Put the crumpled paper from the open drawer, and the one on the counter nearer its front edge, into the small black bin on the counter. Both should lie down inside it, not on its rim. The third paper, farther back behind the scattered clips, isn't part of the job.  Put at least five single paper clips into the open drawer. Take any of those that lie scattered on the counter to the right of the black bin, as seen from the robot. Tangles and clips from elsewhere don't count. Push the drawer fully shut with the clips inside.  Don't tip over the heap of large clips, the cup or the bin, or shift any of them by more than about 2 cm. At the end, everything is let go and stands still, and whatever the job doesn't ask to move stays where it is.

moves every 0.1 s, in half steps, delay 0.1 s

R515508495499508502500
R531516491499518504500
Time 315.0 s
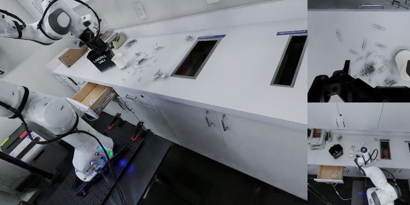C540 R388580468508598518419496559088e355477347

R566532478498538506500
R597544471495552507500
R625558465495566509500
R642566461494576510500
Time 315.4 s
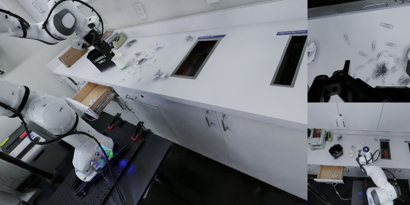C540 R401586463508599513438494578088e358477351

R649572459492580510500
R651574460492582510500
R649570465491582512500
R647568469491582512500
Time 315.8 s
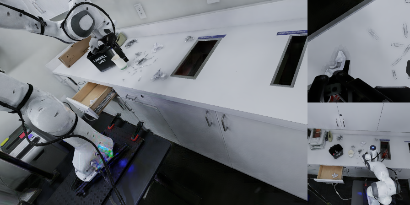C540 R423597455505600506476495597088e366477360

R639562474492576510500
R630558480493570508500
R611550485493560506500
R594542489495550507500
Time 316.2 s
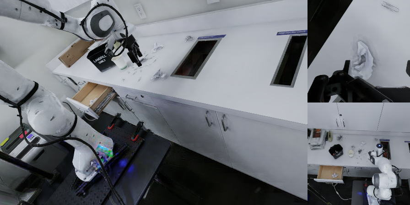C540 R439605450502600502508498600088e375478366

R572530496496538505500
R556520498497528503500
R538510502496518500500
R525502503496510499500
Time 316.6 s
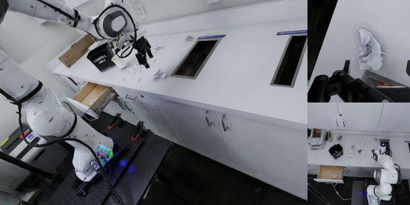C540 R447610449499600501523499597088e382480371

R516498502496506499500
R513496499
R511496498
R511496498
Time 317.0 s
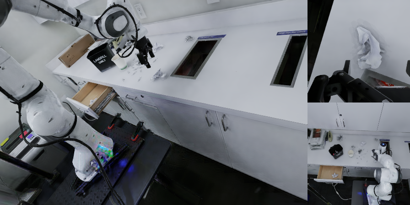C540 R448610449499600501525499597088e383480371

R510496497
R508498497
R505500498
hold
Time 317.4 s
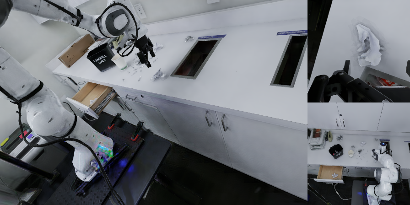C540 R449609449500600500526500597088e384480372

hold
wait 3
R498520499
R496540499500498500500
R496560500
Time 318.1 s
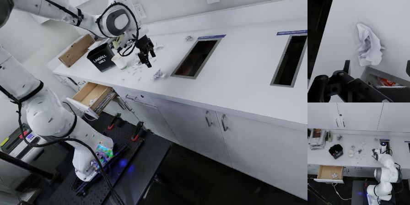C540 R449611448499600499526501597088e385481373

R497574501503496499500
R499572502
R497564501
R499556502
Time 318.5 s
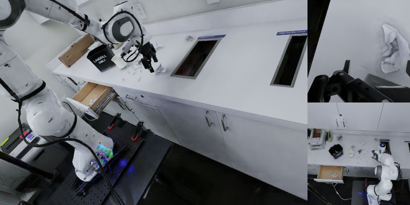C540 R449621448498600498524502597088e389483376

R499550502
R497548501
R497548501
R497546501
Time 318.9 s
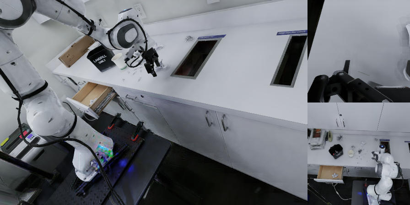C540 R449629448498600498524502597088e394486380

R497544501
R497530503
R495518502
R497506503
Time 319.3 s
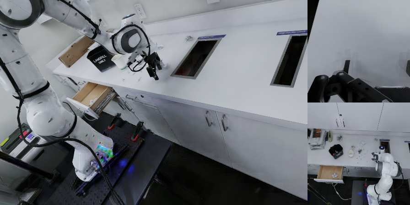C540 R449633448498600498524502597088e396488381

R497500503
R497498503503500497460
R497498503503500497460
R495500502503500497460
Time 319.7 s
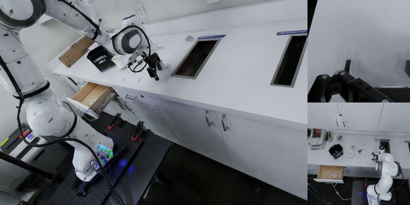C540 R449633449499600499524501597076e396488382

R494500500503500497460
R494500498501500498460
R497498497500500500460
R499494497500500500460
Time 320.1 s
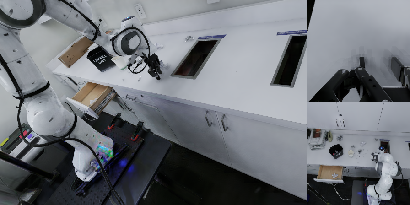C540 R448634449499600500524500597038e396488382

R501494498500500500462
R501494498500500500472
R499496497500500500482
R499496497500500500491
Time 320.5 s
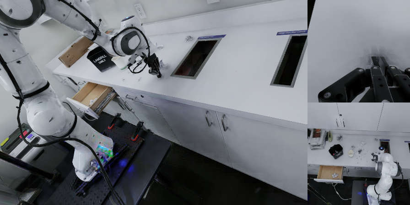C540 R449633449500600500524500597000e396488382

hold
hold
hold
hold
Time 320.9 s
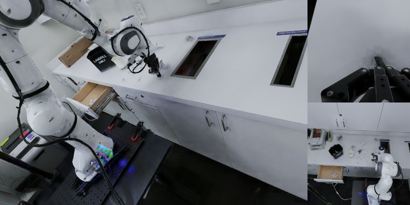C540 R448633449500600500524500597000e395487381

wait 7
R500484500500498500540
R500464500500496500540
R501428503499492502540
R500398506499486502540
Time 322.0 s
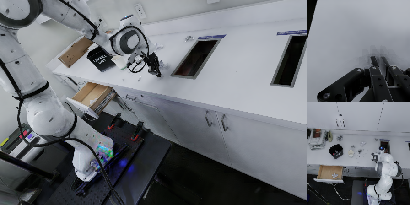C540 R449630448500600500524500597021e393486380

R500388528499482502540
R501390548501482503540
R505418575501482503540
R509444598502482505540
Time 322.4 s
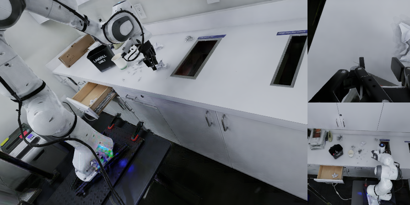C540 R450612454502600499516500599061e388483376

R511476605502482507531
R511498605500484506523
R510514590500488506514
R512520575500490506505
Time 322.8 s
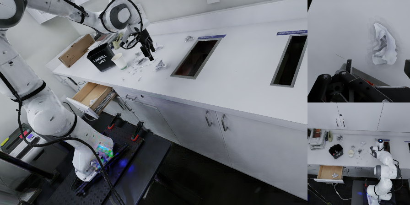C540 R451608465502600500510500599088e389484379

R510520551500492506500
R510514534499494504500
R506512524499494504500
R504508519499494504500
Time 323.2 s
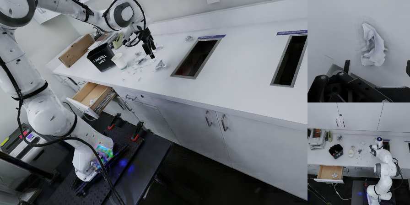C540 R452610469501600500510500600088e392486382

R502508518499494504500
R502508518499494504500
R502508516
R502508511
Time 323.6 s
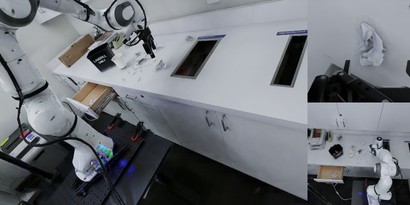C540 R452610470500600500507500600088e393487383

R502506507
hold
hold
R498496499
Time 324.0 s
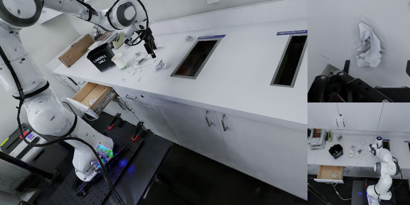C540 R452611471499600499507501600088e394488384

R499496497
R497496497
R497498497
R497498497
R497498497
R497498497
R497498497
R497498497
R497498497
R497498497
R497498497
R497498497
R497498497
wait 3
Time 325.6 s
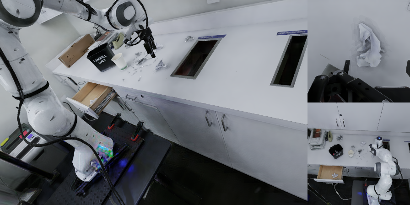C540 R452611471499600500507500600088e394488384

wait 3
R502522501500506500500
R503542499500512500500
R503558499501516498500
R507570505501518498500
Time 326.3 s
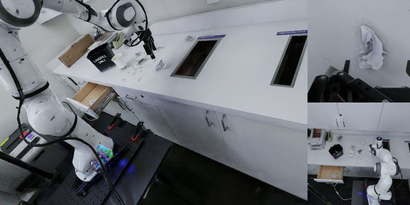C540 R451613470499600499510501600088e394488384

R512572507501514498500
R514568508501510496500
R515564510501506496500
R515560510502504494500
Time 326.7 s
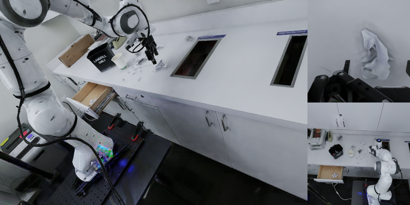C540 R450622469497600500514501599088e397491387

R515558510500502494500
R515558510500502494500
R515556510498502493500
R515554510498502493500
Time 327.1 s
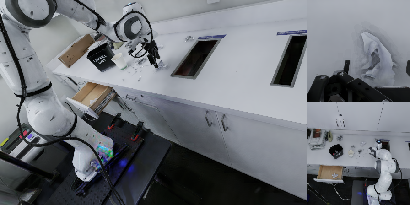C540 R450628469497600500515500599088e399493389

R515542510498502493500
R517530511498502493500
R517520511498502493500
R519514512499502491500
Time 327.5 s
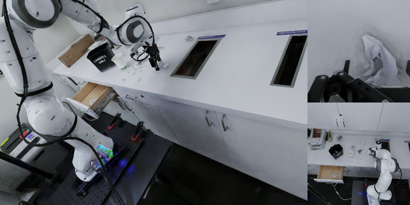C540 R450632469496600500515501599088e400494390

R519514512499500491460
R519514512499500491460
R513514510500500496460
R510510508501502498460
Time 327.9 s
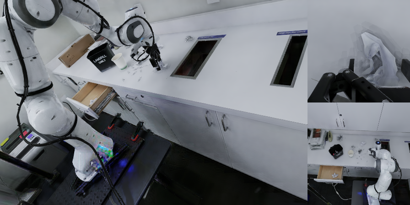C540 R451632470499600500515500599066e401495391

R509506505501500498460
R507502503501500498460
R502502501500500500460
R500502500500500500460
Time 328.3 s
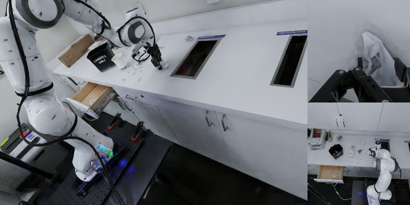C540 R452633470500600500516500599053e401495392

R500502500500500500460
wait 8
R500482500500494500490
R500460500498488499490
R498414499499474497490
R497370497498462495490
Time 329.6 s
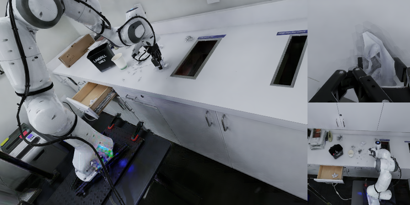C540 R454630472502600500510499599053e399493390

R490324494498450495490
R483296489496444494490
R467288491496436494490
R454294497496432494490
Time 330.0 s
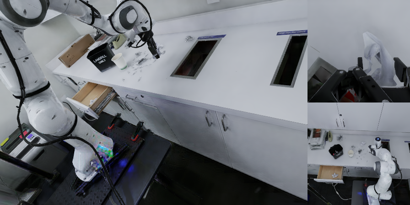C540 R454608474506600500487500599053e392488385

R428314515496426494490
R407332530496424494490
R382366551496422494490
R363392565493422495490
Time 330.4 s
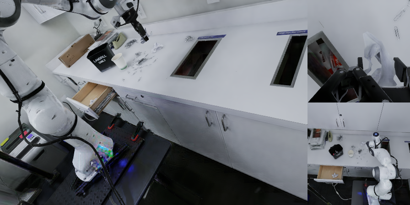C540 R444582481512599503453503588052e383482378

R350426577493426495490
R348450583493430495490
R351470586494434493490
R356482588492436493490
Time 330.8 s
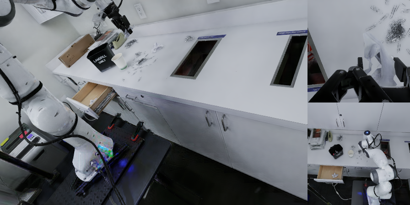C540 R421573495514599507426506567052e377481379

R359490593492438493490
R361494598492438493490
R360494602492438493490
R361494605492440493490
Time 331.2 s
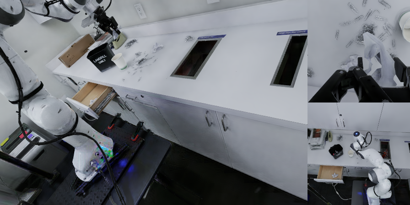C540 R396573512517598511409512540052e376485387

R361492605492440493490
R360490607491440495490
R359490608491438495490
R360490611494438493490
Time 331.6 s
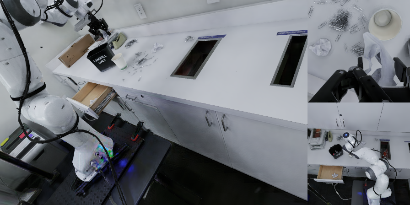C540 R376574526518597514403516516052e375490398

R360496613494434493490
R360500613492428493490
R369508606492430493490
R380514599492436493490
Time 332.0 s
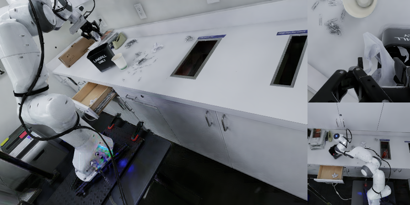C540 R352576543518596519405522480052e370503413

R406524582493448495490
R429532567494460498490
R459528546496470500490
R480520529496478500490
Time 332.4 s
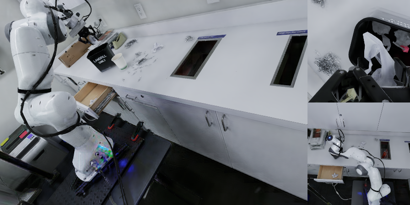C540 R341584552517596521410524463052e365513422

R494500515496484499490
R499484508498488499490
R497474501498490499490
R496472499498492499490
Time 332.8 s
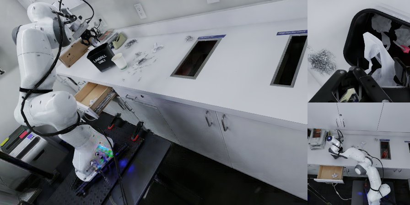C540 R341587554516596521411524460052e364517424

R497474497497492501490
R497476497497492501490
R498480495497494501490
R496486494
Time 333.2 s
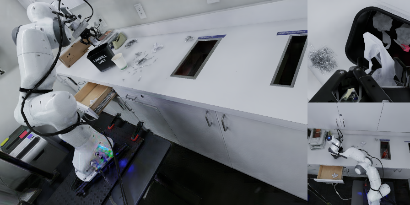C540 R341584554516596521413524458052e364517424

R496492494
R496498494
R498500495
R500500496
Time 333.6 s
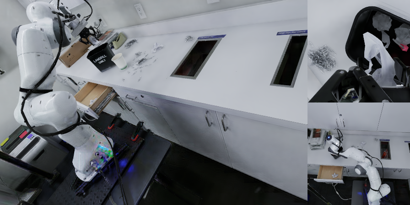C540 R341583554516596521413524457052e364517424

R500500496
hold
hold
hold
hold
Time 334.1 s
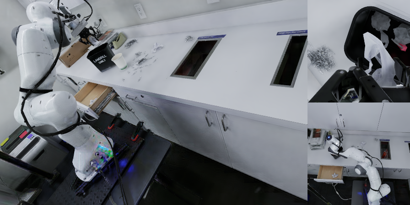C540 R340583554515597521413523457051e364517424

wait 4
R495518496496504500490
R490538494493510502490
R489554496493510502490
R487566501495510502490
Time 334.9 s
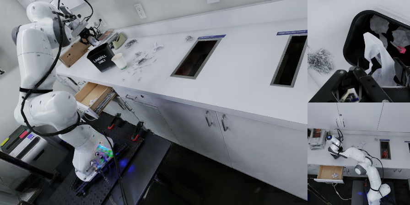C540 R340587552515597517412521458051e364518425

R489572506499510502490
R490572509502508501490
R492570514504508500490
R496568516504506500490
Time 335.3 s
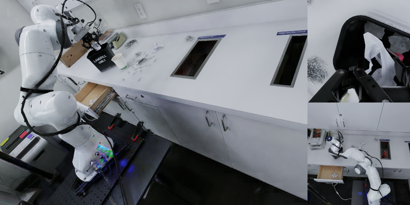C540 R339595550514598514411519458051e364520426

R498566516505506498490
R499566519505506498490
R499568519507506498490
R499568519508506497490
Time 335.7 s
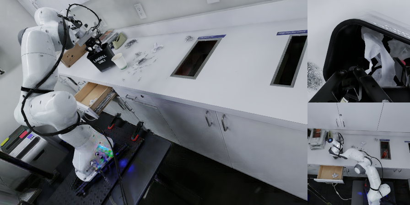C540 R339603550513598514411518458051e365522427

R499568519508506497490
R499568519508504497490
R501562520508504495490
R501556520508504495490
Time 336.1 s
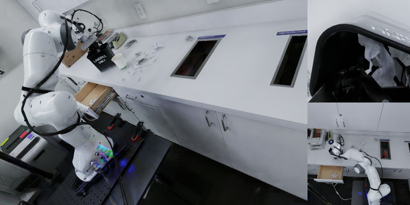C540 R339613550513598513411517459051e365524428

R501540520507504494490
R500526522507504494490
R500516522508504495518
R500510523508504495518
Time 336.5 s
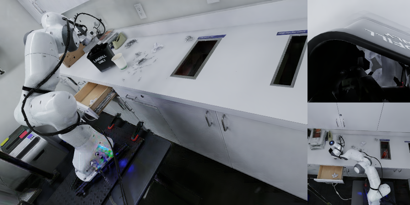C540 R339616550512598513410517459051e365526429

R500510523508504495518
R500510522508504495513
R499510519507504494500
R499508514504502495500
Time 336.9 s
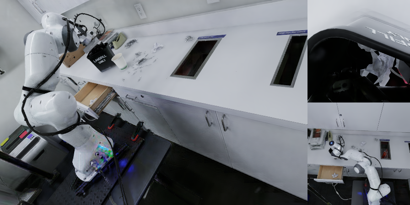C540 R339617551514598515410519460070e365526429

R499504513
R501500509
R502498505
hold
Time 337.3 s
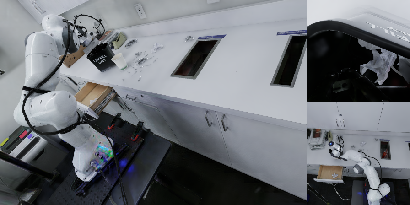C540 R339617553516597517410521461070e364528429

hold
hold
R500500496
R500500496
R500500496
R500500496
R500500496
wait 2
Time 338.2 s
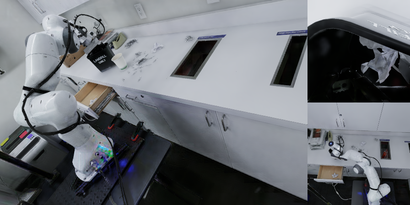C540 R339617553516597516410521461070e364528430

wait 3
R500480500
R500460500
R501428498
R499400497
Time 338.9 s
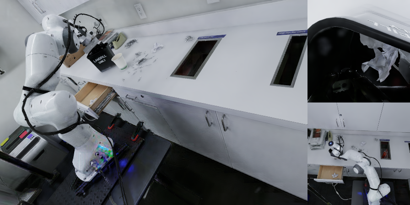C540 R339614553516597516410521461070e363527429

R497382492
R492376488499500504500
R473386470495502507500
R457396456495504509500
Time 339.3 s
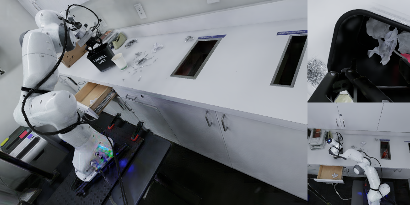C540 R338595553517597517410522462070e362521426

R429416428493504508519
R406430406490508509519
R388452379490510509516
R381466364489512506507
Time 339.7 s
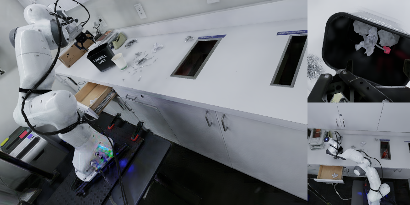C540 R326585545513598514409517463089e360514422

R382482356490514505500
R386492351490514505500
R391510350492514505500
R394524352492514505500
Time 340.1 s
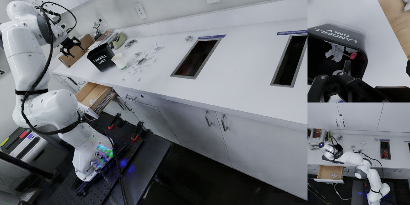C540 R303583524510599507407512466088e355505415

R401552363493516506500
R405576373493516508500
R422608391493516508500
R437632407492518510500
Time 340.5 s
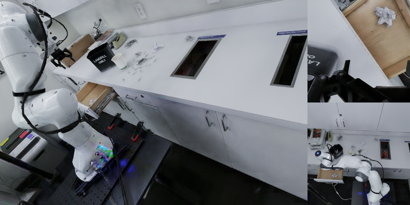C540 R287595507509600503405509470088e353502412

R458652432492518510500
R469666452494516510500
R485674473494516510500
R492678486495514509500
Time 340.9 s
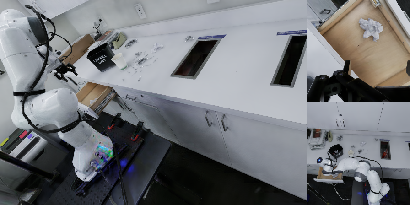C540 R282619499505600497403504475088e351507416

R497664497497514507500
R497652501498512506500
R497624503500512506500
R493602506500510504500
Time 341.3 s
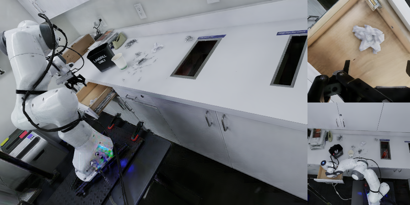C540 R283640497503600494402501479088e350515422

R494570510503508503500
R492550514503508503500
R492526514504506501500
R495512513504506501500
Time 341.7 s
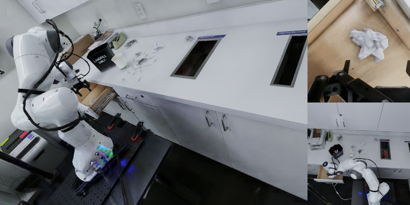C540 R283649497501600492402500480088e349521425

R496504511504506500500
R496502509504506500500
R497504507504506500500
R499504508504506500500
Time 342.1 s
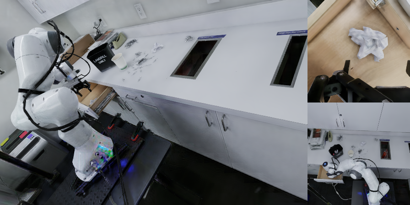C540 R282649498501600493402500481088e348522425

R500504506
R500502504
hold
hold
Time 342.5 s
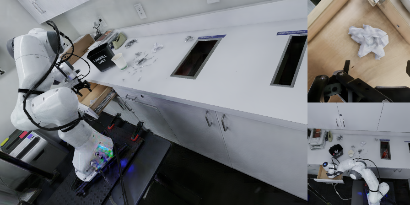C540 R282649499501600494401500483088e348522425

hold
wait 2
R498522499502500501500
R495542502506502502500
R492562503508504501500
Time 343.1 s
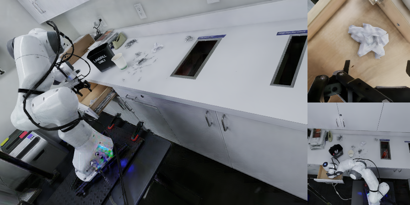C540 R282652500501600497401500484088e347524426

R493572502508506501500
R494566500506504500500
R496556500
R499546504
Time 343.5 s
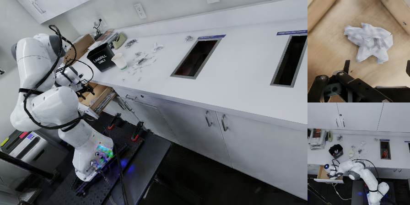C540 R281662499501600499401500485088e345528427

R499542508
R498542510
R496544511
R496544511
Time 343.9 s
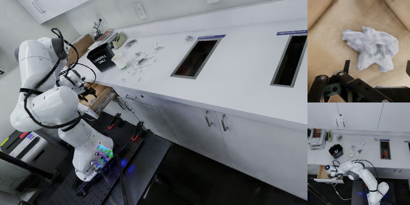C540 R281669499501600500401501485088e344532428

R494542510
R496528511
R496516511
R496506509
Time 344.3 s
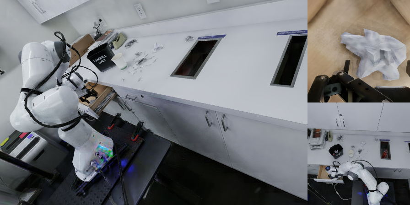C540 R281673499501600500401500485088e343535429

R496500509
R497498507500502500460
R498500506500502500460
R501502503500502500460
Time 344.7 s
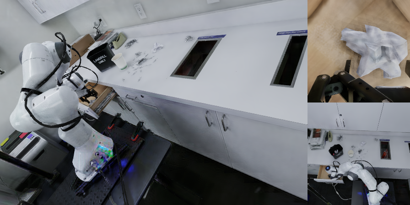C540 R281673500500600500401500486076e343536429

R502502501498500499460
R501502498498500499460
R501502496498500499460
R501502496498500499460
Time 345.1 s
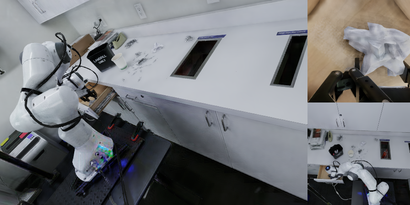C540 R280673500500600500401500486061e343536429

R501502496498500499460
R501502496
R501502496
R501502496
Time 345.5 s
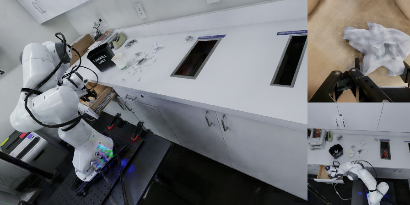C540 R280673500500600500401500486061e343537429

R501502496
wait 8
R501482498
R501462498
R501428498
R501394498
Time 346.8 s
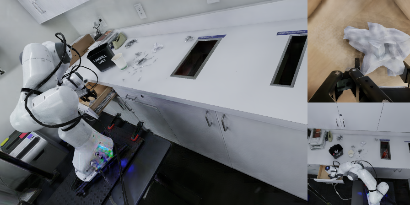C540 R281673500501600499401501486061e343535429

R500360500
R504342495503498503490
R509320488504496506490
R511308483504496506490
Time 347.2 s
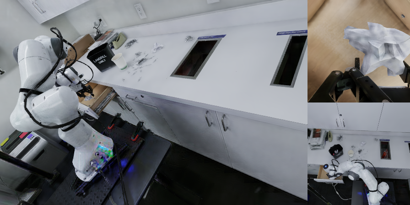C540 R279655503500600501401500488061e345526426

R516298481504496506490
R517294479506494507490
R519294478507494505490
R520298476509494505490
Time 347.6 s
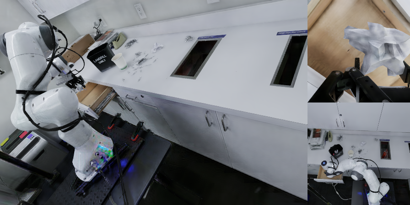C540 R278628503496600503401496487061e350511418

R524302482509494505490
R528304487509494505490
R543312504509494505490
R554318521510494506490
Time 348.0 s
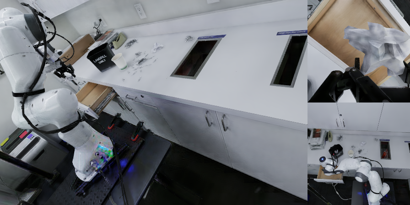C540 R280600504492600506401493486061e354499409

R574338548512496509490
R584356571512496509490
R599390594510494508490
R606416610509494510490
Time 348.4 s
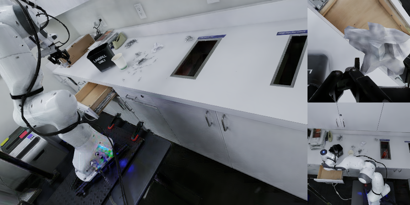C540 R292579513489599511401491486061e359494404

R608448621509494510490
R608470632508494512490
R605492639508494512490
R601500642508494512490
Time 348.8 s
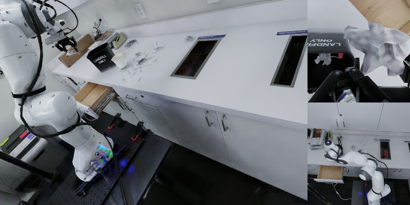C540 R310574531486598515402489485061e364498409

R592510634508494512490
R582514626508494512490
R563522604509494510490
R548528587508496507490
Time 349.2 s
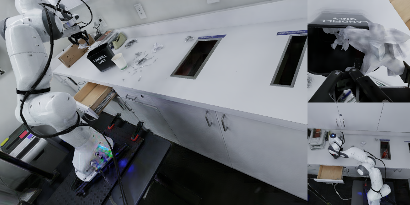C540 R325579547482597517403485483061e367509419

R526524560509496505490
R512518541507496505490
R504500527507496503490
R500484522508496501490
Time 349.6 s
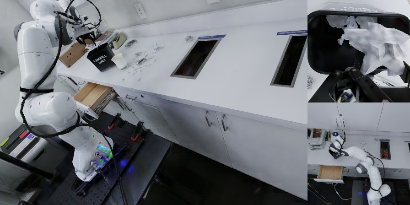C540 R329586553479596516403482483061e369516424

R499476519508496501490
R497472518509496499490
R498474516509498499490
R498478516508498501490
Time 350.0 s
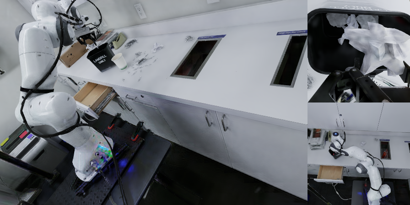C540 R329586553479596517403482483061e369517424

R499482514506498500490
R501488509
R500494504
hold
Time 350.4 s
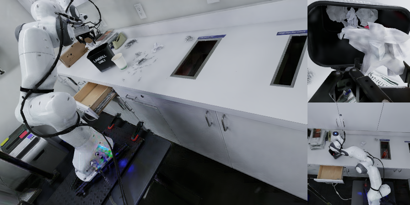C540 R328583555479596519403482481061e368517424

hold
hold
hold
R501518498496500499490
R499536497492498499490
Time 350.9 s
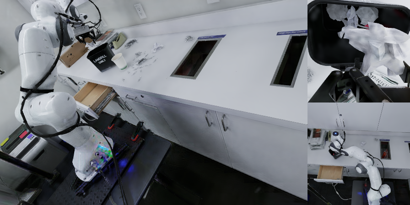C540 R329584555479596520403483481061e368518425

R499550497490498498490
R498556499490498498490
R500556500492500499490
R500554500492500499490
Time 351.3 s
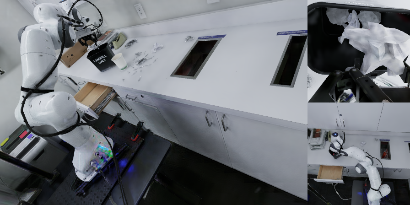C540 R328591555480597516403483481061e367521426

R502550501494500500490
R501548503
R503548503
R502550505
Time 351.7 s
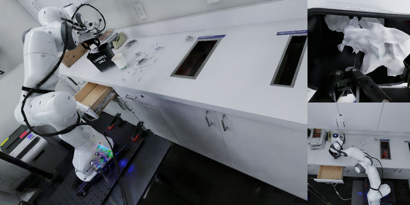C540 R328599554480597513403482481061e367524428

R502552505498500499490
R501554503
R501554503
R501552503
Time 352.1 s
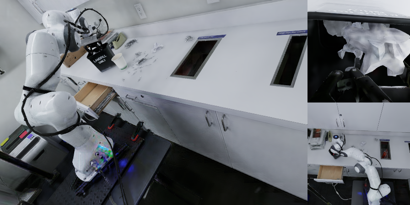C540 R328608555479597512403482482060e367528429

R501546503499500497490
R502542501
R504528501
R503514503
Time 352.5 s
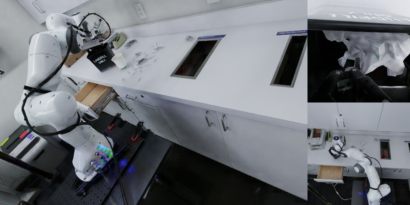C540 R328613554479597511403482482060e367530430

R505506504499500497518
R505502504501500498518
R505500504501500498518
R504502501499500497513
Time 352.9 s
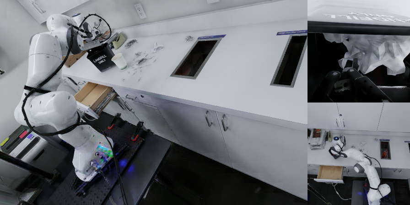C540 R328614555479597512403482482077e367531431

R504502501
R504502501
hold
hold
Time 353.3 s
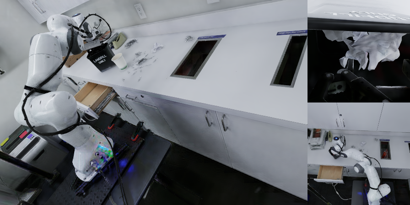C540 R329614555480597512403483482079e366531431

hold
hold
hold
hold
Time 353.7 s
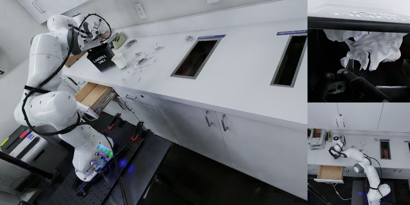C540 R329614555481597511403483481079e366531431

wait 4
R498480499
R500458500
R501424498
R503396497
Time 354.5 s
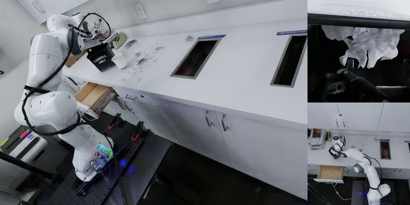C540 R328611555480597511403482482079e366530431

R510380485499498497500
R515376473500496496500
R534388440498492495460
R554404410496488494460
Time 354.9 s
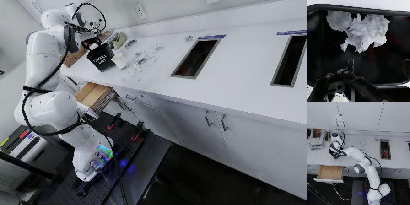C540 R330593555481598512403484481076e367524427

R581430368495484492460
R600450335493480491464
R612472312493478491474
R615488298495480490484
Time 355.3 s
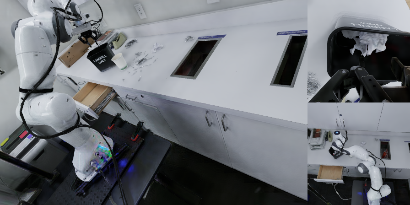C540 R343582538485598508405487473034e374506414

R616502290495482490493
R615508287495484490500
R614520289498484489500
R614526293500484489500
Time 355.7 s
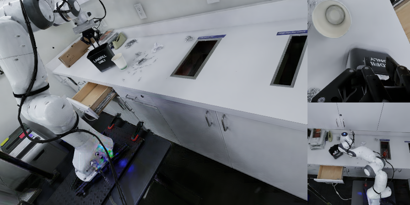C540 R359582514488599503407490464031e376490396

R612552301500484489500
R608572310501484487500
R595606333501484487500
R583630352502484488500
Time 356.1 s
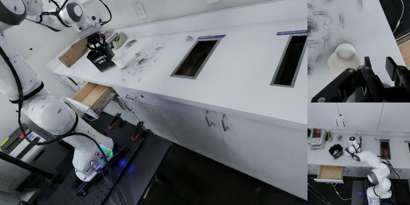C540 R372590494493600500410494457031e374482383

R562642385502484490500
R549646412502486490500
R538630440504488491500
R528616461502490494500
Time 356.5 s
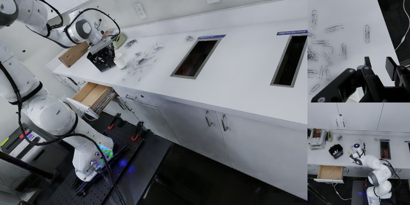C540 R378611481498600499414498450031e374482382

R521588478503494497500
R518566486
R514540491
R513522490
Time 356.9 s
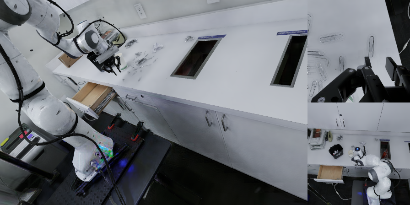C540 R380622479499600498416498446031e378484386

R511510489
R513504490
R513504488
R511504487
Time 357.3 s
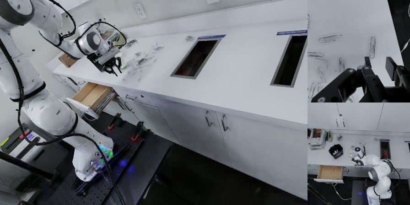C540 R380623479499600499415499447031e379485387

R507502488
R504498491
R500494494
R501492496
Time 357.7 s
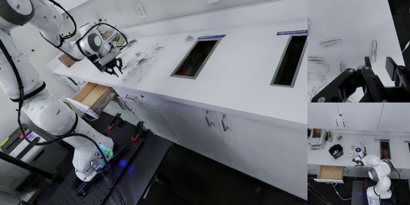C540 R381624478499600500415499448031e379485387

R501494498
R501496498
hold
hold
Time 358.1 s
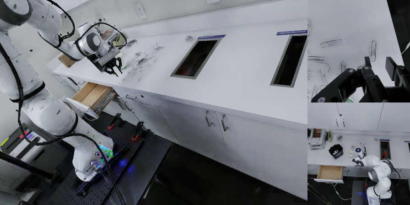C540 R381623478500600500415500448031e378484386

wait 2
R499512502
R499524502
R499534504
R497542507
R496544509
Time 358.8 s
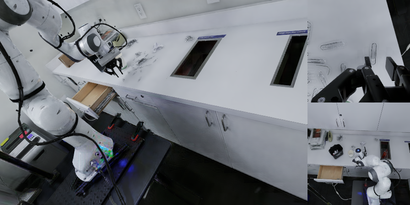C540 R382625477501600500415501448031e379485387

R496540509
R496538511
R496536511
R496532511
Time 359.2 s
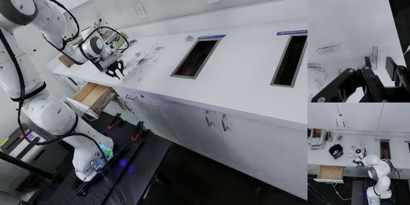C540 R381630477501600500415500448031e381486390

R496530511
R498528512
R497526514
R497524514
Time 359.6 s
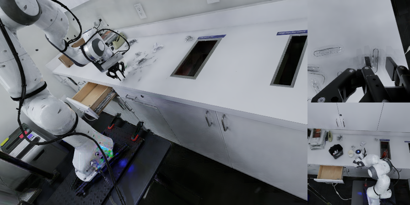C540 R381632477501600500415500448031e381487391

R497522514
R497520514
R497520514
R499520514
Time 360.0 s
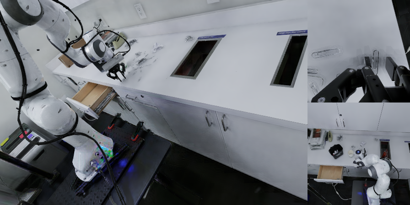C540 R381634476501600500415500448031e382488392

R499520514
R499520514
R497520514499498502469
R496520516499498502469
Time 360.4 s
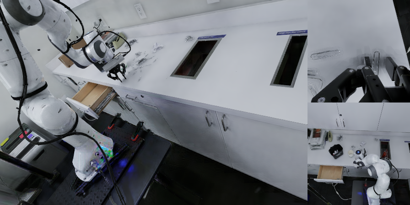C540 R381635476501600500415500447028e382488393

R496518516499498502472
R497516518501500503482
R498514516501500503491
R498514516501500503491
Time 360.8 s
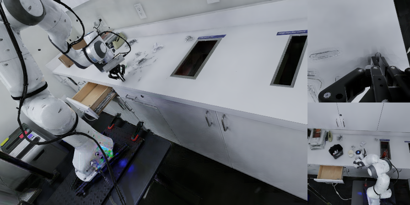C540 R381635477501600500415501447009e383489393

R498514516499500502491
R498514516
R497514514
R496514509
R498514506
R497514501
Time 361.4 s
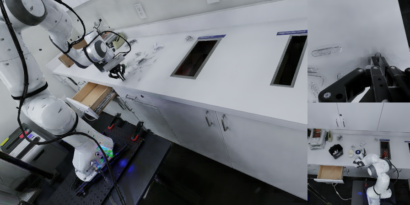C540 R381635478501600500415501447009e383489394

R498514499
R498512499
R498512499
R500500500500500500491
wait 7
R496480500500504500491
R492462503500508500491
R469440514500516500491
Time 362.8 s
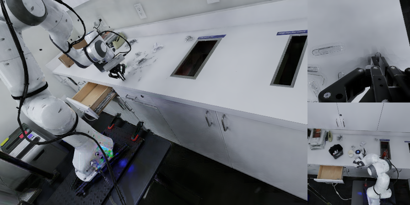C540 R381634480501600501414501449009e382489394

R447422520500524500491
R406422532498532499491
R373430541498538499491
R346452548497540501491
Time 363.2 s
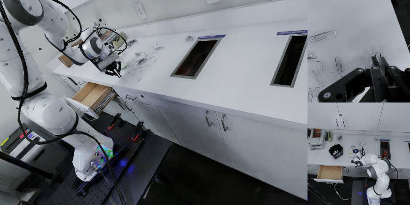C540 R371628485501600502408502460009e378489394

R334470552497540503491
R330486550497540503491
R333498549495540502491
R334504541496540500491
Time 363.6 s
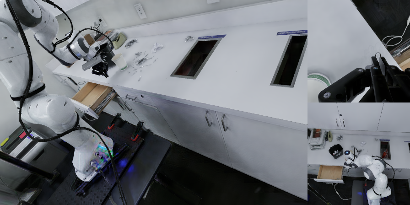C540 R344625493500600502402500480009e371491399

R335506537496538500491
R339504528496538499491
R342502520496536499491
R358516513496534499491
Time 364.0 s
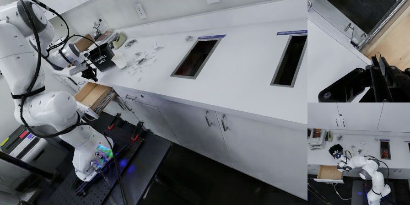C540 R317627496499600501400499499009e363496407

R372530508497534497491
R398570508497536497491
R415602508499540497491
R438630510498544499491
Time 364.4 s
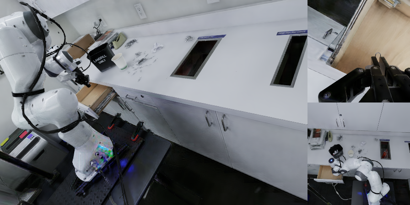C540 R298639495501600499402501520009e352506415

R452648514499544502491
R468638517501540503491
R478624519502534501491
R486592520502526501491
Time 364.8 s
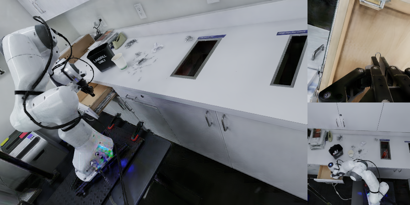C540 R294660495500600498407501537009e346517422

R488568521502518501491
R489540522504512501491
R490524520504506501491
R492506516
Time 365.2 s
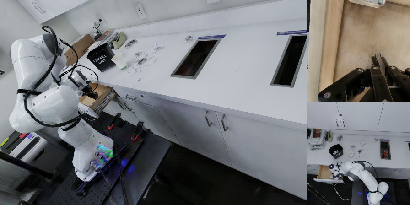C540 R293673496501600499410501544009e343527426

R492494514
R493484512502502501522
R493480512502502501522
R494480510502502501522
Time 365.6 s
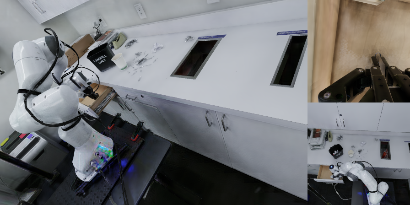C540 R293673497500600499410501544023e342528426

R495482509502502501513
R496484505
R499486502
R501488498
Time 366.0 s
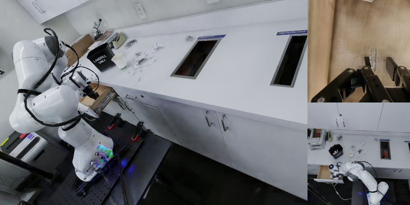C540 R292672498500600500411500545031e342528426

R503490497
R502492494
R503494493
R504496491
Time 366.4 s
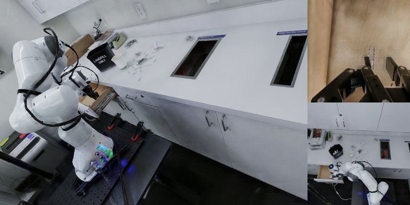C540 R292671499500600501411500545031e342528426

R504498491
R504498491
R502500494
R501500496
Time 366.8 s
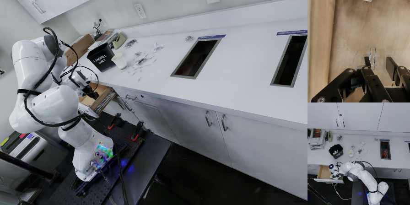C540 R292671498500600500411500545031e342527426

hold
hold
hold
R500480500
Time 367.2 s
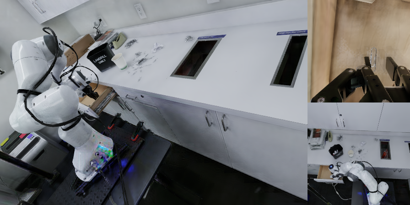C540 R292671497500600500411500545031e342526425

R500462500
R504420500
R508384497499496502500
R524352488
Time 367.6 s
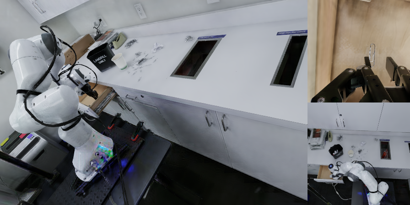C540 R293664499501600500411501546031e344521423

R540334479497494501500
R572338468497492501500
R599350459497492501500
R627380449499492504500
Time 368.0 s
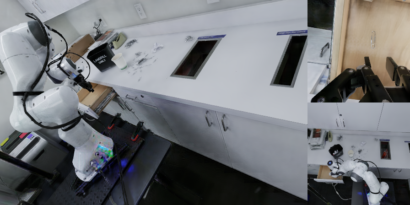C540 R300640497502600500411501546031e350506414

R645406442499490504500
R658436437499490504500
R661458438499490502500
R661474440501490503500
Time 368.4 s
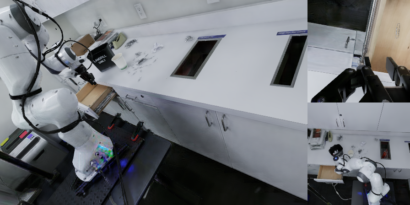C540 R324628490502600498411503545031e359493403

R657484445505490504500
R657488449504490506500
R657488454507492505500
R660488457507492503500
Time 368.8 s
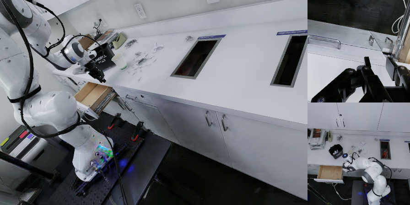C540 R353627480501600496410502544031e368486392

R662486460507490503500
R659486461507490503500
R660486463507490503500
R661488466506490500500
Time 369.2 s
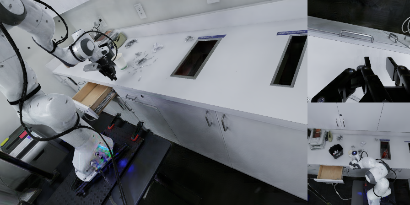C540 R375626473500600496410501543031e372483386

R660488468506490500500
R648490472506490500500
R638490476508490501500
R615492485507490498500
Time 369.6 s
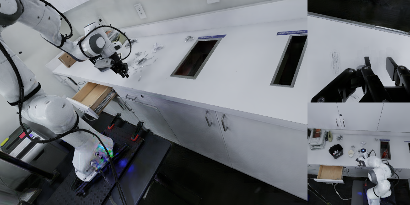C540 R399625465499600496410501543031e376482382

R598492491507490498500
R571494500507492498500
R553494508507492498500
R535494516507492498500
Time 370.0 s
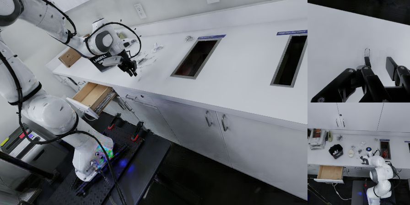C540 R411624461499600497409501542031e379482380

R522494519507492498500
R515494521507492498500
R515494521507492498500
R514496520507492498500
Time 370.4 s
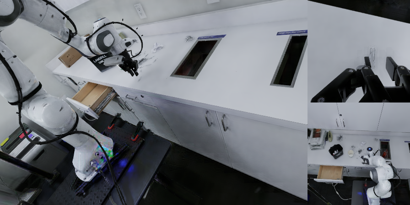C540 R412624461499600497409500541031e379482380

R514496520505492498500
R512496518504494500500
R508498514
R504500512
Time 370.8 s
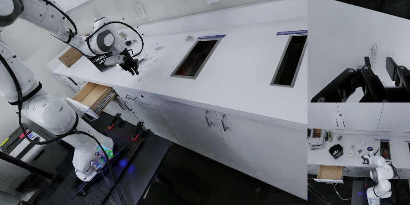C540 R413623462500600500408500539031e379482380

R499502508
R498504506
R499506504
R499506502
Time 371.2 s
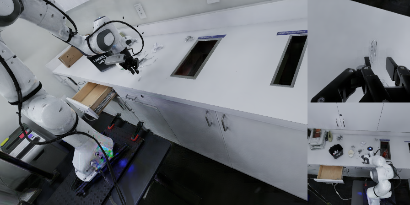C540 R413623463500600500408500538031e379482380

R499506502
R500504500
hold
hold
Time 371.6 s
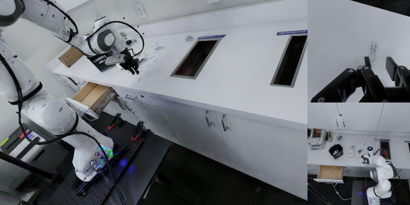C540 R413624463499600500408500538031e380482381

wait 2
R500510500
R500524500
R500536500
R500542500500498500500
R503542499
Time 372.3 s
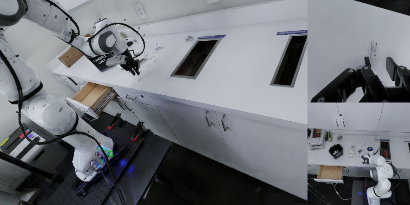C540 R413628464499600500408499539031e382484383

R503534499
R505530498
R507528498
R507524498
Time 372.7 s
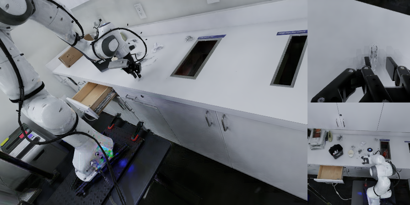C540 R412633464498600500408498539031e383485386

R509522499
R509522499
R510518497498496495500
R510514497498496495500
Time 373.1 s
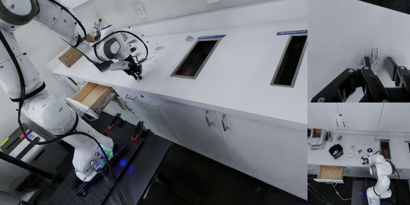C540 R412635464498600500408498539031e384486388

R510506495498496495500e500502504
R510506495498496495500
R510508495498498495469
R510510495498498495469
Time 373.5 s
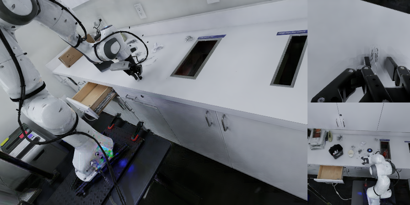C540 R412635464498600500407498538024e385486388

R510510497498498495471
R503510497499500497481
R498510499499500497490
R496510499499500497490
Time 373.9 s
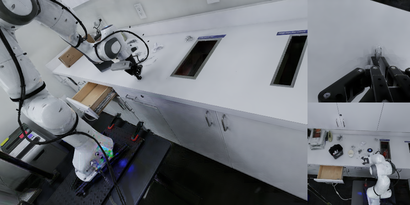C540 R414635464499600500407499537010e385486388

R496510499499500497490
R496510499
R496510499
R496510499
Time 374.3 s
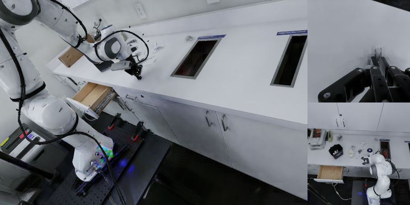C540 R414635464499600500407499537010e384486388

R496510499
R496510499
R496510499
R496510499
R496512499
R500500500500500500490
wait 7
R495482502
R489464506
R457446522
R427430534
R384430551497504501490
R355434564497508501490
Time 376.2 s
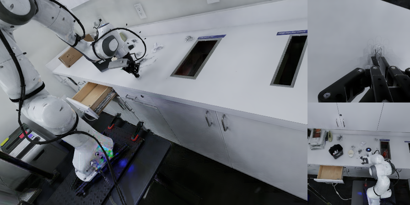C540 R404629471500600501406499535010e381485388

R340452571497508501490
R337466572497508501490
R343480572496508499490
R349492574496508499490
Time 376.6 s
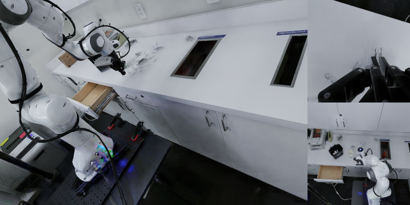C540 R381624481499600502407498537010e375485390

R350502577494508498490
R350506577494508498490
R348508576494508498490
R347506574494506498490
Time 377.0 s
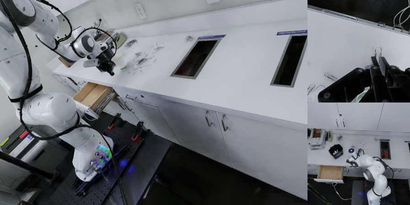C540 R354625494498600501408498539010e369490398

R343504568495506496490
R341504563497506497490
R335504550497508497490
R334502541497508497490
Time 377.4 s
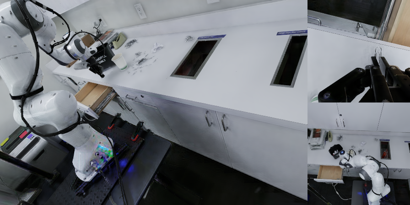C540 R328627502498600501408497540010e361496406

R337502523495506496490
R343502508498506495490
R361518498498506495490
R380534490498506495490
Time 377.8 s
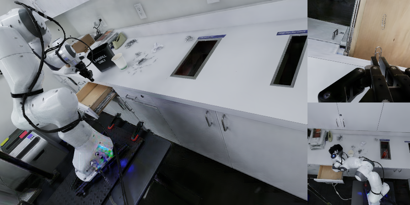C540 R306628503498600501409498541010e354501411

R404572488498506495490
R422604491498508495490
R444632500500508496490
R458650507501508496490
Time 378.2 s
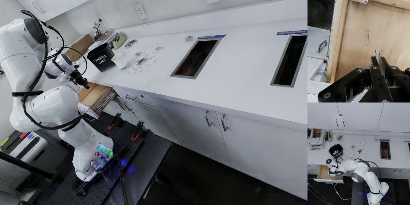C540 R291645499499600498409500542010e346512418

R475644514503506497490
R483628517503506499490
R490598520503506499490
R492572521503506497490
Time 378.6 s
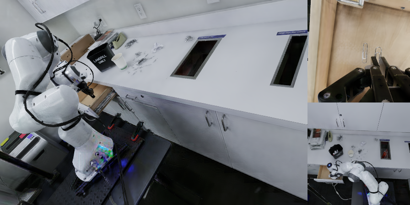C540 R289664498499600498410500543010e342523423

R494546521505504498490
R493530519505504498490
R493512517
R494500515
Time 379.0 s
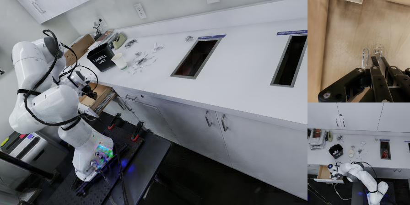C540 R289673499499600498410500544010e340530426

R495492513503504497521
R496488511503504497521
R496488509503502497521
R498490506501502496512
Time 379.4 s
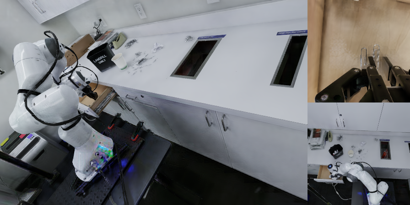C540 R288672500499600499410500544028e340531426

R501492503
R504496500
R505496498
R505498498
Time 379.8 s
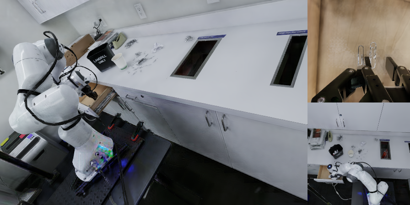C540 R288672501500600500411500545031e339531426

R503498497
R501498496
hold
hold
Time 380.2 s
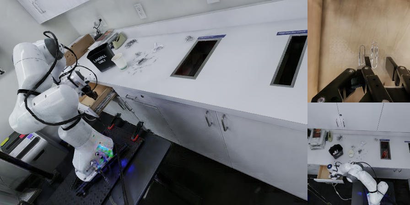C540 R288672501501600499411501545031e339530426

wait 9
R501478498
R501458498500502500500
R504412495499506502500
R505374491499508502500
R520342482499512502500
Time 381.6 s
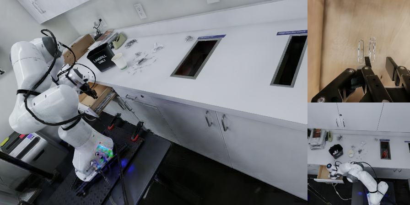C540 R289663503502600501411501546031e340524423

R532324472497516503500
R561330459496518505500
R582344448495518507500
R613382436495516507500
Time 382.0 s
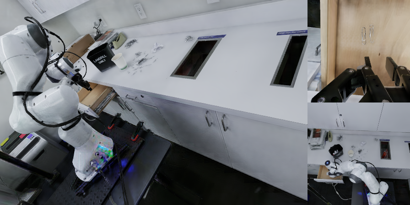C540 R295637502503600502415501552031e345508415

R633416429495514507500
R653454426495510507500
R662476425497508507500
R666488436499508508500
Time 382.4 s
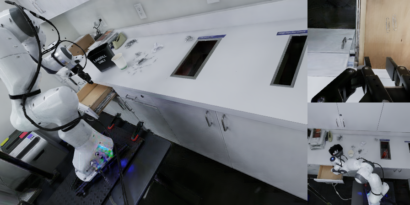C540 R318627494504600499419504559031e355495404

R667492445501508509500
R669492456503506508500
R669490467503506508500
R670490476505508508500
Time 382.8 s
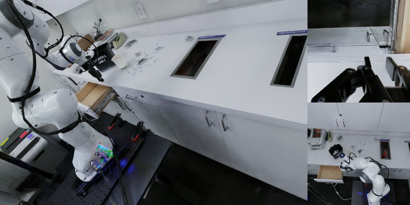C540 R345626487503600497423504563031e364489397

R669488484505508508500
R668490492506508507500
R668490499506508507500
R654492506506508507500
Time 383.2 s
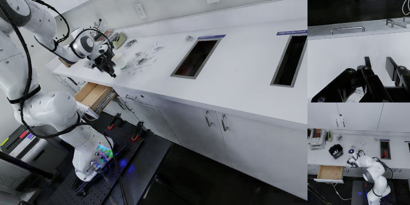C540 R373625484503600497427504568031e370486393

R644494511506508507500
R618494516507506505500
R601496522507504505500
R570498525506500507500
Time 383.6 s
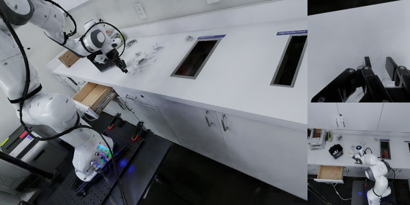C540 R394624482502600497431504572031e375486391

R550500526504500506500
R527504525504498506500
R514508525502498505500
R504510523502498505500
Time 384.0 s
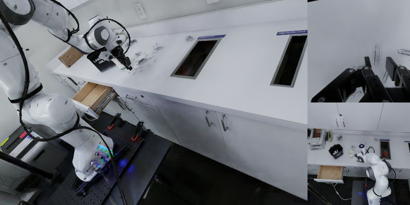C540 R400623482502600499431503573031e377486391

R504510523502498505500
R505510521502498505500
R504510523502498505500
R504508519502498505500
R505508515
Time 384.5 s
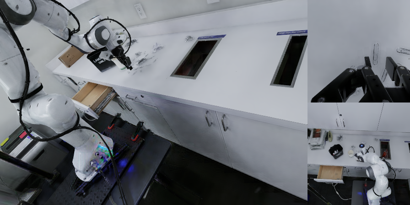C540 R401624484501600499431501572031e378487392

R503504508
R500502504
hold
R496496500
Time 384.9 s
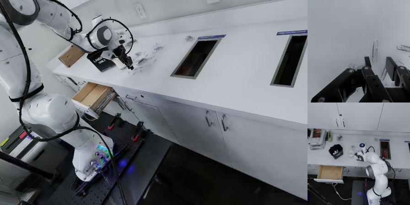C540 R401624485500600499431500572031e379488394

R496496499
R496496499
R499498497
hold
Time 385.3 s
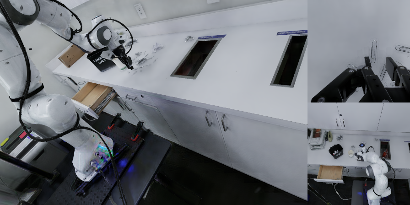C540 R401624485500600500431500572031e379488393

hold
hold
R499498497
R499498497
R500498496
R500498496
R500498496
R500498496
R500498496
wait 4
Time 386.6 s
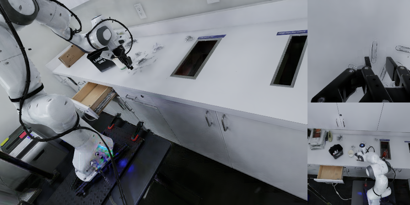C540 R401624485500600500431500572031e378488393

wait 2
R499512502
R499526502
R499536502
R499544504
R500546506
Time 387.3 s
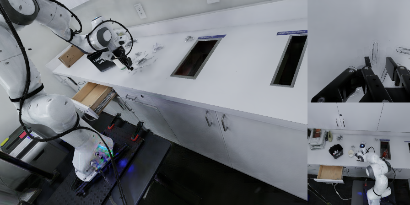C540 R400626484500600500431500572031e379488394

R502540507
R503538510
R503538510
R505534510
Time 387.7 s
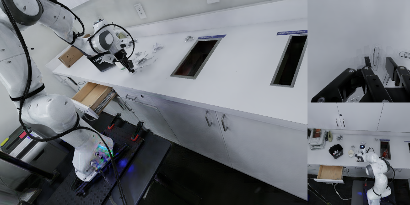C540 R400630484499600500430499572031e379490396

R505534508
R505532508
R505528508
R507524509
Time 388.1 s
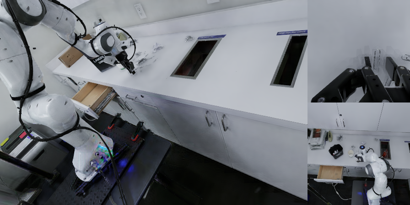C540 R400633484499600500430499572031e380491397

R507522509
R507522509
R507522509499500497469
R507522509499500497469
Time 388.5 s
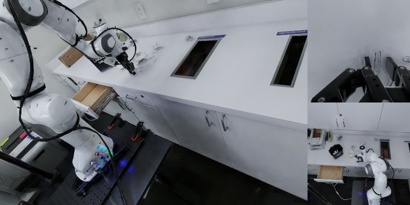C540 R399634484499600500430499572028e380491398

R507520509499500497472
R507518509499500497482
R507516509499500497491
R508516507497500497491
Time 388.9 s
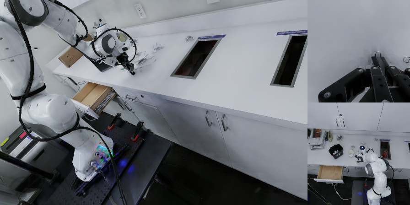C540 R400635485499600501431499572009e380492399

R508516507497500497491
R508516507
R507516505
R504516500
R501516496
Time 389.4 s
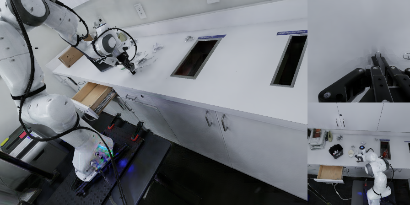C540 R401635486500600501431499572009e381492399

R500516496
R498514493
R498512493
R498510493
R500500500500500500491
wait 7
R494482500
R487464499500498500491
R454446502500496500491
R420426501500494500491
R374422498498490499491
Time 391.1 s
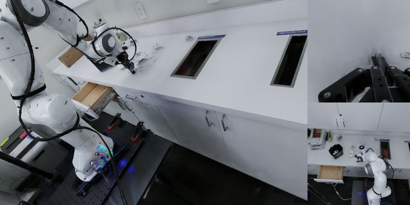C540 R397633488500600501430499571009e379491399

R341424494498488499491
R323440487498486499491
R317456480498488499491
R322470478498488499491
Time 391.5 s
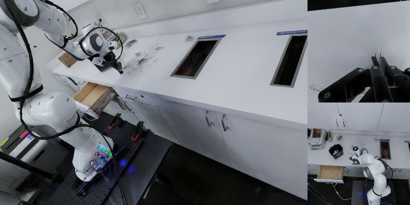C540 R368627490499600501425499566009e371489397

R326478480498490499491
R330480484498490499491
R330482490499488497491
R330486501497488497491
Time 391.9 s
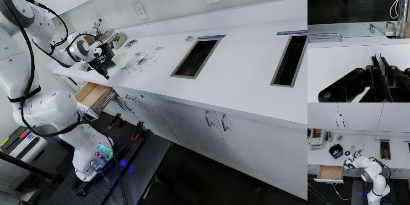C540 R344627489499600501421498562009e364489398

R328490513496488499491
R327492525496490499491
R330494535498492499491
R341496546498492499491
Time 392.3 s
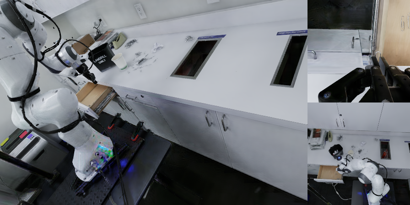C540 R317627491499600501418499557009e356493402

R349496551498492499491
R372510553496492499491
R389522554496494499491
R408562550496492499491
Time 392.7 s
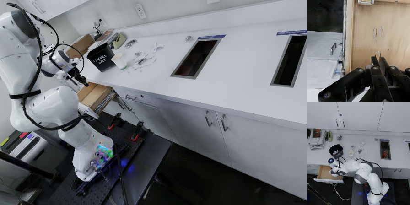C540 R297630497499600501416499554009e349501410

R420598546498492499491
R439628536498490499491
R453646533499488497491
R467638530500488500491
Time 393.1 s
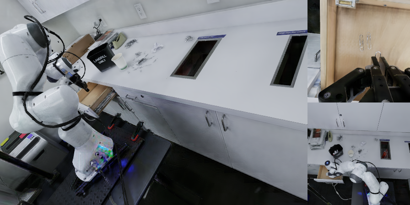C540 R288648500500600498413501550009e343515419

R474622529502490501491
R479590526504490501491
R484562526504490501491
R484534524504492501491
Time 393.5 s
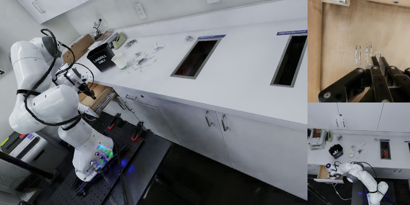C540 R286669501500600497412501548009e339529426

R485518522504492501491
R488500521504494500491
R488488519504494500491
R489480517504494500522
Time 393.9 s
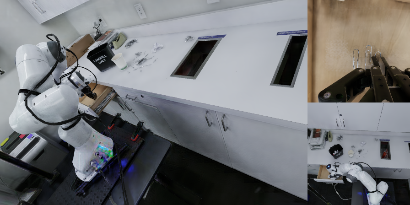C540 R286674501500600498412502547009e338534427

R488474515504494501522
R490474513504494501522
R494478510502496501513
R497482503
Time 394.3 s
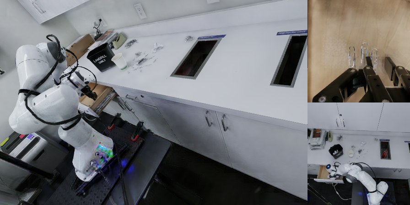C540 R284673504500600499411500546032e337535427

R501486498
R502490494
R505494493
R504496491
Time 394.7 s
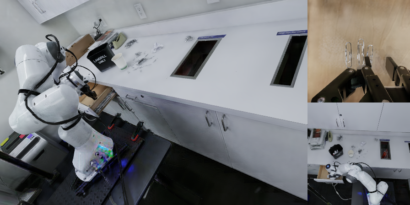C540 R284672505500600500411500545031e337534427

R504498489
R504498489
R502498490
R502498494
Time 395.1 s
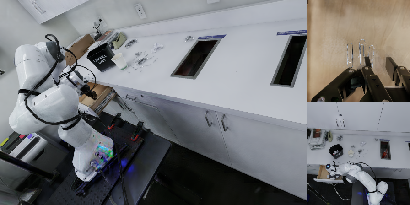C540 R284671504500600499411500545031e337534427

hold
hold
hold
hold
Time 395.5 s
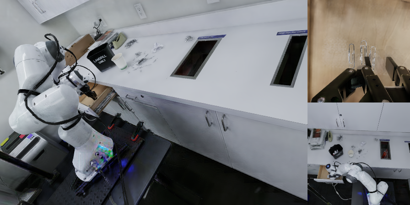C540 R285671503500600499411501545031e337532426

hold
R499482502500496500500
R499464502500492500500
R503422499500484500500
R504386495500478500500
R518354488499472502500
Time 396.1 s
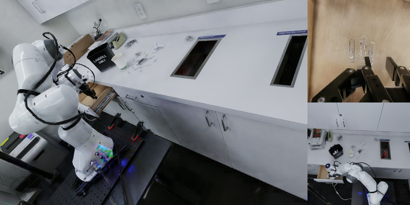C540 R285664504501600500408501539031e339527424

R532334478499466502500
R562338466499462504500
R588346457497458503500
R616376444497458501500
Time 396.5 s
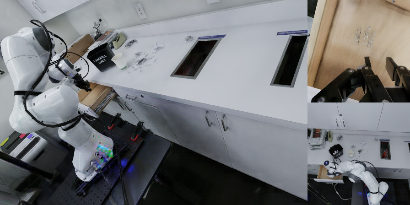C540 R293638502501600500402501519031e347510417

R634400436497458501500
R650434429499462502500
R656458425499464502500
R659474433503464503500
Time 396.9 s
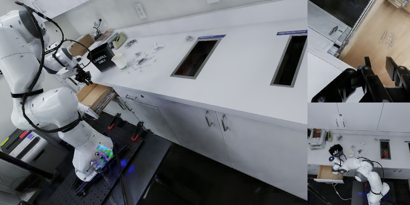C540 R316628494502600497400502500031e358497407

R656484440504464506500
R657486454504464506500
R657484466507464505500
R656482485507462505500
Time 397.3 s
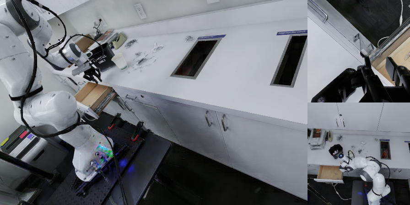C540 R340627486501600496401501484031e366490399

R655482500507462503500
R652484518507464503500
R650486533507464503500
R636488546507468503500
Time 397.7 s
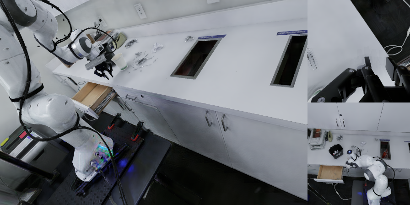C540 R365625485501600496406500467031e374488394

R626488557507470503500
R601490565507474503500
R581494568505478504500
R555502562503484503500
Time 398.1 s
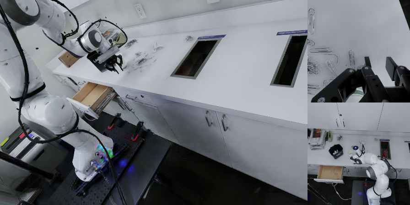C540 R385623489502600499411501454031e379488394

R540506558503488503500
R522506549501492503500
R512506541501494503500
R508504535
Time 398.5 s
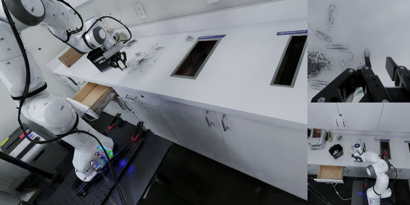C540 R388623491501600498413500451031e381490395

R507504533
R506504530
R506504530
R504504527
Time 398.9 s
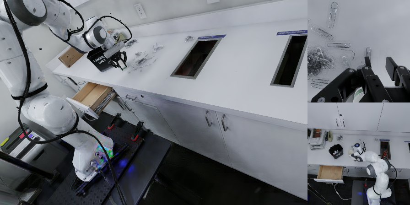C540 R389623493501600499413500450031e382491397

R503504520
R500502511
hold
hold
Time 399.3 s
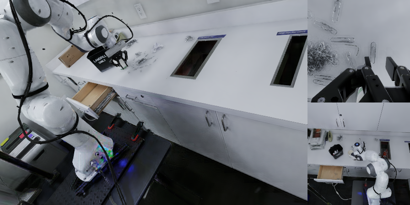C540 R389624496499600499413499450031e383492398

R501498496
R501498496
R501498496
R501498496
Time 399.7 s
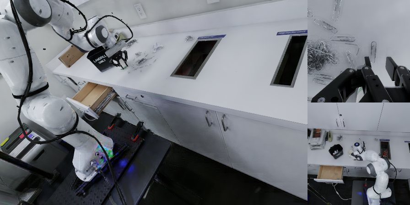C540 R389624496500600499414500449031e383492398

R501498496
R500498496
R500498496
R500498496
R500498496
R500498496
R500498496
R500498496
R500498496
hold
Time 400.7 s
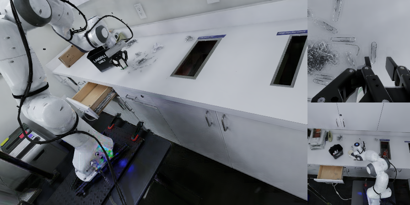C540 R389624496500600499414500450031e383492398

hold
hold
hold
hold
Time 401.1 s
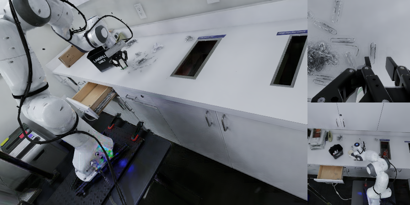C540 R389624495500600499414500450031e383492398

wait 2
R500512504
R500526504
R500536506
R499542508
R499546513
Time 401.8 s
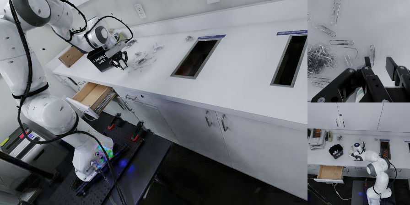C540 R389626494501600498414500450031e384492398

R501542515
R502540516
R502540516
R502538518
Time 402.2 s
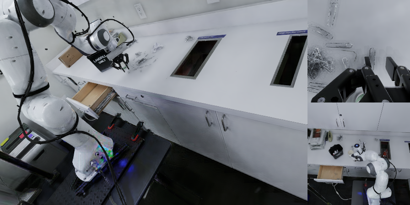C540 R389630494500600498414499450031e385494400

R502536518
R502534518
R502530518
R502526518
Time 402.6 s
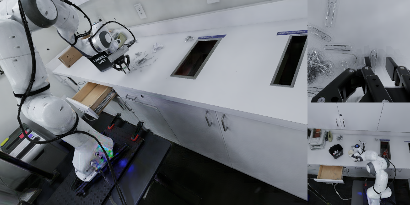C540 R389633494500600498414499450031e385495401

R502524518
R501524520
R501524520503500499469
R501524520503500499469
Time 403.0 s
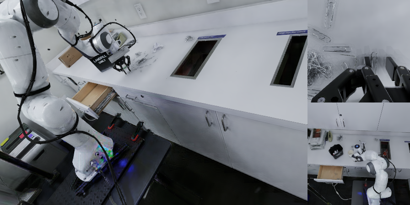C540 R389634494500600498414499450028e386495402

R501522520502500501472
R501520520504500501482
R501518520504500501491
R501516520
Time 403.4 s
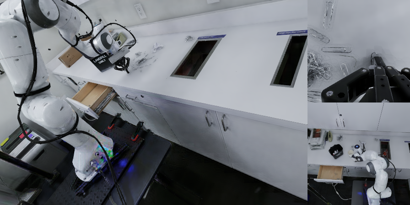C540 R389634494500600498414499450000e386496402

R502516518
R502516516
R499514513
R499514508
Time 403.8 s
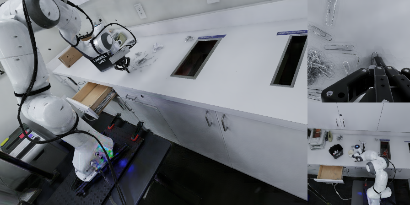C540 R389635496501600500413500450000e386496403

R497514503
R497514501
R496514499
R496514499
R496514499
R496516499
R500500500500500500500
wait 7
R500496500500500500530
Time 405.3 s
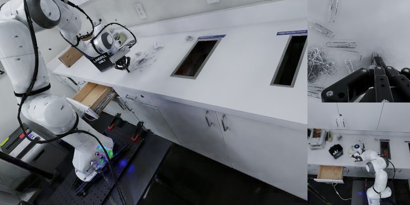C540 R389635496501600500414501450000e386497404

R500492500500500500530
R501490498500500500528
R503490499500500500519
R503490499500500500510
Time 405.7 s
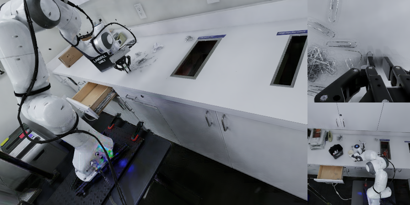C540 R390635497501600500413501450030e386497404

R503490499
R500490500
R500490500
R500492500
R498496499
R499500497
R499502497
R499506497499500502469
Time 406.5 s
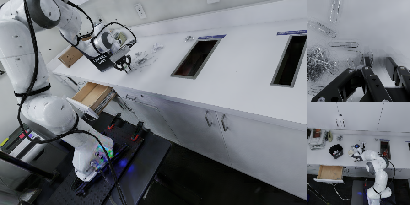C540 R390634497501600501413501450030e386497404

R499508497499500502469
R499508497499500502472
R499508497499500502481
R499508497500500500491
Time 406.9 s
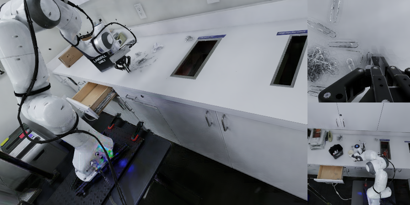C540 R390635497501600500413501450000e386497404

R499506497
R499506497
R499506497
R499506497
R499506497
R499506497
R499506497
R499506497
R499506497
R499506497
R499508497
R500500500
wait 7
R503480499500504500500
R505460498500510500500
R527444487500518500531
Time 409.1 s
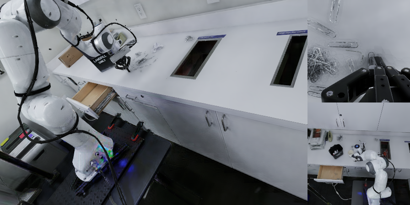C540 R390635497501600501413501451000e386496403

R545430477498524499531
R581432456498528499528
R605440440496530500519
R606452432496528500510
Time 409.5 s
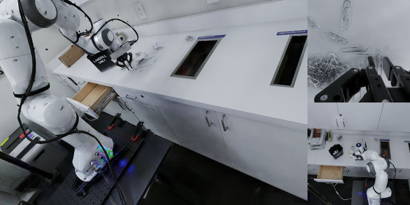C540 R399629495501600502408501461030e386494400

R597462432496526500500
R568468445497518501500
R545470455497512503500
R519472469497506503500
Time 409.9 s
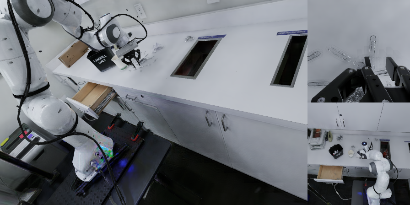C540 R413627488501600501404501473031e389492396

R504472478
R496474481
R496474483
R496474483
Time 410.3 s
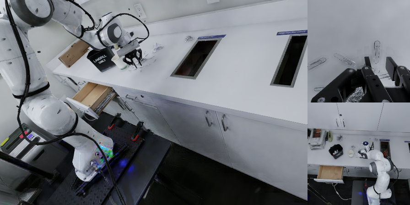C540 R415627487500600501403501475031e389492395

R496474483
R497476486
R497482490
R496492494
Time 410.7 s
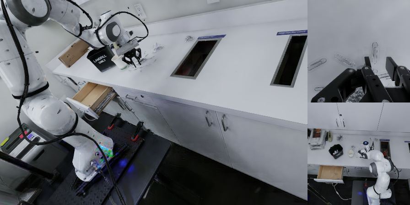C540 R414624486500600499403500474031e388490393

R497500497
R498504499
R501506503
R500504504
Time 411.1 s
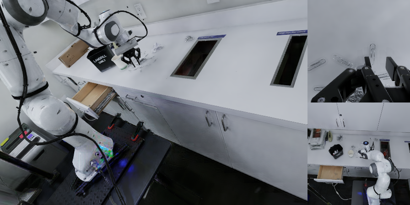C540 R414623485500600499403500474031e388490392

R502504507
R500504506
R500504506
R502504507
R502504505
R502504505
R502502505
R502502505
R502502507
R502502505
R502500505
hold
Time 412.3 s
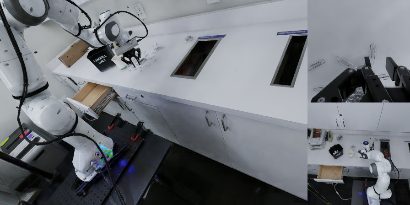C540 R414624485500600499403499474031e388490393

hold
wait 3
R500512500
R502526501
R502538501
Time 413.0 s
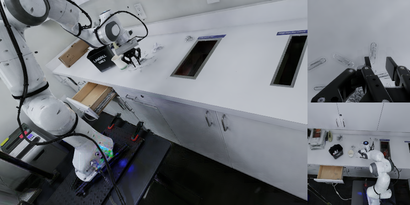C540 R414625486499600500403499474031e389491394

R502542501
R504540500
R506532500
R509528499
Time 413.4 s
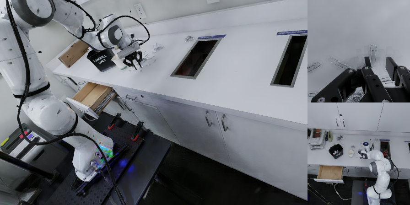C540 R413631486498600500403498474031e390493396

R509526499
R509524499498498493500
R509524499498498493500
R508522501498500493500
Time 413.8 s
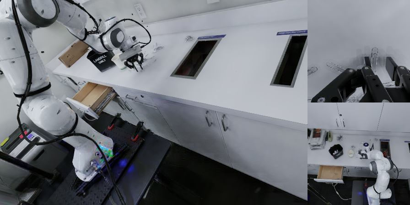C540 R413634486497600500404498474031e392494397

R508518501498500493500
R508514501498500493500
R506516500498500495500
R505518498498500495500
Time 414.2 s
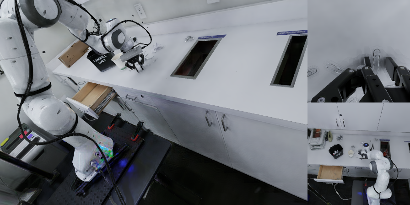C540 R413635486498600501404498474031e392495398

R505520498498500495500
R505520498498500495500
R505522498498500495500
R505522498498500495500
R505522498498500495469
R505522498498500495469
R503522497498502495472
R498522495495500496481
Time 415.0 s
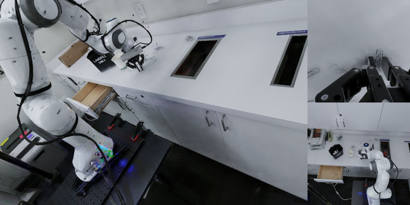C540 R415635487499600501404499474010e392495398

R491522495496500499491
R491522495496500499491
R491522495496502499491
R491522495
R491522495
R491522495
R491522495
R491522495
R491522495
R491522495
R491522495
R500500500500500500491
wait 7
R494482500500502500491
R489466502500504500491
R455446506500508500491
R424426509500510500491
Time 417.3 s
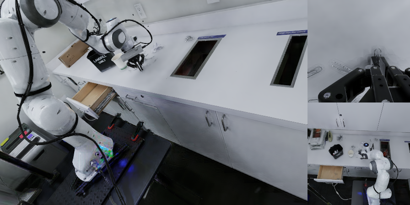C540 R413633488499600502403500475009e390494398

R378422511498518499491
R345424506496526499491
R326440501496528499491
R322454495494528498491
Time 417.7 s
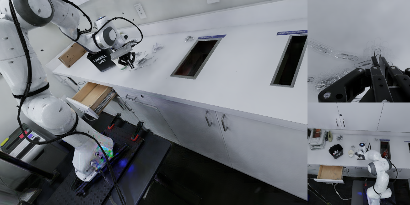C540 R395626494499600503401499483009e384492397

R327468493494526498491
R333476493494526498491
R338480497496524499491
R341480501495524496491
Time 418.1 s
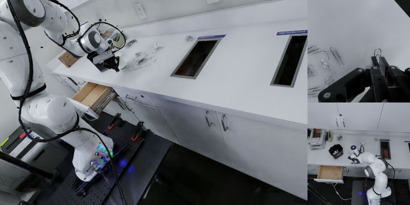C540 R366625496498600502400498494009e375491399

R341482505495524496491
R343484512496522494491
R343490518496522494491
R341494522496522494491
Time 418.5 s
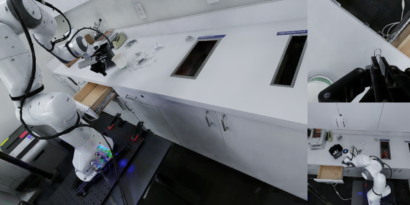C540 R337623498498600502400497506009e366492402

R342496527496522494491
R341498528496522494491
R342510531498524495491
R344522532498526495491
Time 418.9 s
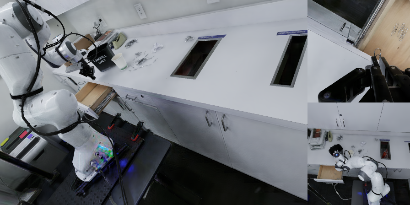C540 R314623500497600501401497515009e359497407

R352548533496526494491
R361572532496528494491
R384604532497530492491
R403628533498530493491
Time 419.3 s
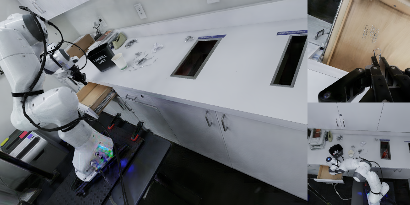C540 R290632502497600500404497527009e349507415

R435644530499528491491
R454650531500526494491
R473636530502522494491
R485620528504518495491
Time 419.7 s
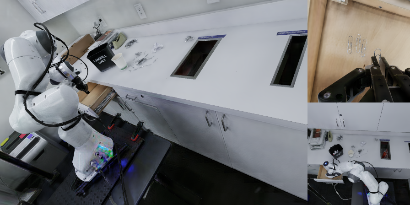C540 R281655503498600497408499539009e340523423

R494592528506514496491
R495568524506510496491
R496544522504506495491
R496528520504504495491
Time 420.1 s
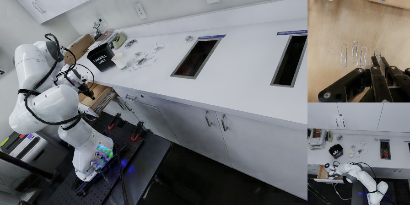C540 R281670504498600497410499544009e337534427

R497510518504502495491
R498498516506502496491
R499492514507502494522
R499488513505502493522
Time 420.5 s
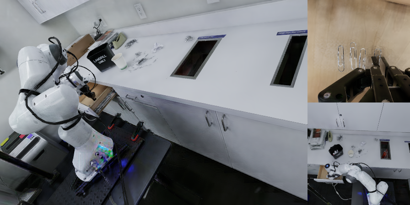C540 R280673505498600498410499544010e336537427

R500488511505502493521
R501488509504502495512
R502490505
R504492501
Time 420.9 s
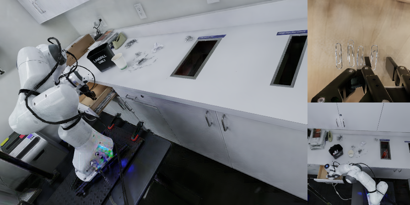C540 R280672506499600500411499545031e336538427

R504494500
R505494498
R503496497
R503496497
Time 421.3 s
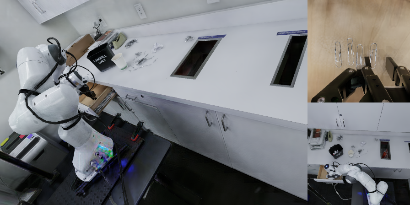C540 R280672507500600500411500545031e335537427

R501496496
R501494496
R501496496
R501496496
R500498496
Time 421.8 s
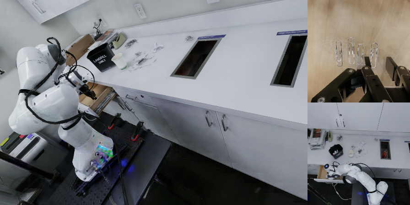C540 R280671507500600500411500545031e335537427

R500500496
R500500496
R501500496
hold
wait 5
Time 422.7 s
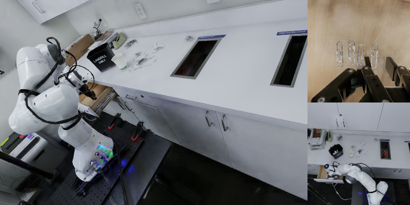C540 R280671506500600499411500545031e335536427

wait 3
R499482502
R499462502
R500420500500504500500
R503384497498506499500
R517350489498508499500
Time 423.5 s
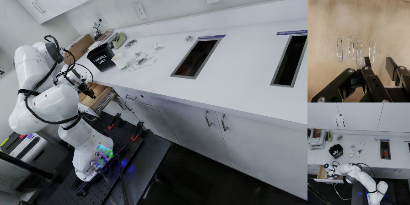C540 R280664508501600501411500546031e336531425

R527330480496510500500
R553330469495512502500
R575338461494512504500
R609366452494512504500
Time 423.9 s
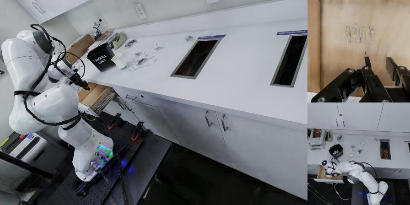C540 R287639508502600502414501550031e341515418

R631390444494510504500
R649424438494508504500
R656448436496506505500
R657470439497504507500
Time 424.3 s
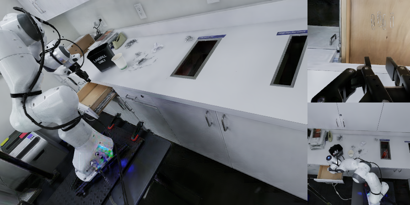C540 R313624502503600499418503558031e353499408

R655484442499502508500
R655492449502502507500
R655494453502502507500
R653492459504502506500
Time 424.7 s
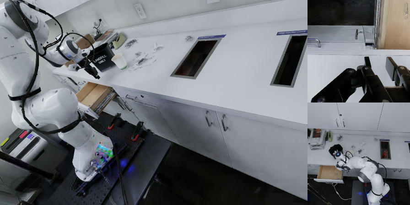C540 R336624495503600498420503560031e361492401

R654490463504502506500
R653490469504504506500
R656490475504504506500
R657490483504504506500
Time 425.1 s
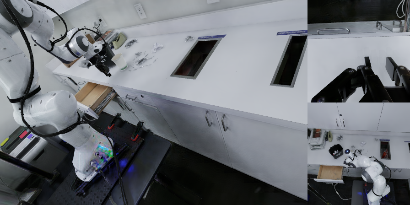C540 R366623488502600497424504565031e369487395

R657492492504504506500
R658492503505502504500
R660494513507502505500
R659494527507502505500
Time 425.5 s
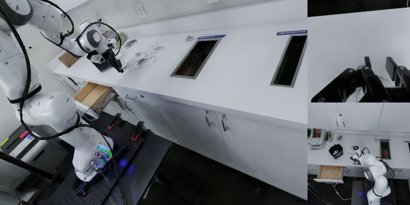C540 R389623484502600497426503568031e375487392

R660494541507500505500
R660498562505500504500
R662504576502500505500
R649512586500502504500
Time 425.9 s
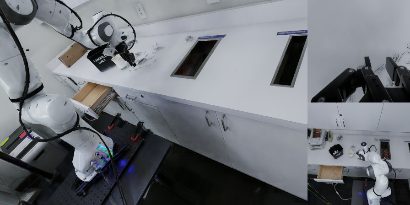C540 R417620486502600499429502571031e382489394

R639518590500502506500
R617522586
R601524582500500506500
R574524569
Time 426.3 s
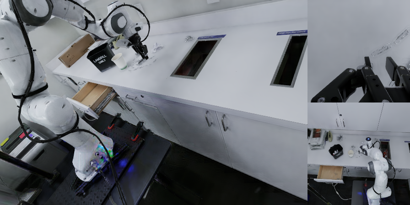C540 R435621493502600499432502573031e389495400

R553524561502496505500
R530520550502494505500
R515514540502494505500
R506510534502494505500
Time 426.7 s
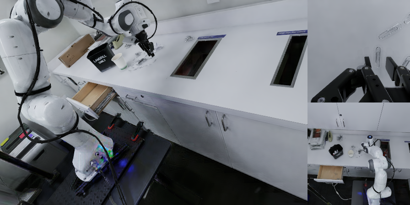C540 R440623496502600499432502574031e392499403

R504508529502494505500
R504508529502494505500
R503508527502494505500
R505506526
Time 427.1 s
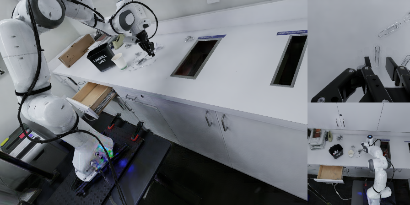C540 R440623497501600499431501573031e392500405

R505504521
R503500514
R502498507
R499496502
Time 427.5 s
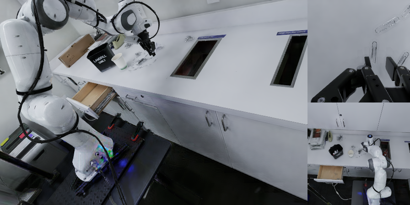C540 R441624500500600500430500572031e393502406

R498496499
R497498497
R497498497
R497498497
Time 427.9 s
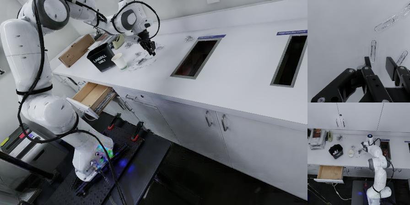C540 R441624501500600500430500572031e393502406

R497498497
R497498497
R498498495
R498498495
R500498496
R500498496
R498498495
R498498495
R498498495
R499498497
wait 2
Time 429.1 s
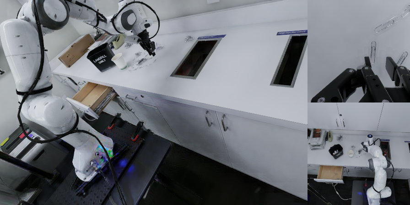C540 R441624500499600500430500572031e393502406

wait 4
R500512500
R500526500
R502536501
R503542503
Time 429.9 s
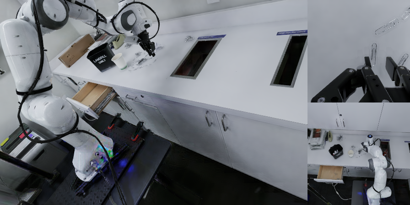C540 R440625499499600499430500572031e393502406

R505544508
R506540511
R508538512
R509538514
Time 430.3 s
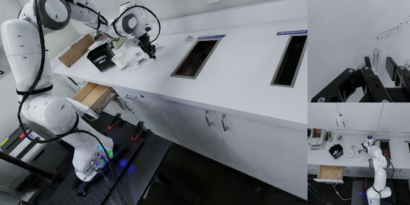C540 R439629498499600499430500572031e394503407

R510536513
R510534513
R510534513
R509528514
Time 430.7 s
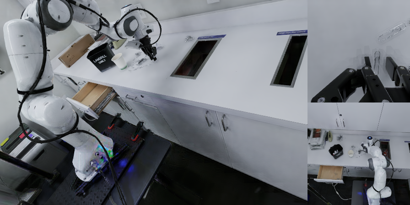C540 R439633498499600499430500572031e394505408

R509526514
R509522514
R509522514
R509522514
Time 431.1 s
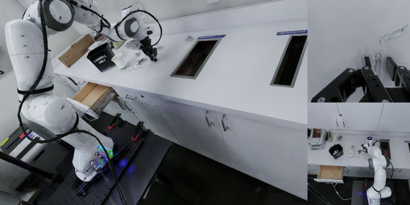C540 R439634498499600499430500572031e395505408

R509522514
R509522514
R509522514
R509522514501500498469
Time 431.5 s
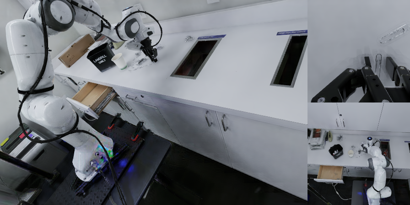C540 R439635498499600499430500572030e395506409

R509522514501500498469
R509522514501500498472
R508522514501500498481
R508522514501500498491
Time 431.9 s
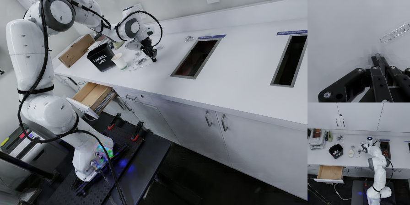C540 R440635498499600499430500572008e395506409

R508522514501500498492
R508522514501500498492
R508522514501500498492
R508522514
R506522511
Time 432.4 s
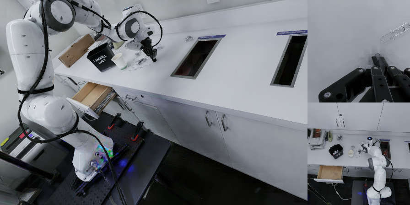C540 R440635498499600499430500572008e395506409

R506522511
R506522511
R506522511
R506522511
R506522511
R506520511
R500500500
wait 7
R496482499
R493464497500498500492
R468442488
R444424478500496500492
R400424459497494501492
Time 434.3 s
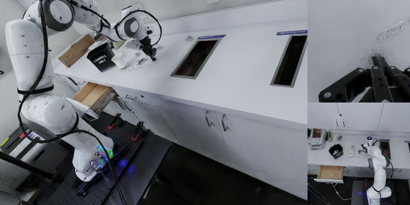C540 R438632500499600501429499571008e393503407

R366432442497492501492
R341452430496492500492
R330468423496492499492
R327480433499492497492
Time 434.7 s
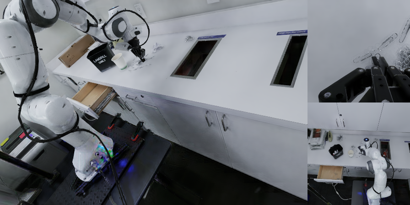C540 R413626494498600499426499567008e384494401

R327484442501492498492
R330486458501494498492
R334486470501494496492
R337486484501494496492
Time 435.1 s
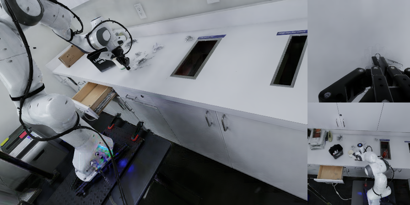C540 R388626489498600499423499564008e376490397

R337486495501494496492
R337488505501494498492
R340488515501494498492
R342490525501494498492
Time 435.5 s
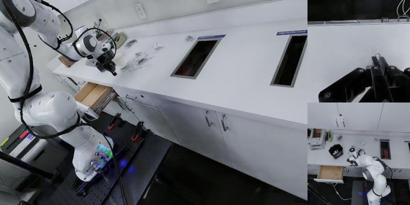C540 R360626489499600499421499561008e369489397

R344494536501494498492
R343500546499494497492
R342504553499494497492
R341508556496494499492
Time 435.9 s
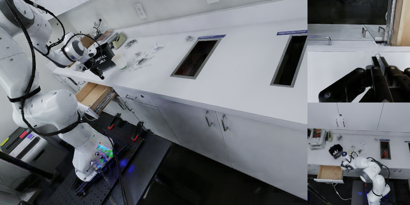C540 R331625494499600502418498557008e361491401

R340508558494494498492
R340514558494494498492
R339520560495494496492
R343542561497494497492
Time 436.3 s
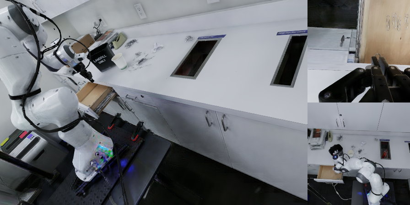C540 R306627499498600501415498553008e352499408

R348560561497492497492
R364592559495492496492
R380618556495492496492
R408640550497492497492
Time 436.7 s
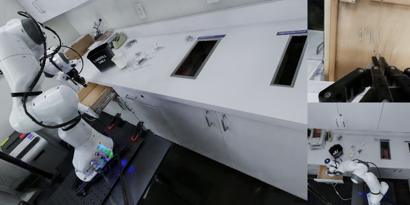C540 R286637503498600501413498549008e343511416

R433654547498494495492
R460646542500494496492
R475632542
R487602540
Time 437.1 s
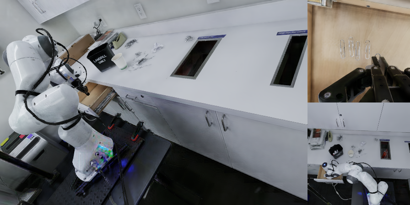C540 R277661505499600498411500546008e336529424

R493580536503498497492
R496554533
R497538529
R499520525
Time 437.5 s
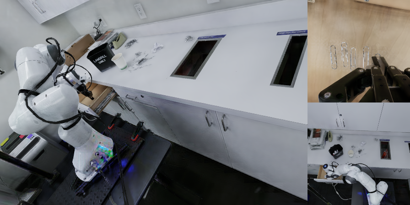C540 R276670506499600498411500546008e334538427

R501508524
R502502522503496497523
R503498520503496497523
R504498517503496497522
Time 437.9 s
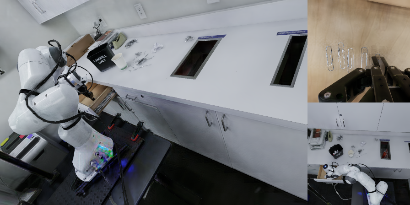C540 R276671507499600499411500546022e333540427

R504498517501496496513
R504500512
R503502508
R504502501
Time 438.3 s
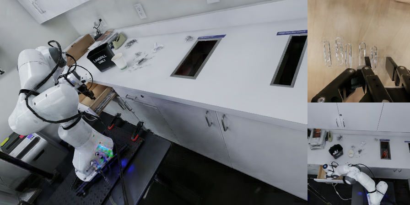C540 R276671509500600500411500545031e333541427

hold
hold
hold
hold
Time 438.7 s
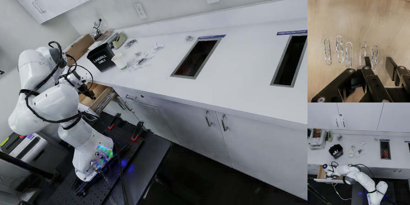C540 R276672510501600500410501544031e333541427

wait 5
R501478498
R501458498
R501414498
R500372494
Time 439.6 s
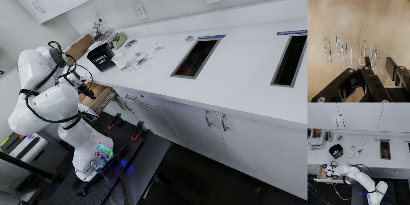C540 R276669511501600500410501545031e333539426

R501344481
R501330464
R498350433
R498376407497502501500
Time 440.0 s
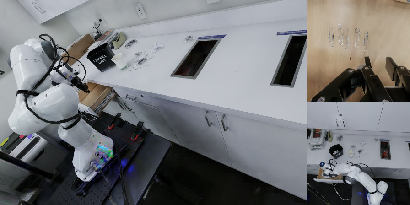C540 R274644511501600502410500544031e334525421

R494418367500502500500
R489448335501504498500
R483472311503506497500
R481482300508506497500
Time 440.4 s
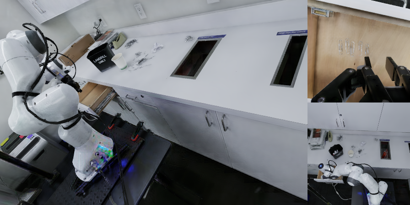C540 R270637495502600501410502543031e334512414

R488496309510504495500
R495504324513504494500
R507528361518504492500
R513550394522504487500
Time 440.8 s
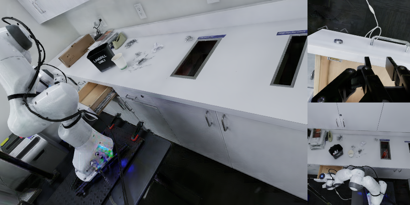C540 R264640469506600504410503543031e330504404

R517580434527504485500
R516600463529504486500
R516600493526504489500
R516596513522504493500
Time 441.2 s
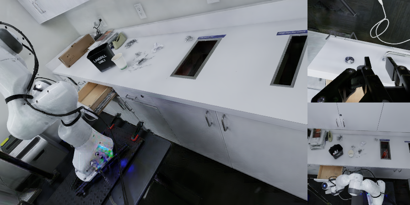C540 R268654461517597518411507544031e322506400

R516570525514502497500
R513546533508502501500
R503522527505502504500
R495510518504502506500
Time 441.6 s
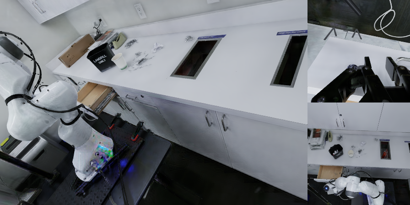C540 R271661464520596522411508545031e317510400

R492504505504500506500
R491504501502500505500
R493506497502500505500
R493506497502500505500
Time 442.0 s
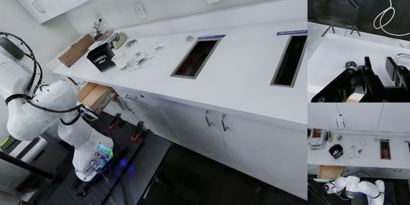C540 R270660465520595523411508545031e317511401

R495506496
R500506496
R501504496
R503500497
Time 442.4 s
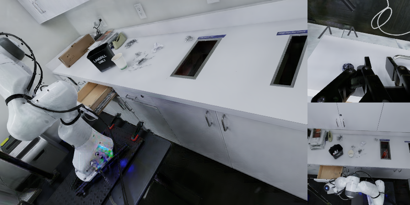C540 R269661465518596524411505545031e317511401

R505498498
R505498498
R504498500
R503496499
R503496499
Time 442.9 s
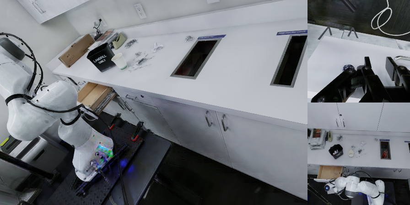C540 R270661465518596523411505545031e317511401

R501496498
R501496498
R501496498
R501496498
R501496498
R501496498
R500496500
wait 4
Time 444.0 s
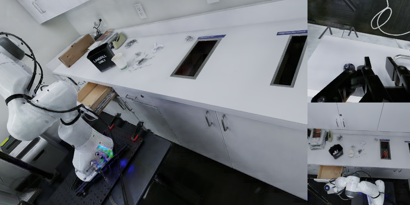C540 R270661465518596523411505545031e317511401

R507502509501500498500
R514502518503500497500
R523502530506500496500
R527502536507500494500
R527504541508502495500
R525506542508502495500
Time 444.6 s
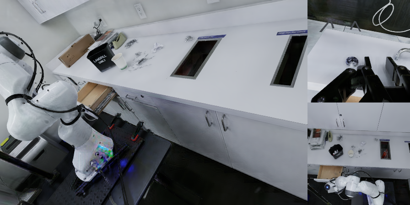C540 R273661468519595525411506545031e318511401

R536508557511502494500
R546510574513500490500
R559512591516500487500
R567514603519502484500
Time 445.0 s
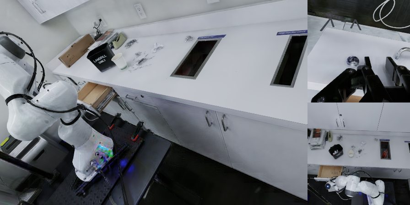C540 R278660473521594528411506545031e318512402

R569514610521502485500
R568516612522502483500
R566518611522500483500
R564518611522500483500
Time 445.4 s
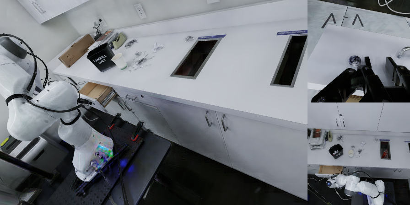C540 R289661487527589536412508547031e317515404

R562518610521500485500
R560518611521500485500
R559518613521498485500
R559518613524498483500
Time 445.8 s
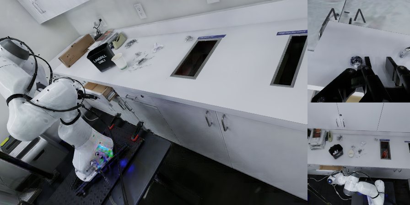C540 R297661498532585541413509548031e316519406

R555518607521498485500
R549518601521498485500
R533516586518498488500
R523514573514498491500
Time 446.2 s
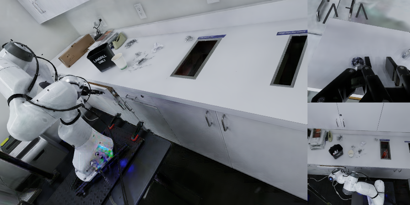C540 R307662509537580547413511549031e315524409

R513512561511496494500
R509510555508496495500
R507508554508496497500
R509508555507496498500
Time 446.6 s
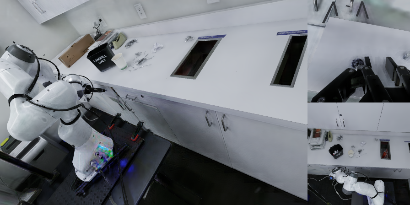C540 R309663513539578549414512549031e315527410

R510508557505496498500
R512508558505496498500
R512508558505494498500
R512508558503494497500
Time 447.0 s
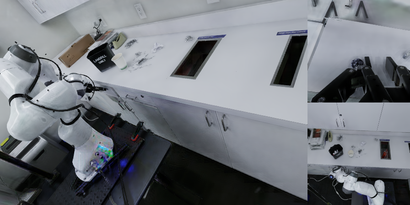C540 R312663516539578549414510551031e316528412

R510508557503492497500
R511508556504492495500
R500500500500500500500
R500500500
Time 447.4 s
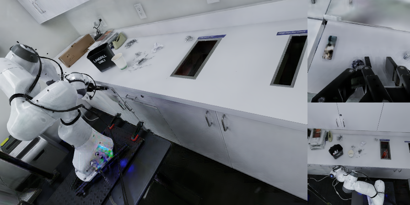C540 R313663517538578549414510551031e316528413

hold
hold
R497498503
R497496503
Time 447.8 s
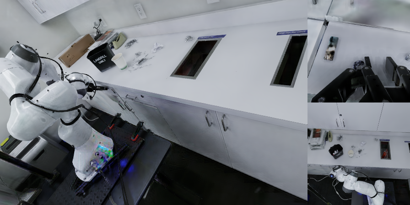C540 R313664517538578549415510551031e316528412

R497496503
R484494487
R471492469
R452474441500500500540
R436456415501500498540
R438442410501500498540
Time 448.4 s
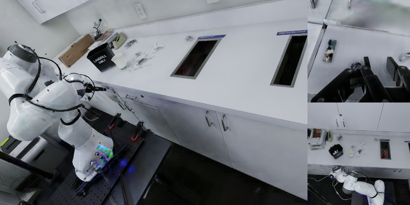C540 R308662512537579549414509550043e315525409

R448432413501502496540
R469440430500502496537
R484452447500502496528
R499470465500504496519
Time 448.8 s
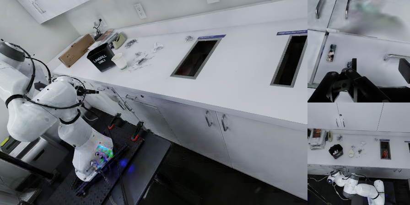C540 R299654502536579550413509549078e313518402

R506486479500504496510
R508494486
R506498490
R503498493
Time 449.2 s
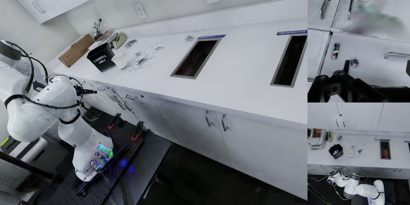C540 R300652500537579549414509550088e313515400

R502496494
R498496493
R498498495
R498498495
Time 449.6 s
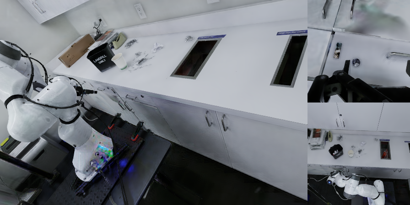C540 R300652500539578549414510551088e313515400

hold
hold
hold
hold
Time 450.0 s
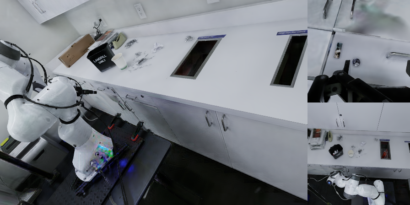C540 R300651500539578549414510551088e313515400

hold
hold
hold
hold
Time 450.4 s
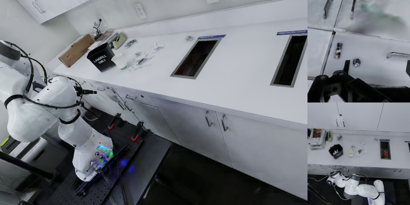C540 R300651499539578549415510551088e313515400

hold
hold
hold
hold
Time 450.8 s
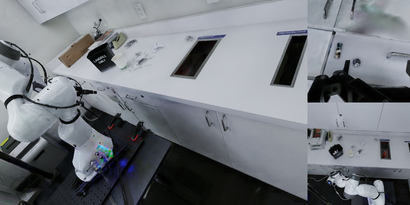C540 R300651499539578549415510551088e313515400

hold
hold
hold
hold
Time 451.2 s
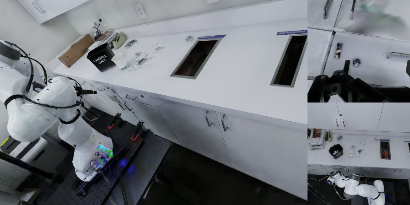C540 R300651499539578549415510551088e313515400

done
